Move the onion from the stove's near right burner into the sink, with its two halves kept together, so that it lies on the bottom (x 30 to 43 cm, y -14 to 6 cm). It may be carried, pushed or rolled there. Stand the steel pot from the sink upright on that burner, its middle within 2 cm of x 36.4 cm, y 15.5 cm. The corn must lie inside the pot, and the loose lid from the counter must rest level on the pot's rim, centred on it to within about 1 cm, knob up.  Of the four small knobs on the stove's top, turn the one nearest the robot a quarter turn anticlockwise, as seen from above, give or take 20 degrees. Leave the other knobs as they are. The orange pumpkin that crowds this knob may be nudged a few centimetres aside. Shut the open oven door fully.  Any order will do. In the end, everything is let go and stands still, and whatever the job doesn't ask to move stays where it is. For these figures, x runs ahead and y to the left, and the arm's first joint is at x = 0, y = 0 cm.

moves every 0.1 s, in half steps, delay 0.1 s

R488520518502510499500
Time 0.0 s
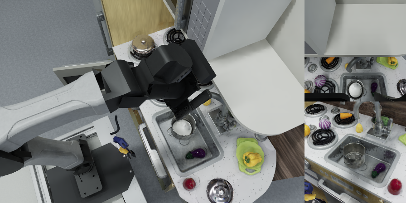C567 R525642319570564532541501409074

R477540537503522498500
R474542534504522499500
R471554529508526497500
R474556522511534491500
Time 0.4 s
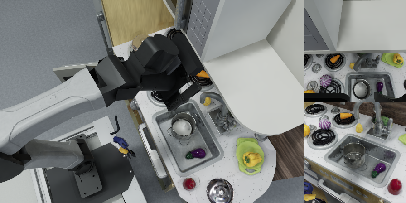C567 R521646326571563531538502408074

R466562528513536487500
R461562538515534483500
R467558534519536478500
R471552529521536477500
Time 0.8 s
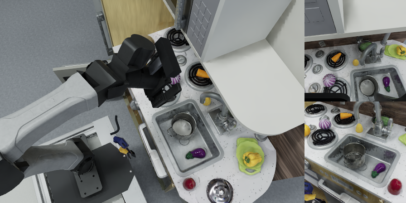C567 R513656333577558525528504404074

R474550529522538476500
R477546534523540477500
R479548533522540478500
R483556536519544482500
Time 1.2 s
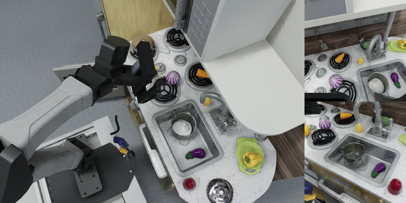C567 R506664340585548520518510402074

R486564536517548486500
R489556531516546487500
R496548537516548492500
R503538544517552493500
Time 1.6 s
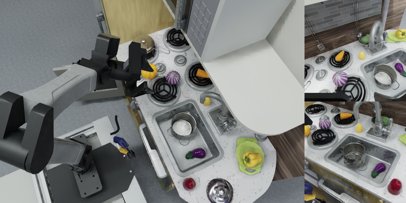C567 R502675348590543507501514401074

R506526530514542496500
R506534523507542503500
R507542514499546510500
R517544529497548517500
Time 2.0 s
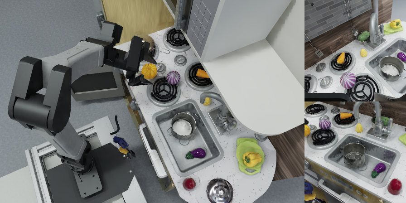C567 R503678358590543493481523405074

R520546523494548521500
R507536493491536518500
R508534480488532522500
R506534477487528523500
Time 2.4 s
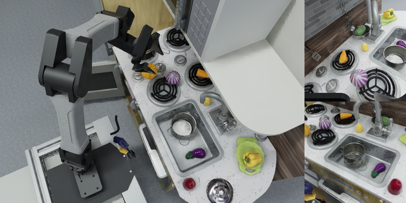C567 R508682369584549478462525411074

R511536491488528525500
R505534489488522522500
R501534483487520521500
R499532477486516519500
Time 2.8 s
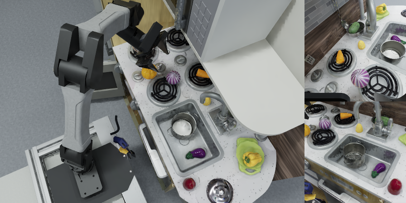C567 R511683371577555469450522416074

R501532480488516518500
R505532482489516517500
R504532485489514517500
R504532485489514517500
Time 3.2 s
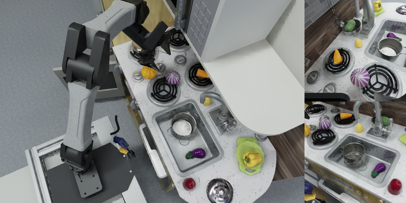C567 R513684372572559464444519420074

R501530483488512515500
R497528481489508512500
R493526478488506511500
R491526479489504509500
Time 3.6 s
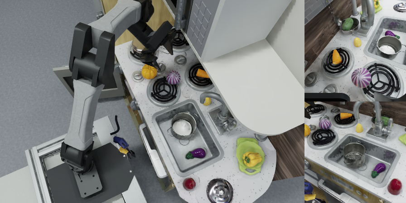C567 R514685373569561461440517422074

R492524481491504508500
R493524483491504508500
R496522483493504507500
R498516489493502504500
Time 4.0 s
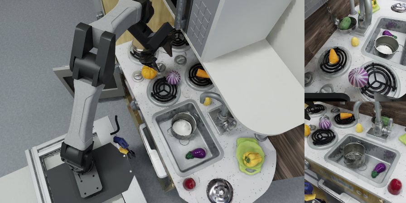C567 R513687371567562458439514422074

R499506496
R499500498
hold
hold
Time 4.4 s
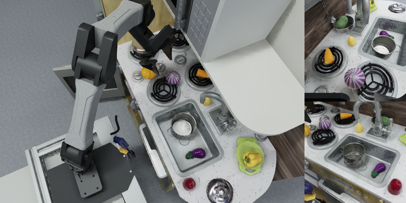C567 R513689370565562456438511422074

R509510496
R519522489
R529534483
R534538479
R528520491
R526514499507496496500
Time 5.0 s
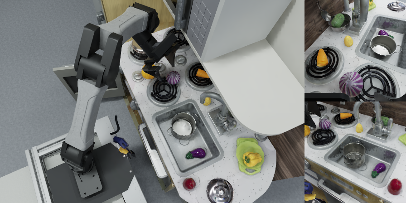C567 R516695366564562454436508423074

R524508503507496496500
R523508499504496495500
R522500497504496495500
R519500497504496495500
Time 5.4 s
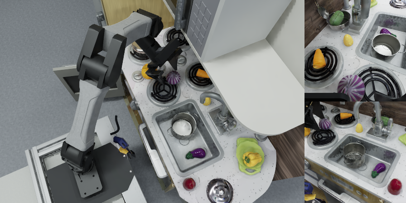C567 R519699365563562454436509423074

R518500498504496495500
R519496499504496495500
R521494498504496495500
R521494498504496495500
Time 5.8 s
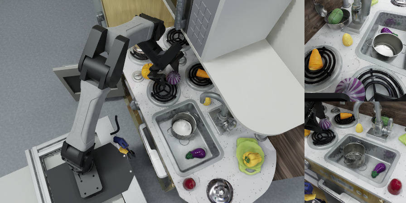C567 R520702363563563455437509423074

R517492496502496496500
R513486501503496493500
R509482503503498493500
R507480503501498494500
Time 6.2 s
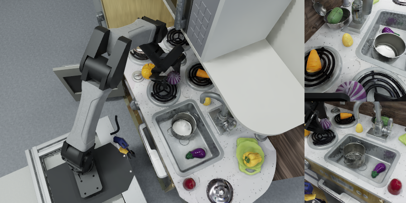C567 R522703363563563455437509423074

R507480503501498494500
R507480503501498494500
R507480503501498494500
R507480503
R505484504
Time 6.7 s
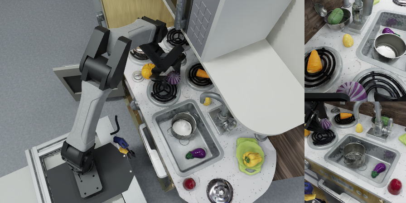C567 R522703363564562455437509423074

R504488502
R501496502
hold
hold
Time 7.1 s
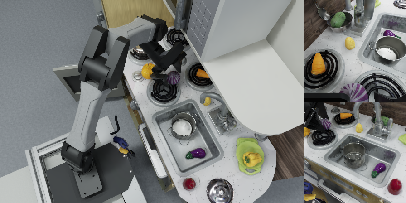C567 R523701363565562456438511423074

hold
R498502501501500502495
R498502501501500502495
R497502499501500502490
R497502499501500502490
R497502499501500502490
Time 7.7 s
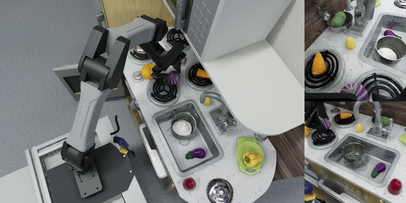C567 R523701363566562456438511422060

R499502498501500502490
R499502498500500500490
R497502499500500500490
R497502499501500502490
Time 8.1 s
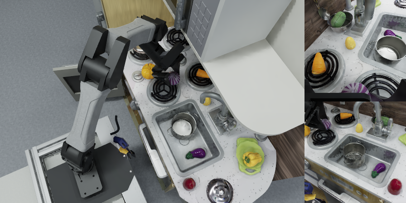C567 R523701363566562456438511422052

R499502498500500500495
R499502498500500500495
R498476497501500502495
R494452492504500502505
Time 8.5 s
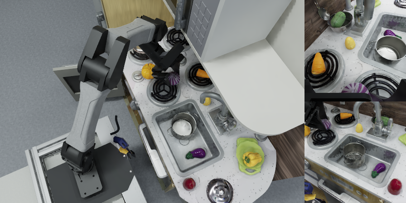C567 R523701363566562457438511422051

R482448466508500497500
R472456440510500493500
R467476426509500492500
R481494428511500491500
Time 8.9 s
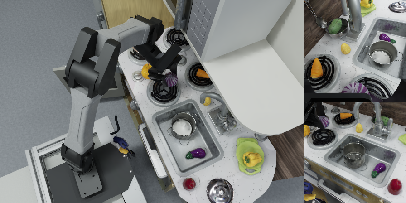C567 R519693356566563459438514423052

R496502436516500487500
R503500436518500488500
R514498435521500491500
R527496439524500493500
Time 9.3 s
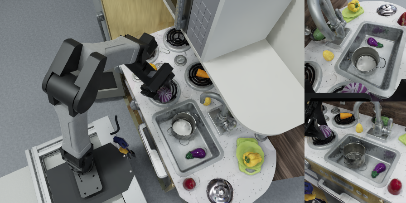C567 R514694341568563461438519424052

R532500443524498496500
R540504445523496502500
R546508450522494507500
R552508456523492509500
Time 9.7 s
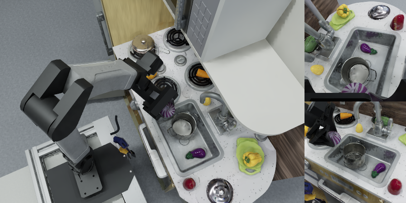C567 R517693326566566466436527428052

R559508458523490513500
R561510462523488516500
R562512463521486517500
R561512469521484520500
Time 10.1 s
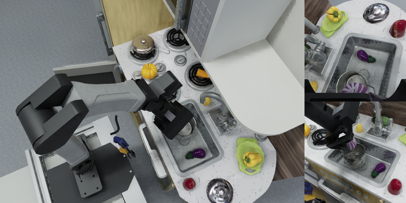C567 R526694315561574472432530433052

R560512479518484519500
R560510489517484518500
R553512496514486517500
R535514498510488515500
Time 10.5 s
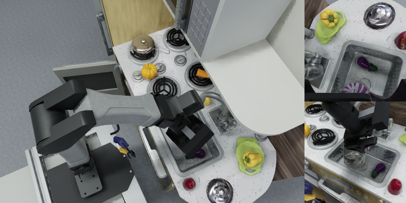C567 R535695308555581481432530434052

R526520499509490513500
R515526497507492514500
R513530494504494514500
R516526494503496512500
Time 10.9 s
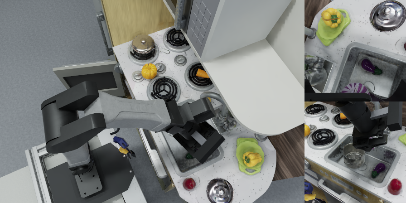C567 R540696307552584487433531433052

R516524494503498512500
R518522495504498509500
R517522493504498509500
R511522495502498511500
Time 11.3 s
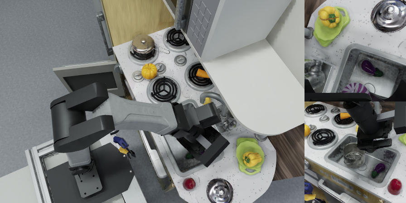C567 R542698306550586489433530433052

R508518497501498509500
R506514498500500507500
R503514498500500507500
R503514498499500506500
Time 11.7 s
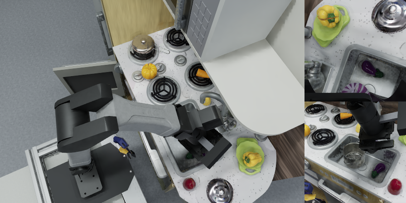C567 R542698306548587491433530433052

R503514498
R503512498
R501508497
hold
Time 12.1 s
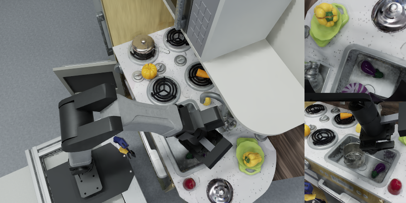C567 R543700306547588490432529432052

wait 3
R500520500
R502542499
R502562499
R498576497
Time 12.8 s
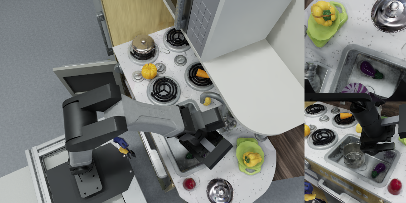C567 R543703306546588490432528432052

R493570497
R497560502
R500542507503500493500
R502532513502500492500
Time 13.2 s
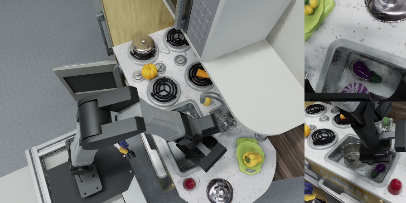C567 R541714305543590490431525432052

R498528516503500493500
R496526515
R493524514
R489524517
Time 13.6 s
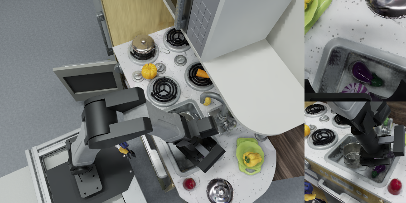C567 R542718305545589490431527432052

R488522515
R488524515
R487522513
R489516509
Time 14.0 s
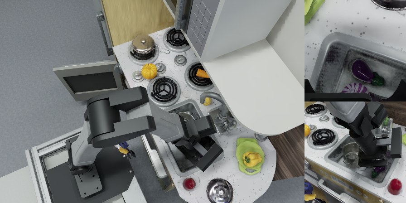C567 R541720307545589491432528432052

R490510507
R492508506
R492508506
R491508504499502498514
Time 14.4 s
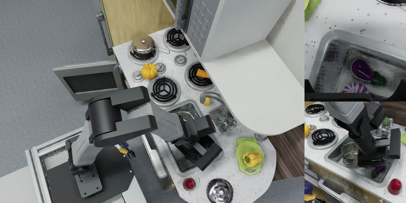C567 R541721307546589491432528432052

R492506503499502498513
R497504502499502498509
hold
hold
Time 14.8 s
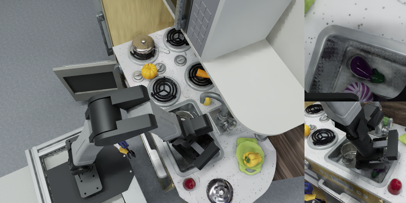C567 R540722308546588490432528433065

hold
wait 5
R497474499
R497448499497500499500
R497414499495500496500
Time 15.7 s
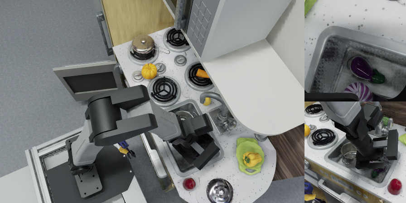C567 R540722308546588490431528433065

R502380503493500490500
R496368519489500481500
R484372530485500474500
R462410544480500470500
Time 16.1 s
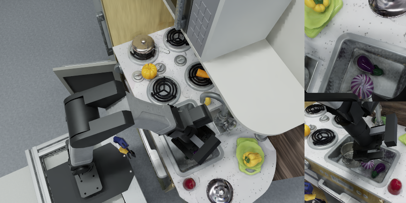C567 R539707310551585487434530431065

R445446547476502468500
R452480522479506480500
R469484523478510474495
R488470532478512464495
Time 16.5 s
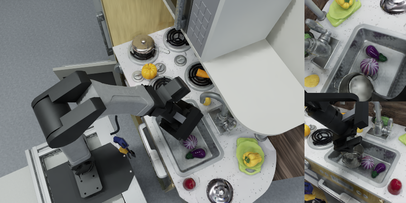C567 R529700320562576482442529424063

R496466548474510455490
R501468562473506456492
R523470557470510455494
R543460558468510456500
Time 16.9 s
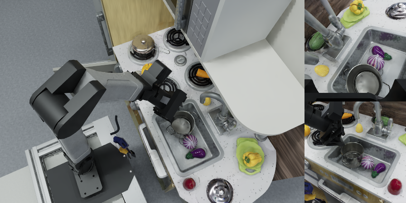C567 R525699330575561474449528419048

R563446562470510455500
R567444561469508458500
R554454538474508469500
R554464527473506474500
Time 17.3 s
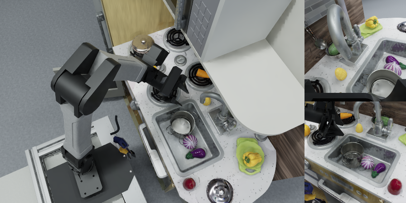C567 R533696342584541465453525416050

R553470522473504477500
R557474527474502479500
R549474527481500482500
R543478517484500484500
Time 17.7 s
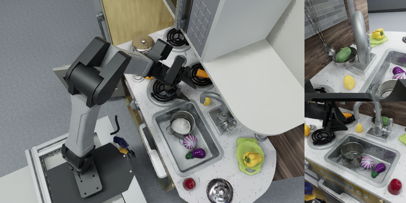C567 R539696346587528460454518413050

R538482511490500485500
R537488504491500487500
R531492503492500488500
R527494497492502491500
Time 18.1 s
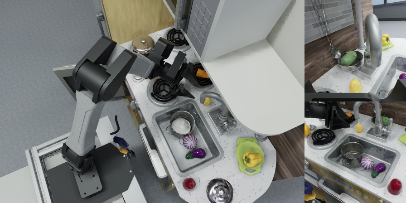C567 R543695348589520460457516411050

R525498491492502491500
R526500488492504491500
R524500486493504493500
R519496489495504496500
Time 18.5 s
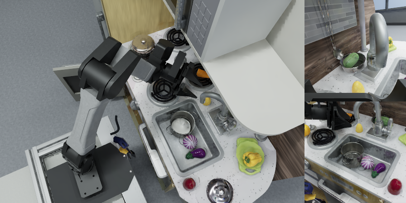C567 R546697349590515460458515411050

R515490490
R512490489
R509492489
R509492489
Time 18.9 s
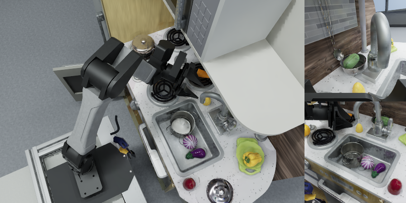C567 R547697349591514460458514410050

R509494489
R508494490
R506494494
R503494501
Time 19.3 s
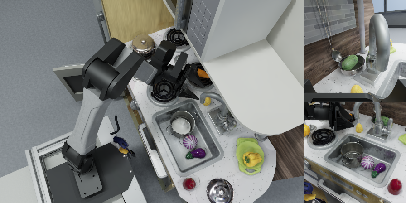C567 R548697347590514458457513411050

R502496503
R502496503
R502496503
R502496503
R502496503
R502496503
R502496503
R502496503
R501496502
R501498502
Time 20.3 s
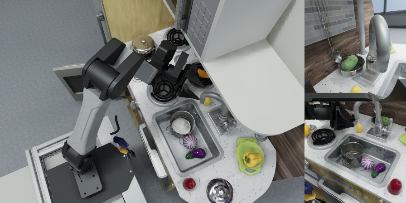C567 R548696347590513458456513411050

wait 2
R509510496
R519522489
R526532485
R526542485
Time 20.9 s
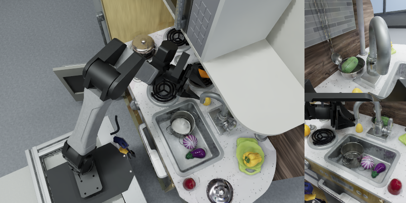C567 R550696346590512457456515412050

R522542490
R514532500498494501500
R512524504500494500500
R512524504
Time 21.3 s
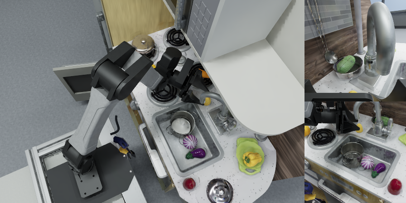C567 R553701344589512456455514412050

R513526501
R514528496
R512528497
R509526499
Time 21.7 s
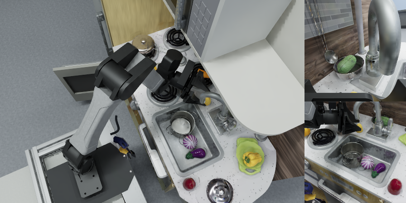C567 R555702343589512457455515412050

R506522501
R501520502498496504500
R501518502498496504500
R501518502498496504500
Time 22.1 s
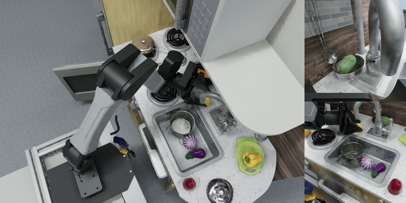C567 R556703343589512457456515412050

R500518500
R500518500
R498518501
R498512501
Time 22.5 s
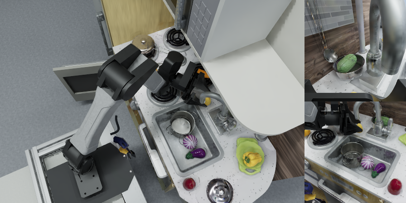C567 R556704343590512458456515411050

R498506501
hold
hold
hold
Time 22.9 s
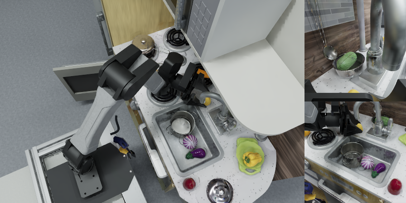C567 R556705343590513458457514411050

R500500500500500500495
R499500498500500500495
R500500500500500500490
R499500498500500500490
R500500500500500500490
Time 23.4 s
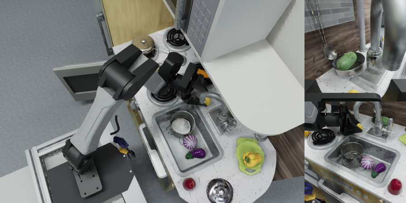C567 R556705343590513458457514411036

R499500498500500500490
R499500498500500500495
R499500498500500500490
R499500498500500500490
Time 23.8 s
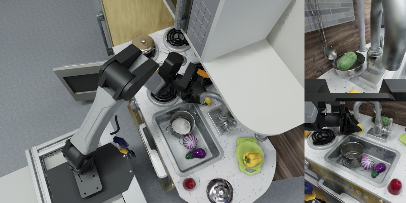C567 R556705343590513458457514411028

R499500498500500500495
R499500498500500500490
R499500498500500500495
R499500498500500500495
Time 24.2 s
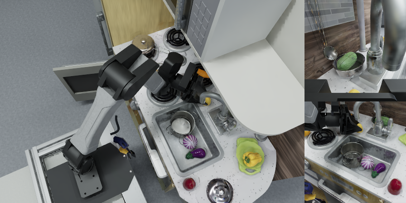C567 R556705343590513458457514411027

R485480503501498504495
R471460507500498507505
R447448497501496509500
R432442485503496508500
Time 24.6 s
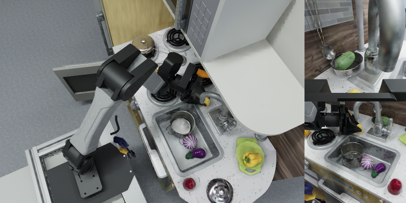C567 R554704342590515458456512411027

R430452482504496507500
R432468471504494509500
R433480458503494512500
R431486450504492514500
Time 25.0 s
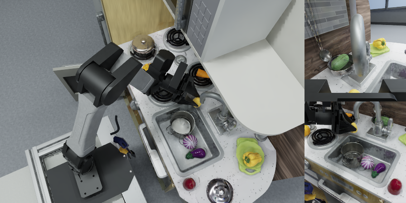C567 R544697337590519461458511410027

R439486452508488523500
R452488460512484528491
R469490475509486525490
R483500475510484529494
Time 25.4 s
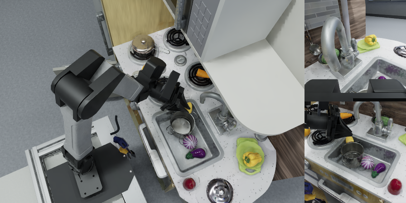C567 R534695329590529466462509408009

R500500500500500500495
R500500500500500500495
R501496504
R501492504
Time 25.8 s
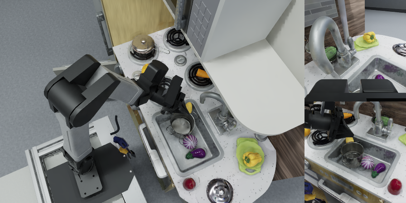C567 R534696326589534468463509407000

R501490504
R501490504
R494498523502500499540
R488506539502500499540
R483514550503500501540
R483518547503502501522
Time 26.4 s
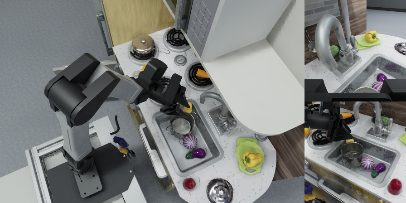C567 R533696330589534470465510407040

R483518533501504502506
R488512518
R490508514
R492506513
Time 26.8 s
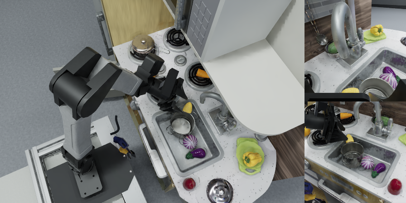C567 R531699336589536471465511407053

R491506516
R492506517500502500500
R492504517
R492504517
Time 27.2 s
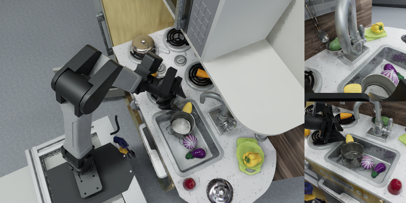C567 R530700338588536471465511407053

R494502513
R494502509
R498500504
hold
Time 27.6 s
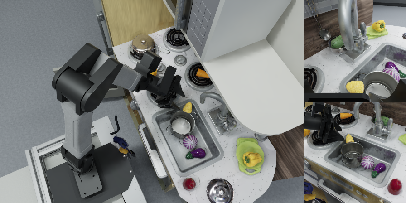C567 R529701339588537471465511407053

R499496503
R499496503
R499496503
hold
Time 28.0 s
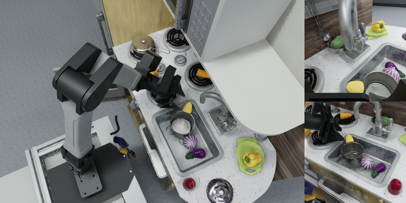C567 R529701340588536470464511407053

hold
hold
hold
hold
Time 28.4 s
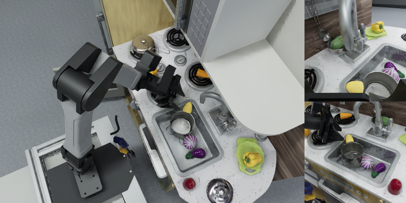C567 R529701339588536470464511407053

hold
R509508499
R521518496
R519516497
R524516496501500502500
R527512497
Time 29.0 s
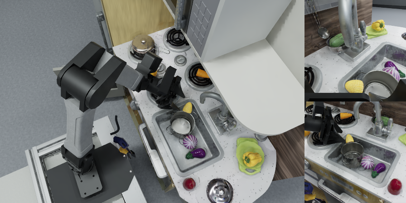C567 R530704339588536469464509407053

R528514498
R522510500
R519510504
R519508504
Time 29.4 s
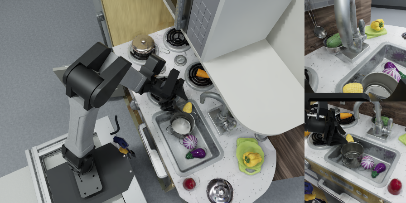C567 R532706338588535468463508408053

R523512502
R522512500
R522512500
R518506505
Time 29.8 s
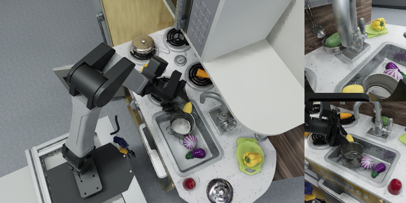C567 R534707337588536468462508408053

R513502506
R512500507
R511500505
R509500503
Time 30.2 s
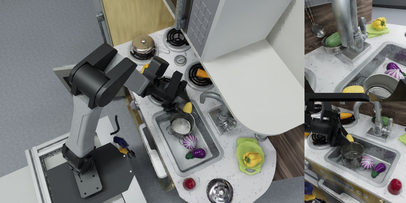C567 R535708337588536468463508408053

R509500503
R507500503
R504500502
hold
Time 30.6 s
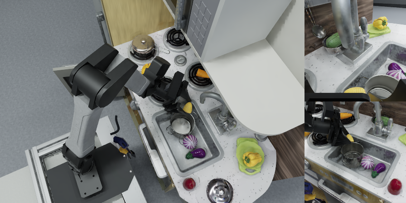C567 R536708338588536469463510407053

hold
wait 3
R504500495
R509500492
R509500492
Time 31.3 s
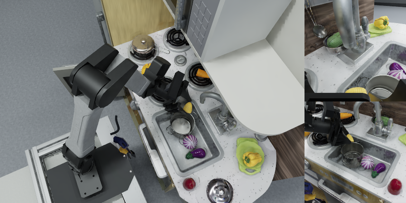C567 R537708338588537470464510407053

R504500495
hold
hold
hold
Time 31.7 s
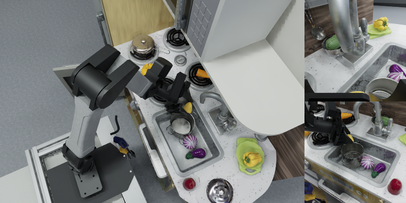C567 R538708337588536469463511408053

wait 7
R499502498498500501495
R500502500498500501495
R500500500498500501491
R500500500498500501491
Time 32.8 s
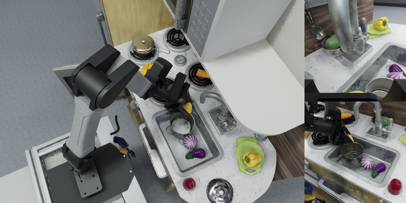C567 R538708337588537469464510407046

R500500500498500501495
R500500500498500501491
R500500500498500501495
R500500500498500501495
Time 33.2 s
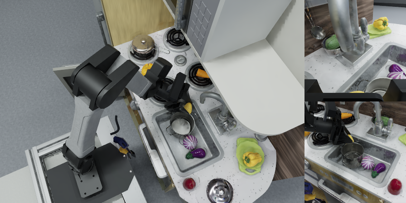C567 R538708337588537469464510407039

R500500500500500500491
R501500502500500500495
R503500501500500500495
R501500502500500500495
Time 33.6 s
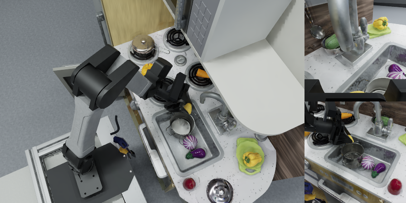C567 R537708337588537469464509407038

R501482502501500502505
R501468502
R501452502
R502434503506498498500
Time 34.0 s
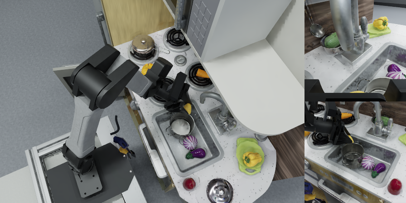C567 R537708336587538469464507407038

R500436493515494490500
R494448480522490483500
R489472459518486495500
R495484453513486508500
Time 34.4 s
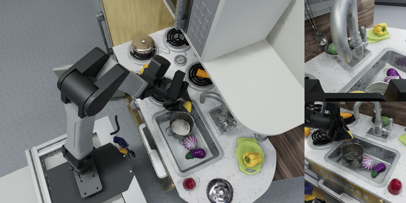C567 R535702334589538473467511406038

R507478471514488510500
R509472484512488514500
R497484485506486520500
R490496478499488524500
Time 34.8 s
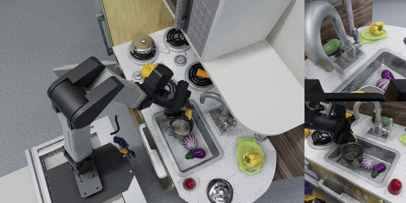C567 R536700328587544479470513405038

R491498479499490520500
R493498486499490520500
R495494489499492517500
R499492488501492516500
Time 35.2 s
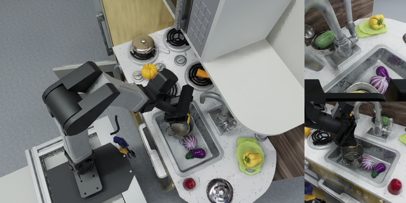C567 R534702324582555481473507404038

R501490487501494516500
R502488492502494511500
R503484498503496505500
R502482503
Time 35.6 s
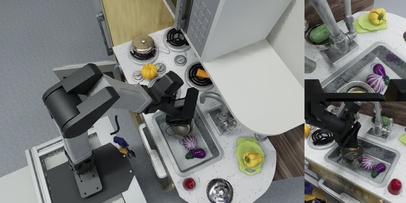C567 R534703322577562483475504403038

R505480504
R508476502506500494500
R509476503506500494500
R508478502506502494500
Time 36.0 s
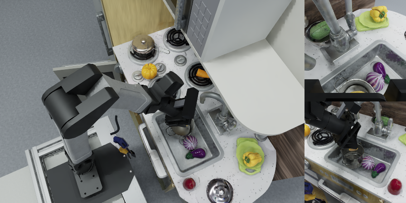C567 R533703322576563484476504403038

R507488500
R504496499
hold
hold
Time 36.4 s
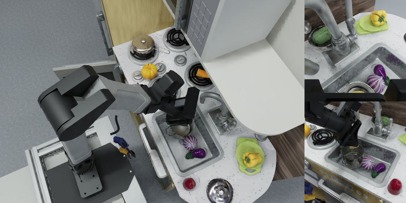C567 R534701322577562484476505403038

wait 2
R500518500501498504500
R502534499502496506500
R502534499502496506500
R499544498501494509500
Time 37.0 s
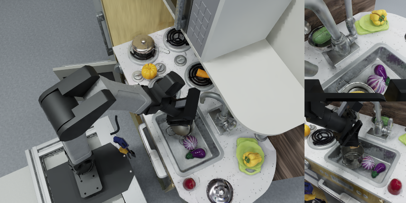C567 R534702322577562485476507403038

R494548499499494510500
R492550498498494511500
R491548497497494509500
R491542497497494507500
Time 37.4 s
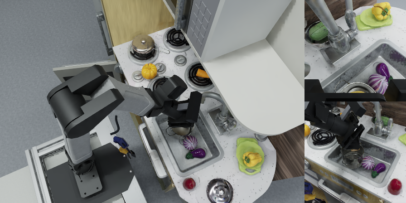C567 R535706322575565487477507403038

R492538496496496505500
R489540495496496505500
R487544492496496508500
R486544490496496508500
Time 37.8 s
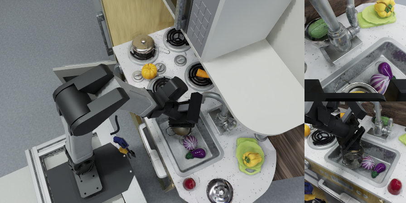C567 R536708323575565489478508403038

R485538488496498508500
R483534489494498506500
R482530491494498506500
R481530489494498506500
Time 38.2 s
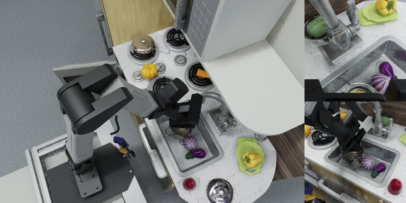C567 R536710323575565489478509403038

R481530489494498506514
R479530487493498507511
R483526489494498506507
R489514495
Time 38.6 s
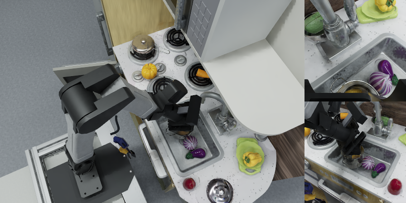C567 R535712322574567488479507403049

R497504499
hold
R502498503
hold
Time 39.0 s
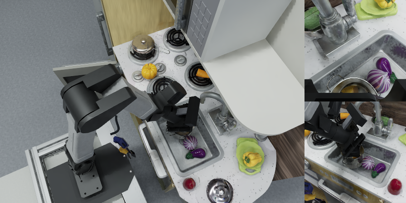C567 R534714321573567488479506402047

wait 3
R500470500
R500442500
R496422476507500488500
R497408456514500474500
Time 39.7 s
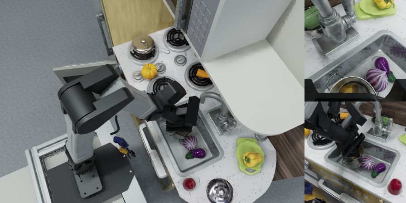C567 R533711321573567488479505402047

R489438440507500486500
R484474436499500506500
R491504468492496524495
R487522487488494539495
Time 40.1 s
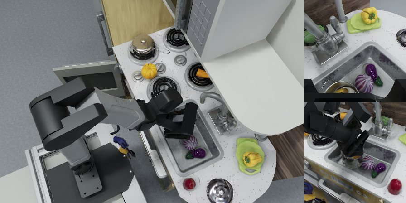C567 R532703312576564489478510403047

R488536501488494537490
R488548501491496530490
R479556490492500524490
R479542487492500517500
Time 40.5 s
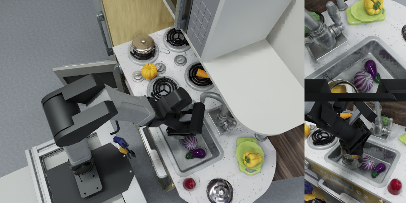C567 R532708313567573488480503402028

R493526493497502509500
R502516496
R505516497
R506514498
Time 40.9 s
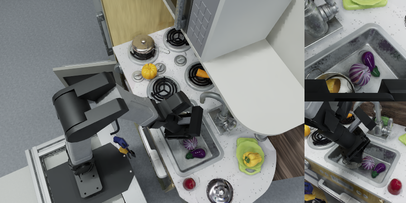C567 R529714312562577486480498402029

R509512499
R509512499
R506514498
R502510496
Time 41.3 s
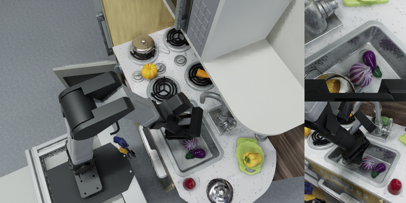C567 R529716312562577486480498402029

R502506496
R502502496
R502502496
R501500494
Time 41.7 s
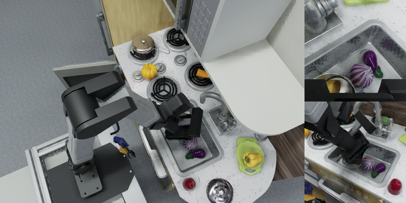C567 R530717312562577487480499402029

R501500494
R499502496
hold
hold
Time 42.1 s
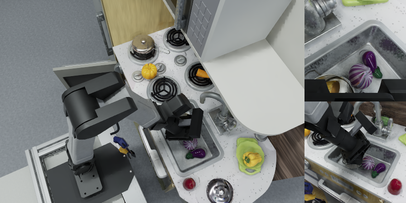C567 R530717312562577486480499402029

hold
R499500498500500500471
R500500500500500500471
R500500500500500500484
hold
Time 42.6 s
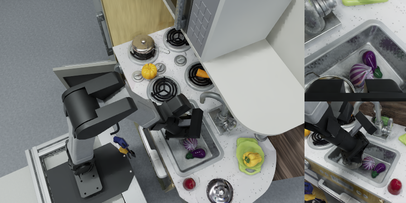C567 R530717312562577486480499402004

hold
hold
R499490498
R498480497
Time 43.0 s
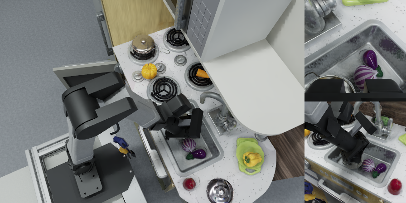C567 R530717312562577486480499402004

R499454498
R499426498
R499394498501498494496
R503372501505498489496
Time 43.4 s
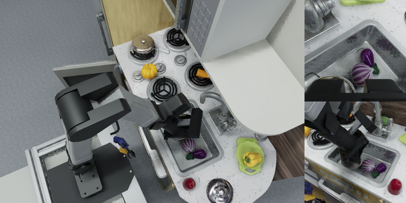C567 R528713311561578486480498402004

R489374491511498476496
R469388479515498468496
R442410486514498464496
R430424499514498464496
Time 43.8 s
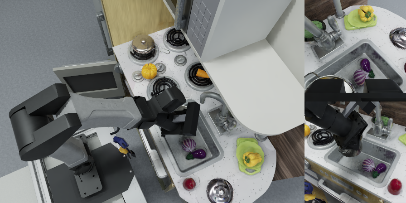C567 R525695309571570491480507402004

R451440538509498474496
R467452570506500484496
R477468580501504497496
R484480580494508506496
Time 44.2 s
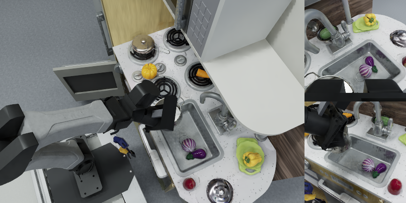C567 R516688315578563497486513402004

R492484578493510512496
R496488577493512514496
R495490547494510509496
R493494548492510513496
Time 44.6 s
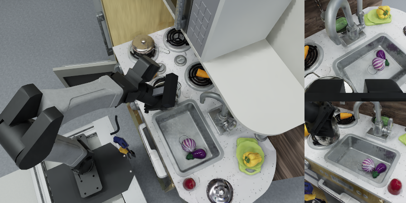C567 R514688330573568495485509401004

R492498546490508514496
R496500558489506517496
R495496554493504512496
R494492535494504509496
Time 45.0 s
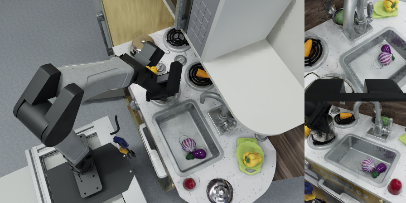C567 R514690338567574490483502402004

R493500522496502508496
R493506514
R494510513
R497508517
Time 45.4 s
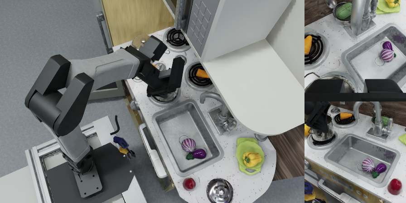C567 R514692341563576486481498402004

R496506519
R497506521503498501496
R499508524
R501506523
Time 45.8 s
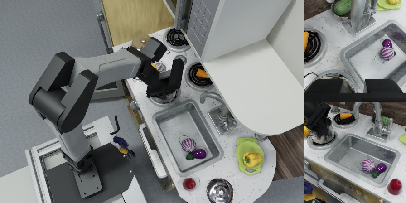C567 R513695341562577485481497402004

R500504522
R498500518
R497500517
R496500515
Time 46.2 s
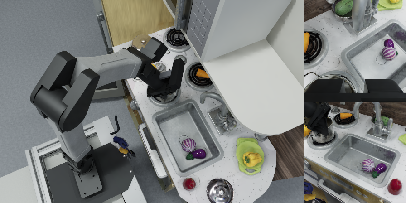C567 R514695342563577486480498402005

R496500515
R496500508
R498500504
hold
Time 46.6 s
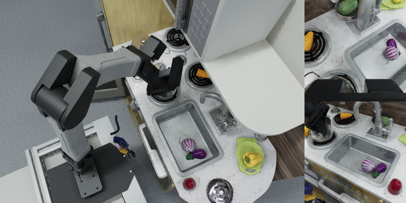C567 R513695344563577487481499402005

hold
R499500498498500501522
R499500498498500501522
R499500498498500501519
R502494499
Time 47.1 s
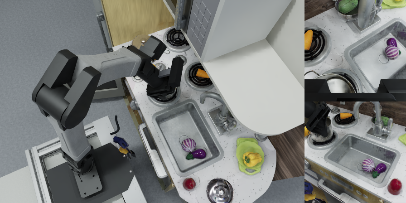C567 R513696344562577487482498402027

R503492501
R503492501
R503468501501492494500
R503446501502482492500
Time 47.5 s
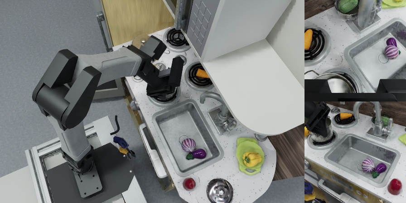C567 R513696344562577487482497402026

R505418497504472488500
R507402493504464485500
R515424461503470486500
R523456434499476488500
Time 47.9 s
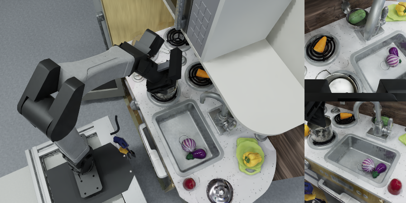C567 R514683345568574497494502400026

R527484422496484491500
R532496418496486491500
R535494426501486490500
R539492426504488488500
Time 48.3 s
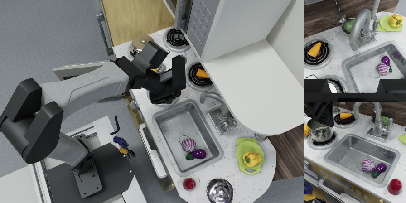C567 R517680332570572501500501400026

R544492425504488488510
R543494428504484488510
R543496428504484488505
R543500428503482486500
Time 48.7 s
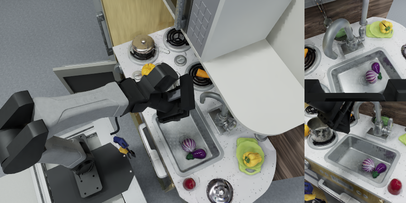C567 R523680318572570503502503400037

R544502430503480486500
R544502432501478487500
R545504434501478487500
R546506436501476487500
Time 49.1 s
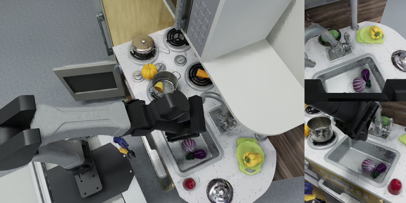C567 R530681305574567507506504400035

R543516435499476491500
R542526433497476492500
R543528435497474492500
R546520436499474491500
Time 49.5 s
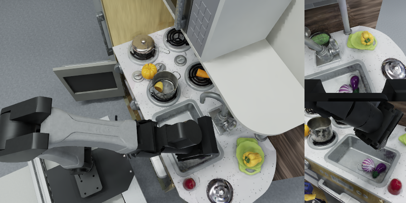C567 R537684293574566512512505401035

R553514436498474489500
R560506436496472486500
R563504436496472483500
R560510436496472486500
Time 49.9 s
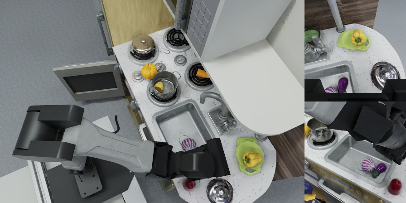C567 R543689281572567519521505402035

R554514440495474489500
R547514447495476489500
R536512457494480492500
R523506473496484493500
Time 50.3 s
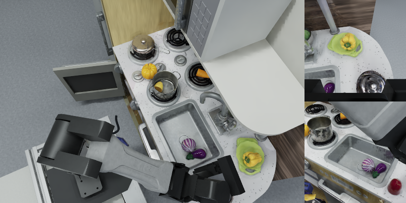C567 R551693272572565526530504405035

R518508476496486493500
R513512479498488497500
R511518476497492499500
R508518476497494499500
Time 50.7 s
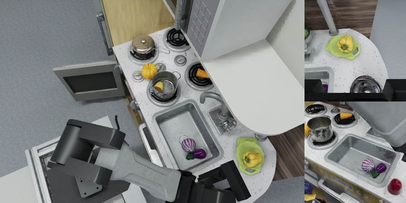C567 R555694269572563530536502407035

R506516479497494499500
R506514479
R507514478499494498500
R506514477
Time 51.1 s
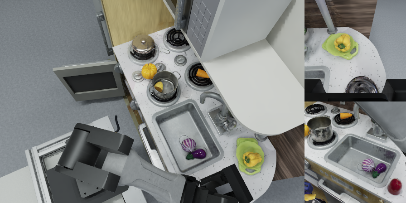C567 R556696267571563531539501408035

R504512481
R500508486
R499506491
R498504489
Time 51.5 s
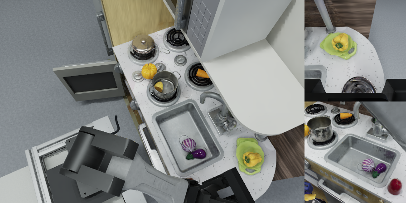C567 R557697265571563532540501409035

R498504489
R498504489
R497506492
R497504495
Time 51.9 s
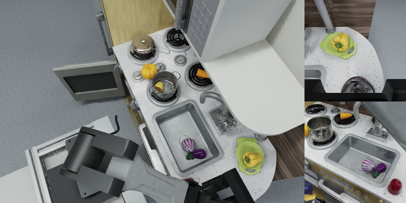C567 R557697264571562532541501409035

hold
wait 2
R502514499
R503524498
R505530497
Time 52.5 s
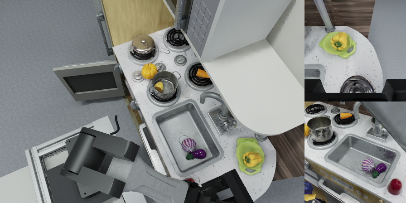C567 R557698264571563532541501409035

R507520496
R510510493
R511506495497500495500
R511510495
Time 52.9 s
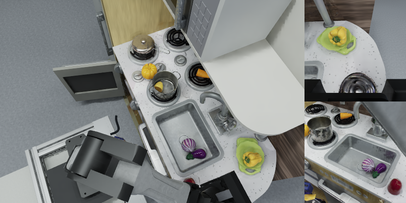C567 R557702264569564533541503409035

R511514495
R513514494
R513508494498500494500
R513500494497500492500
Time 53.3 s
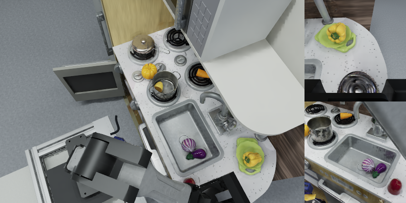C567 R557705264569565533541504409035

R513494494497500492500
R509496496498500494500
R508496497
R508496497
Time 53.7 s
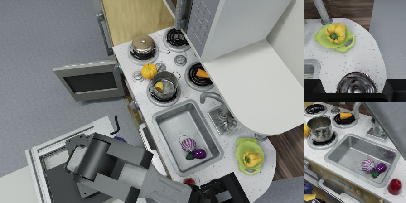C567 R557705263569564533541503409035

R506498498
R504500499
hold
hold
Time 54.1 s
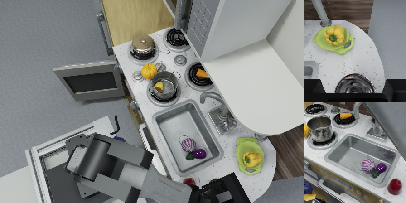C567 R558705263571563532541501409035

hold
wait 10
R498502501
R498502501498500501465
R498502501498500501465
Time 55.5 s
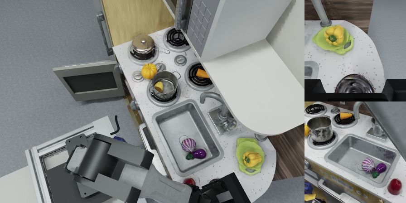C567 R559705263571563532541501409028

R498502501498500501479
R498502501498500501485
R498502501498500501485
R497502499498500501485
R497474499
R496448501
R487414513502502499490
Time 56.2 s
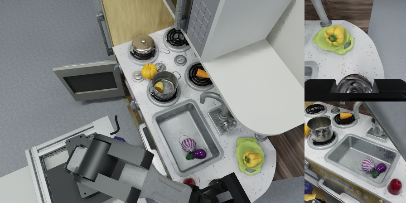C567 R558705263570563533541501409015

R485380524501502494490
R477366549500502486490
R461376579503500483490
R450412591507500488490
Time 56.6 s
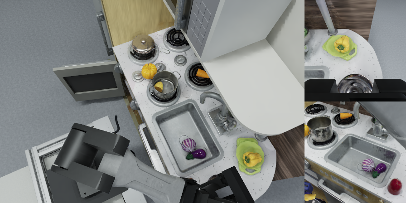C567 R555690267573561532541500409015

R450438584507502493490
R460446570507506493490
R464446565505506489490
R468440567504506488490
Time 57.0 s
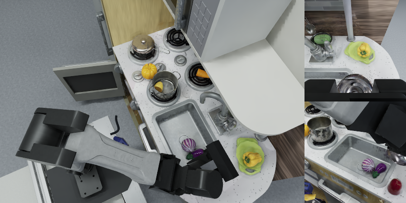C567 R546683281573558536543502410015

R471438568503506486490
R473438568503508486490
R471444568503508486490
R468450567504508488490
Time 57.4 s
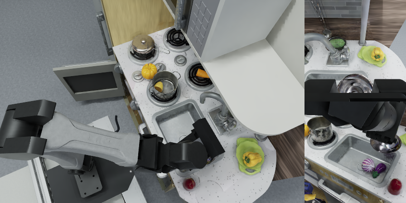C567 R539677294575555537544501410015

R468456567503508491490
R471458568504510492490
R469462569504510495490
R465470567503512498490
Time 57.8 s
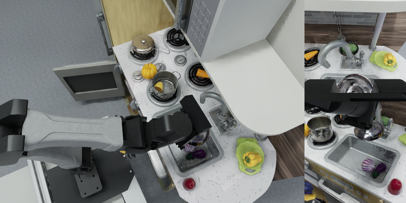C567 R533672307576552538545499411015

R462478566502512499490
R462482566501512502490
R464486565499512503490
R467486563499514503490
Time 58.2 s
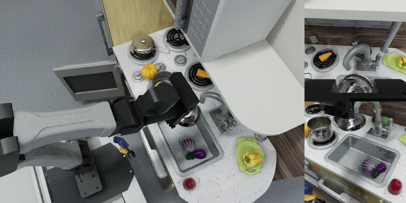C567 R526670321575553539546499411015

R473480564501514502490
R479478569501514502490
R484478573501514502490
R485482575501514502490
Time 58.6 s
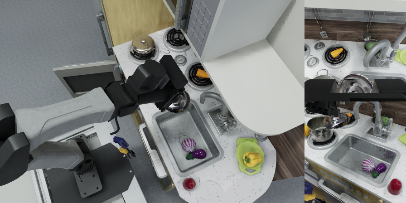C567 R519672334573557537546498411015

R486488572502514503490
R488490565502514503490
R490490557502512503490
R493486548504510502490
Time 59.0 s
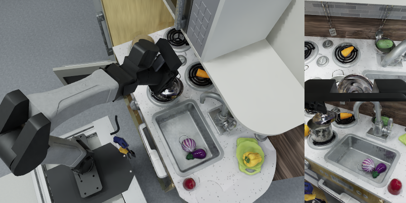C567 R515674346571561534545497411015

R497482536504510502490
R502486528504508499490
R501490523504508499490
R502494521504506499490
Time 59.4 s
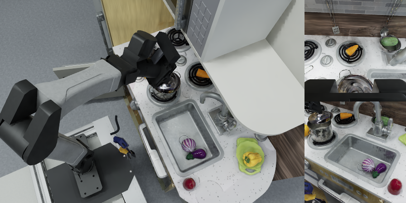C567 R513676351571563532543497410015

R503492522506504498490
R504488524506504498490
R505484526507504496490
R506484527507502496490
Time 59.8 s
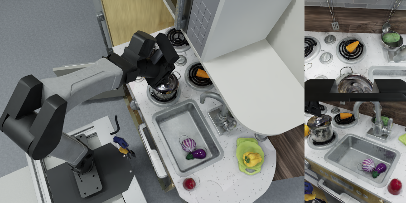C567 R512679352569566530542497409015

R508480526508502494490
R511474524510502493490
R513470523510502493490
R513468523512502492490
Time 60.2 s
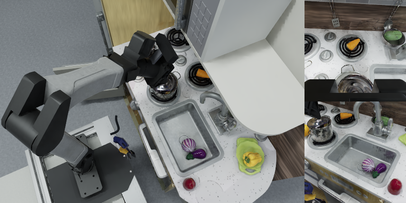C567 R512681352569567529542496409015

R513468523512502492490
R513468523512502492490
R512470521510502493490
R507478514507502496490
R504488507
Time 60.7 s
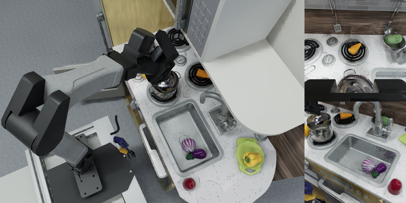C567 R513678355571564531541498409015

hold
R498502497
R498502497
R498502497
R498502497
R498502497
R498502497
R498502497
R498502497
R498502497
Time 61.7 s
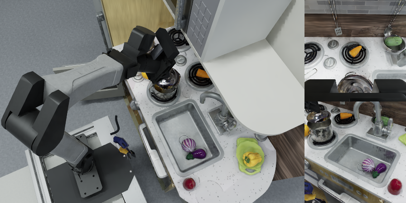C567 R513677356571563531541499409015

hold
hold
hold
hold
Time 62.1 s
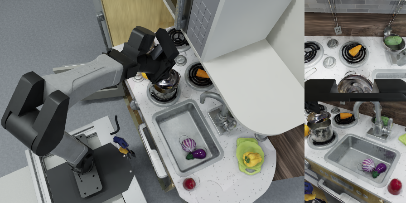C567 R513677355571563531541498409015

R498508497
R495514496
R494518494
R493522493
R494524494
R496522498
R498522501
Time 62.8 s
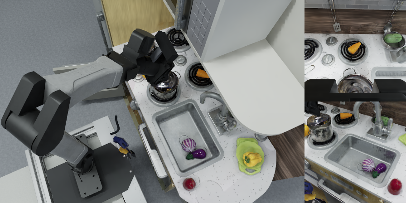C567 R512680354571564530541498409015

R498518501
R498516501
R498514501
R498514501
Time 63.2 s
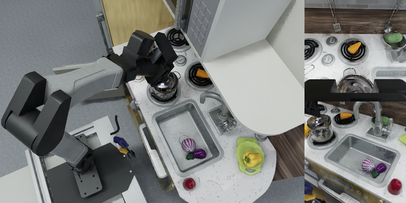C567 R512680354571563530541498409015

R497516499
R499514498
R499510498
R500504500
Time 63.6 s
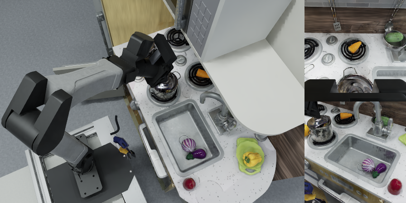C567 R512682354571563531541498409015

hold
hold
hold
hold
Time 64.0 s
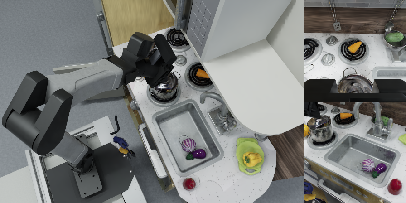C567 R512682354571563531541499409015

R499502498500500500515
R500502500500500500515
R500502500500500500515
hold
hold
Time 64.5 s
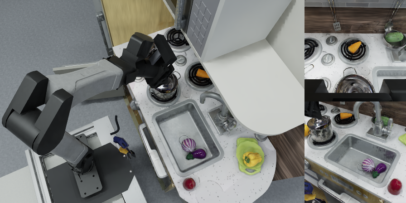C567 R512682354571563531541499409031

hold
R500484500
R503468501
R502450503
R502434506
R477440520504504502500
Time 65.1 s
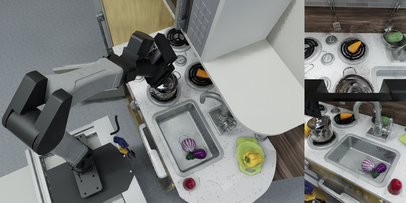C567 R512680355571564530541498409031

R451458528503508505500
R430486532501512512500
R425508528497516517500
R436522519495520518500
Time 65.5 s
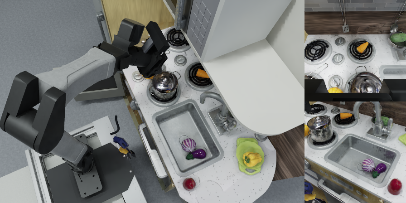C567 R505676361570564531540501408031

R438538515491522523493
R438544515489522527493
R443538516491520526500
R450536514491518526500
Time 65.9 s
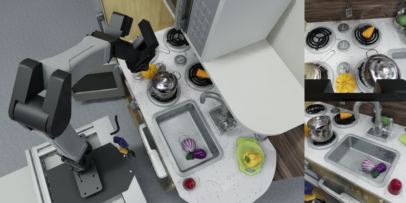C567 R494683367564573523533501406023

R456532510491516526500
R462530508491512526500
R465524509492508524500
R472512504495506518500
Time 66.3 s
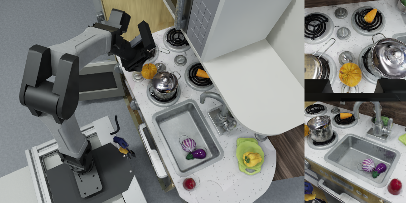C567 R488689369558580515526499404024

R477510506497504517500
R483510507498504516500
R487512509498502516500
R487512509498502516500
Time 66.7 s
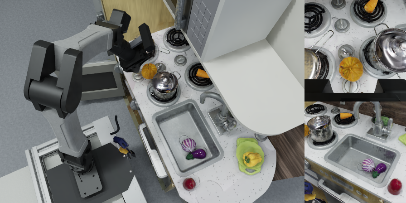C567 R486692369553584512524498403024

R488510508498502516500
R489508509498502516500
R491506508497502514500
R493502507498502511500
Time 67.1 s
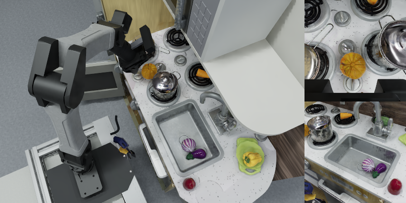C567 R484696370549587510524498403024

R495496503498502508500
R497492502500502507500
R497492502502502506500
R498492504
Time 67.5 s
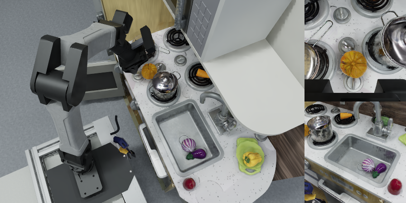C567 R483696371547588509523497403024

R499492503
R499492503
R501494502
R502496499
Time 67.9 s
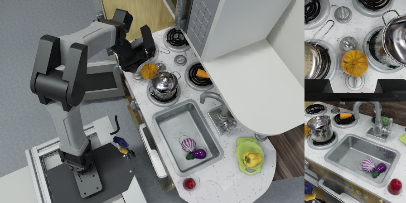C567 R483696371545589509523499403024

hold
hold
hold
hold
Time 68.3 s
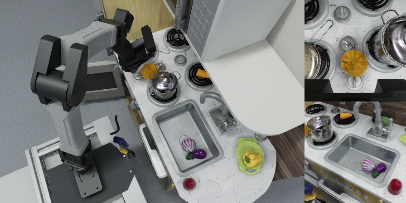C567 R483696371545589509522498403024

hold
R507512503
R512526504
R515536504
R513542506
R509540503
R504532499
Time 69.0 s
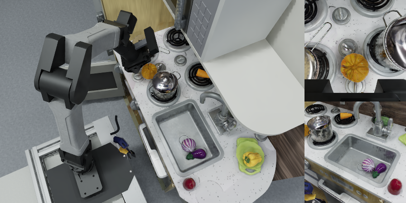C567 R485698372545589509521499402024

R504532495497498499500
R504532495
R506534494
R504536492
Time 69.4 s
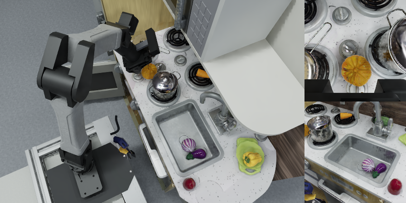C567 R486701373545589509520500402024

R504534492
R502528492
R499522491
R499518491
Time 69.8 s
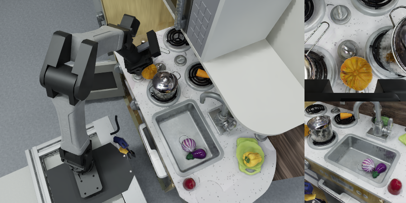C567 R487703373545589509520500402024

R498518489
R498518489
R498518489
R498516489
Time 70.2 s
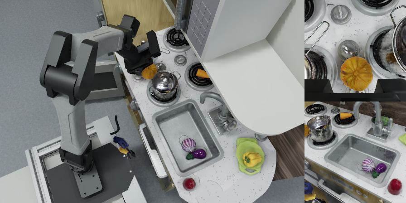C567 R487704373545589509520500402024

R499510496
hold
hold
hold
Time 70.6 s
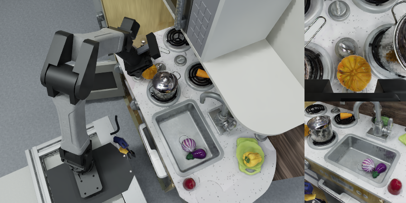C567 R487706372545589508521498402024

R500498500500502500476
R500500500500502500476
R500498500500502500490
R500498500500502500495
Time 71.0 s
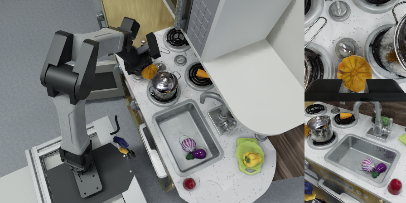C567 R487706372545589509522498402006

R500498500500502500495
R500498500500502500495
R500498500500486500495
R500500500500468500495
R498500501500454500495
R498500501501446502495
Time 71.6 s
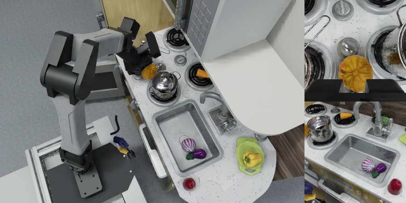C567 R487706372545589511529498404006

R498500501501442502495
R498500501501440502495
R498500501501438502495
R498500501500438500495
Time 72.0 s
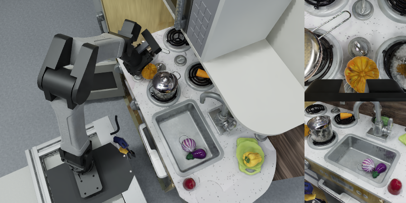C567 R486706372539589523552499415006

R497500502502436499495
R497498502502436499495
R497498502502436499495
R497498502502438499495
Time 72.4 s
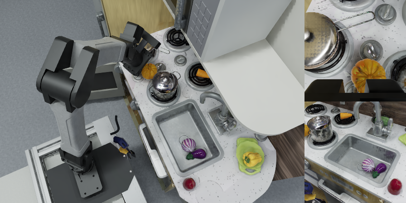C567 R486706372530590533574499433006

R497500502502438499495
R497498502502436499495
R497498502502436499495
R498498501503436498495
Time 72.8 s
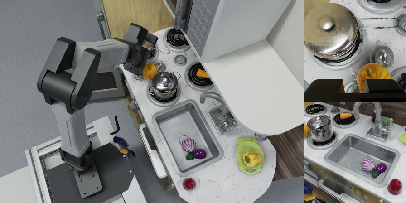C567 R485706372519590539590500457006

R498498501503438498495
R498500501503438498495
R498500501502436499495
R497498502502436499495
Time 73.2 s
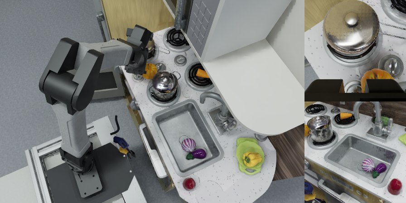C567 R485705372506589544599501484006

R497498502500436500495
R497498502500436500495
R498500501502454499495
R498500501502470499495
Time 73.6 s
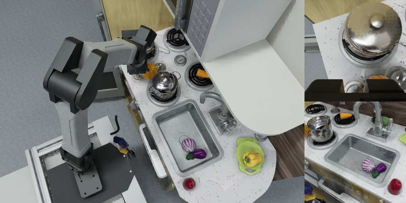C567 R485705371493589544599502512006

R498500501502482499514
R498500501499490498514
R498500501499492498513
R499496503
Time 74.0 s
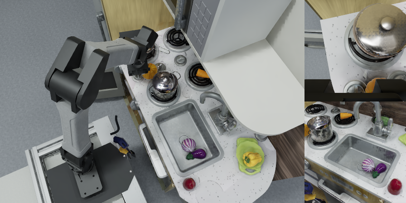C567 R485706371489589544598502520021

R501496504
R501494504
R499496503
R499496503
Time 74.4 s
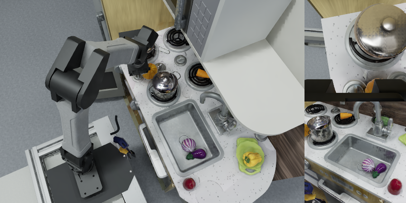C567 R485706371489589543597501522019

R499498503
R499498503
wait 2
R496472501503500498500
R494446499507498496500
R468440507512496485500
R443438516518494476500
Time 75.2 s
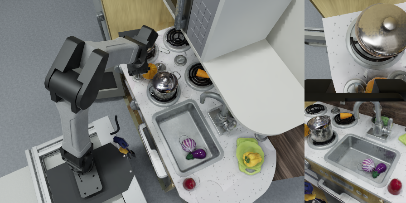C567 R484704370489590543597501523019

R442456514515496476500
R438492512512500478500
R448516516512508478500
R443526516514510474500
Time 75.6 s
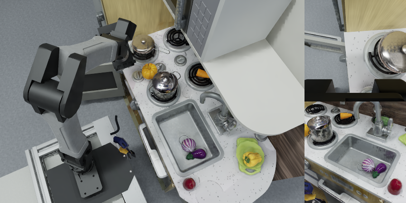C567 R473699373494587548595490530019

R437520528517510474500
R438512541521510474500
R447510547523512477500
R451520545522514478481
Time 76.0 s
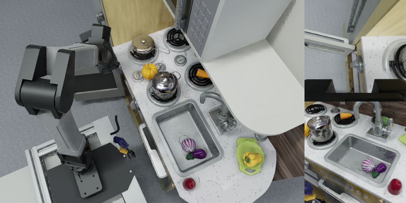C567 R459704376502586551592479532019

R448536537514514481481
R445542532511512483494
R447540536510512486500
R450532548514512488500
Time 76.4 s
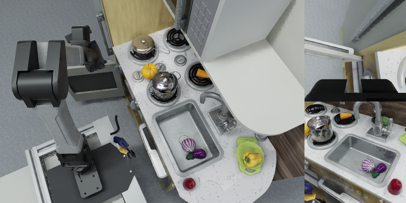C567 R448711381509583555590469531000

R452524561518512491500
R450522569517510493500
R450526569513508498500
R452530565510508501500
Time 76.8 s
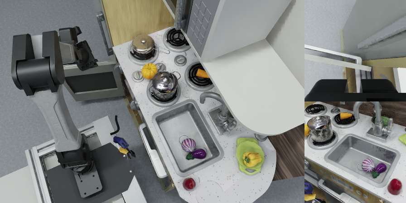C567 R439718389513581557588464530000

R457534565508508504500
R461538564503506508500
R461540564501506509500
R467544563496504515500
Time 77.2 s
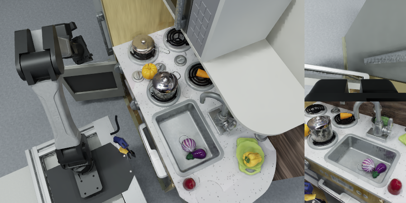C567 R431724401512579560589465528000

R467548558492502520500
R469552554487500523500
R477562542486500522500
R491568526486500519500
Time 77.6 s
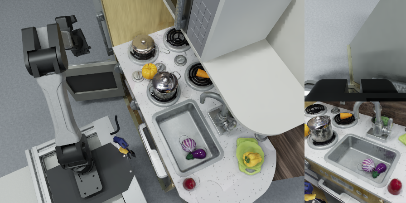C567 R424730414504580560592473529000

R501568509486502514500
R503564501486502512500
R501552494489502509500
R499540496494502506500
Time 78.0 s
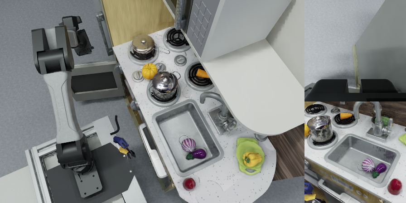C567 R424739418499583556593480531000

R503532493
R503528498
R504526499
R504524502
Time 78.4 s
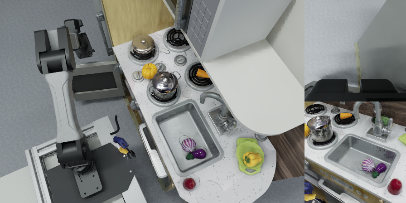C567 R423743417498585553593482532000

R503522505
R504518507
R503512508
R503506508
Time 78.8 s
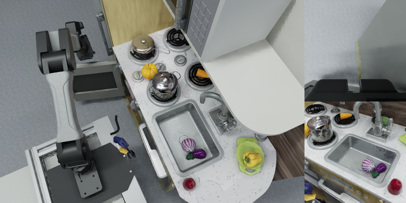C567 R423746417498585553593482532000

R503504508
R503504508
R504504507
R505504504
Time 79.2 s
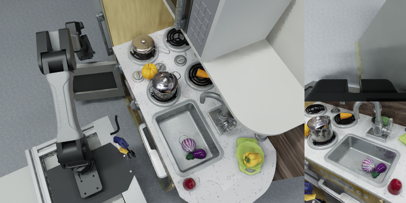C567 R423746417498584554593482532000

R504504502
R503504501
hold
hold
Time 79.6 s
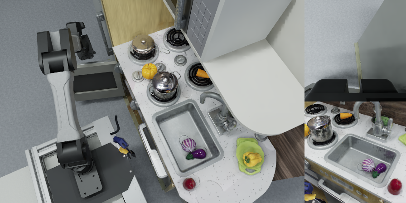C567 R424747418498584554594483530000

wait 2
R498498489496498498500
R494500480491498497500
R493500471487496494500
R492500462483496492500
R492496460483496492500
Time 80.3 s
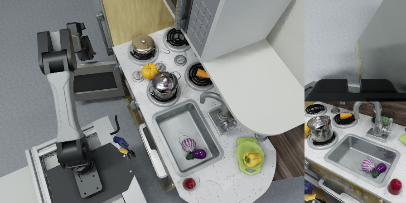C567 R424748416498585552594483531000

R489494459483494492500
R487490456482494491500
R487490448481494489500
R488488436477492487500
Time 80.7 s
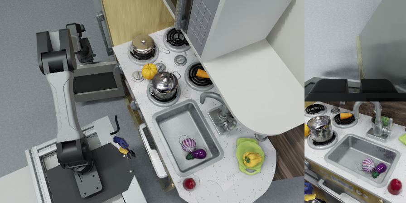C567 R424749413500588548593483532000

R492486426474492483500
R498484415471490481500
R504482406469490479500
R513480397469488475500
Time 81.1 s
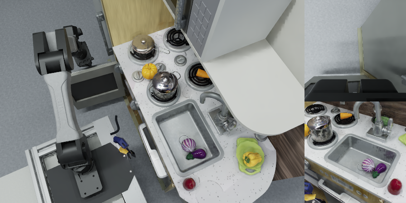C567 R423750406504591540592481535000

R520478393468488471500
R532478390471488467500
R545476391471488464500
R540474416478490471500
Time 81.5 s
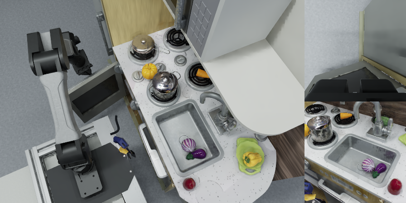C567 R426750393512595530588476541000

R550474423482490469500
R559472430485488467500
R548468446489490473500
R559468451493488471500
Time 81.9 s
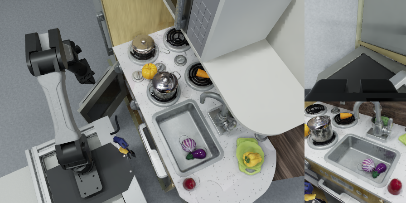C567 R433751381523595521583469546000

R569466459496488469500
R558464471499488474500
R571466477502488470500
R584466482505488468500
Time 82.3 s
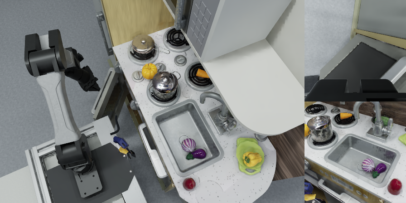C567 R440751373532593519577463552000

R574464492508490473500
R578464498508490473500
R572462507511490473500
R567462513512488475500
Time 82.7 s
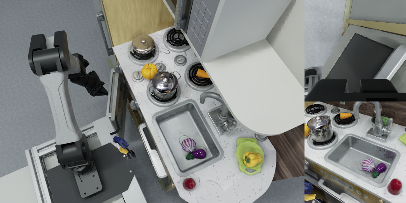C567 R450751368540589520571455554000

R550460517512490478500
R545460521511492481500
R540462521512492482500
R540462521512492482500
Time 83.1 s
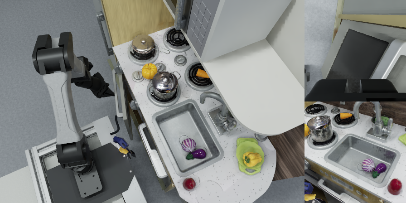C567 R457751368545586524566450555000

R539462522512492482500
R534462523511494483500
R533462524512494485500
R533462524512494485500
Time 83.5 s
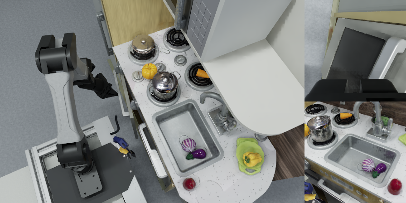C567 R460751368547584527563447556000

R532464522512494485500
R529464522510496486500
R522464522510496486500
R518466519508498487500
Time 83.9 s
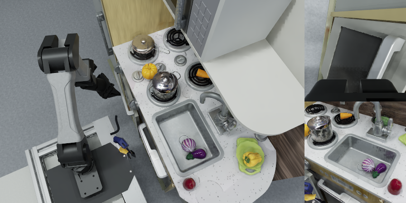C567 R463751369548583529562444556000

R514466517507498488500
R513468516507498488500
R512468514505498489500
R512470514506498491500
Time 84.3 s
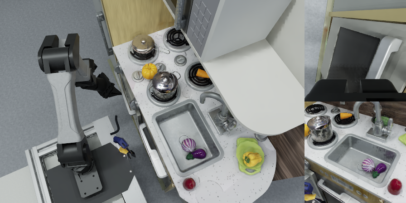C567 R464750369549582530560443556000

R509472513506500494500
R506478513507500496500
R503484512505500497500
R503484512505500497500
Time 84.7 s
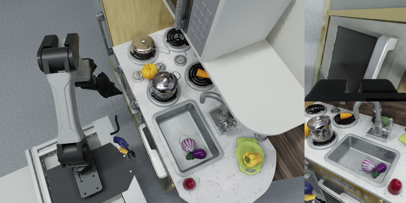C567 R464748369550581531559442556000

R493472507505502497500
R479460502505502497500
R459444489
R442438474
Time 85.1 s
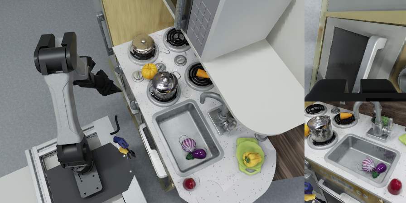C567 R464742371553578534557438553000

R432464452491500504500
R436492432481500508500
R461522427475502509540
R481538431472504509540
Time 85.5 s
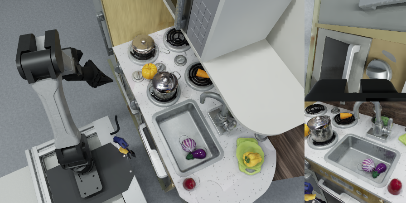C567 R456728374555573542554431548004

R487544441475502509540
R488544450478502510540
R487542456481502511527
R487542456481500511515
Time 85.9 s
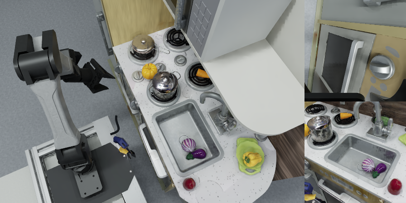C567 R455728371556574539555433550066

R488540460482500509500
R491538468484500508500
R490530478488498508500
R492520488493498504500
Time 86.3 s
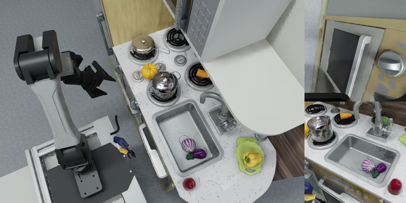C567 R455731367554577533557437553074

R493508500
R496502505
R499500506
R500498507
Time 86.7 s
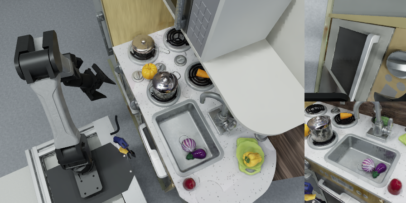C567 R454733365552579531558440555074

R500498507
R500498507
R500498507
R500498507
R501498504
R501498504
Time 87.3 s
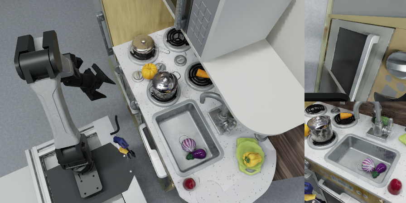C567 R454733366552579532558440554074

hold
hold
hold
hold
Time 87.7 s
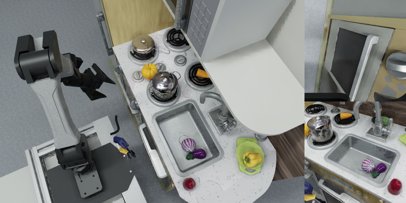C567 R454733366552579532558439554074

hold
hold
hold
hold
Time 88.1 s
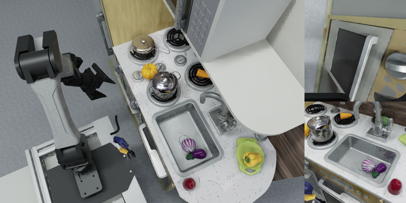C567 R454733366552579532558439554074

hold
hold
hold
hold
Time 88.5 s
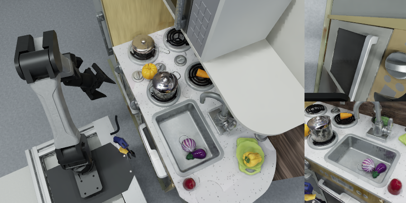C567 R454733366553579532558439554074

done
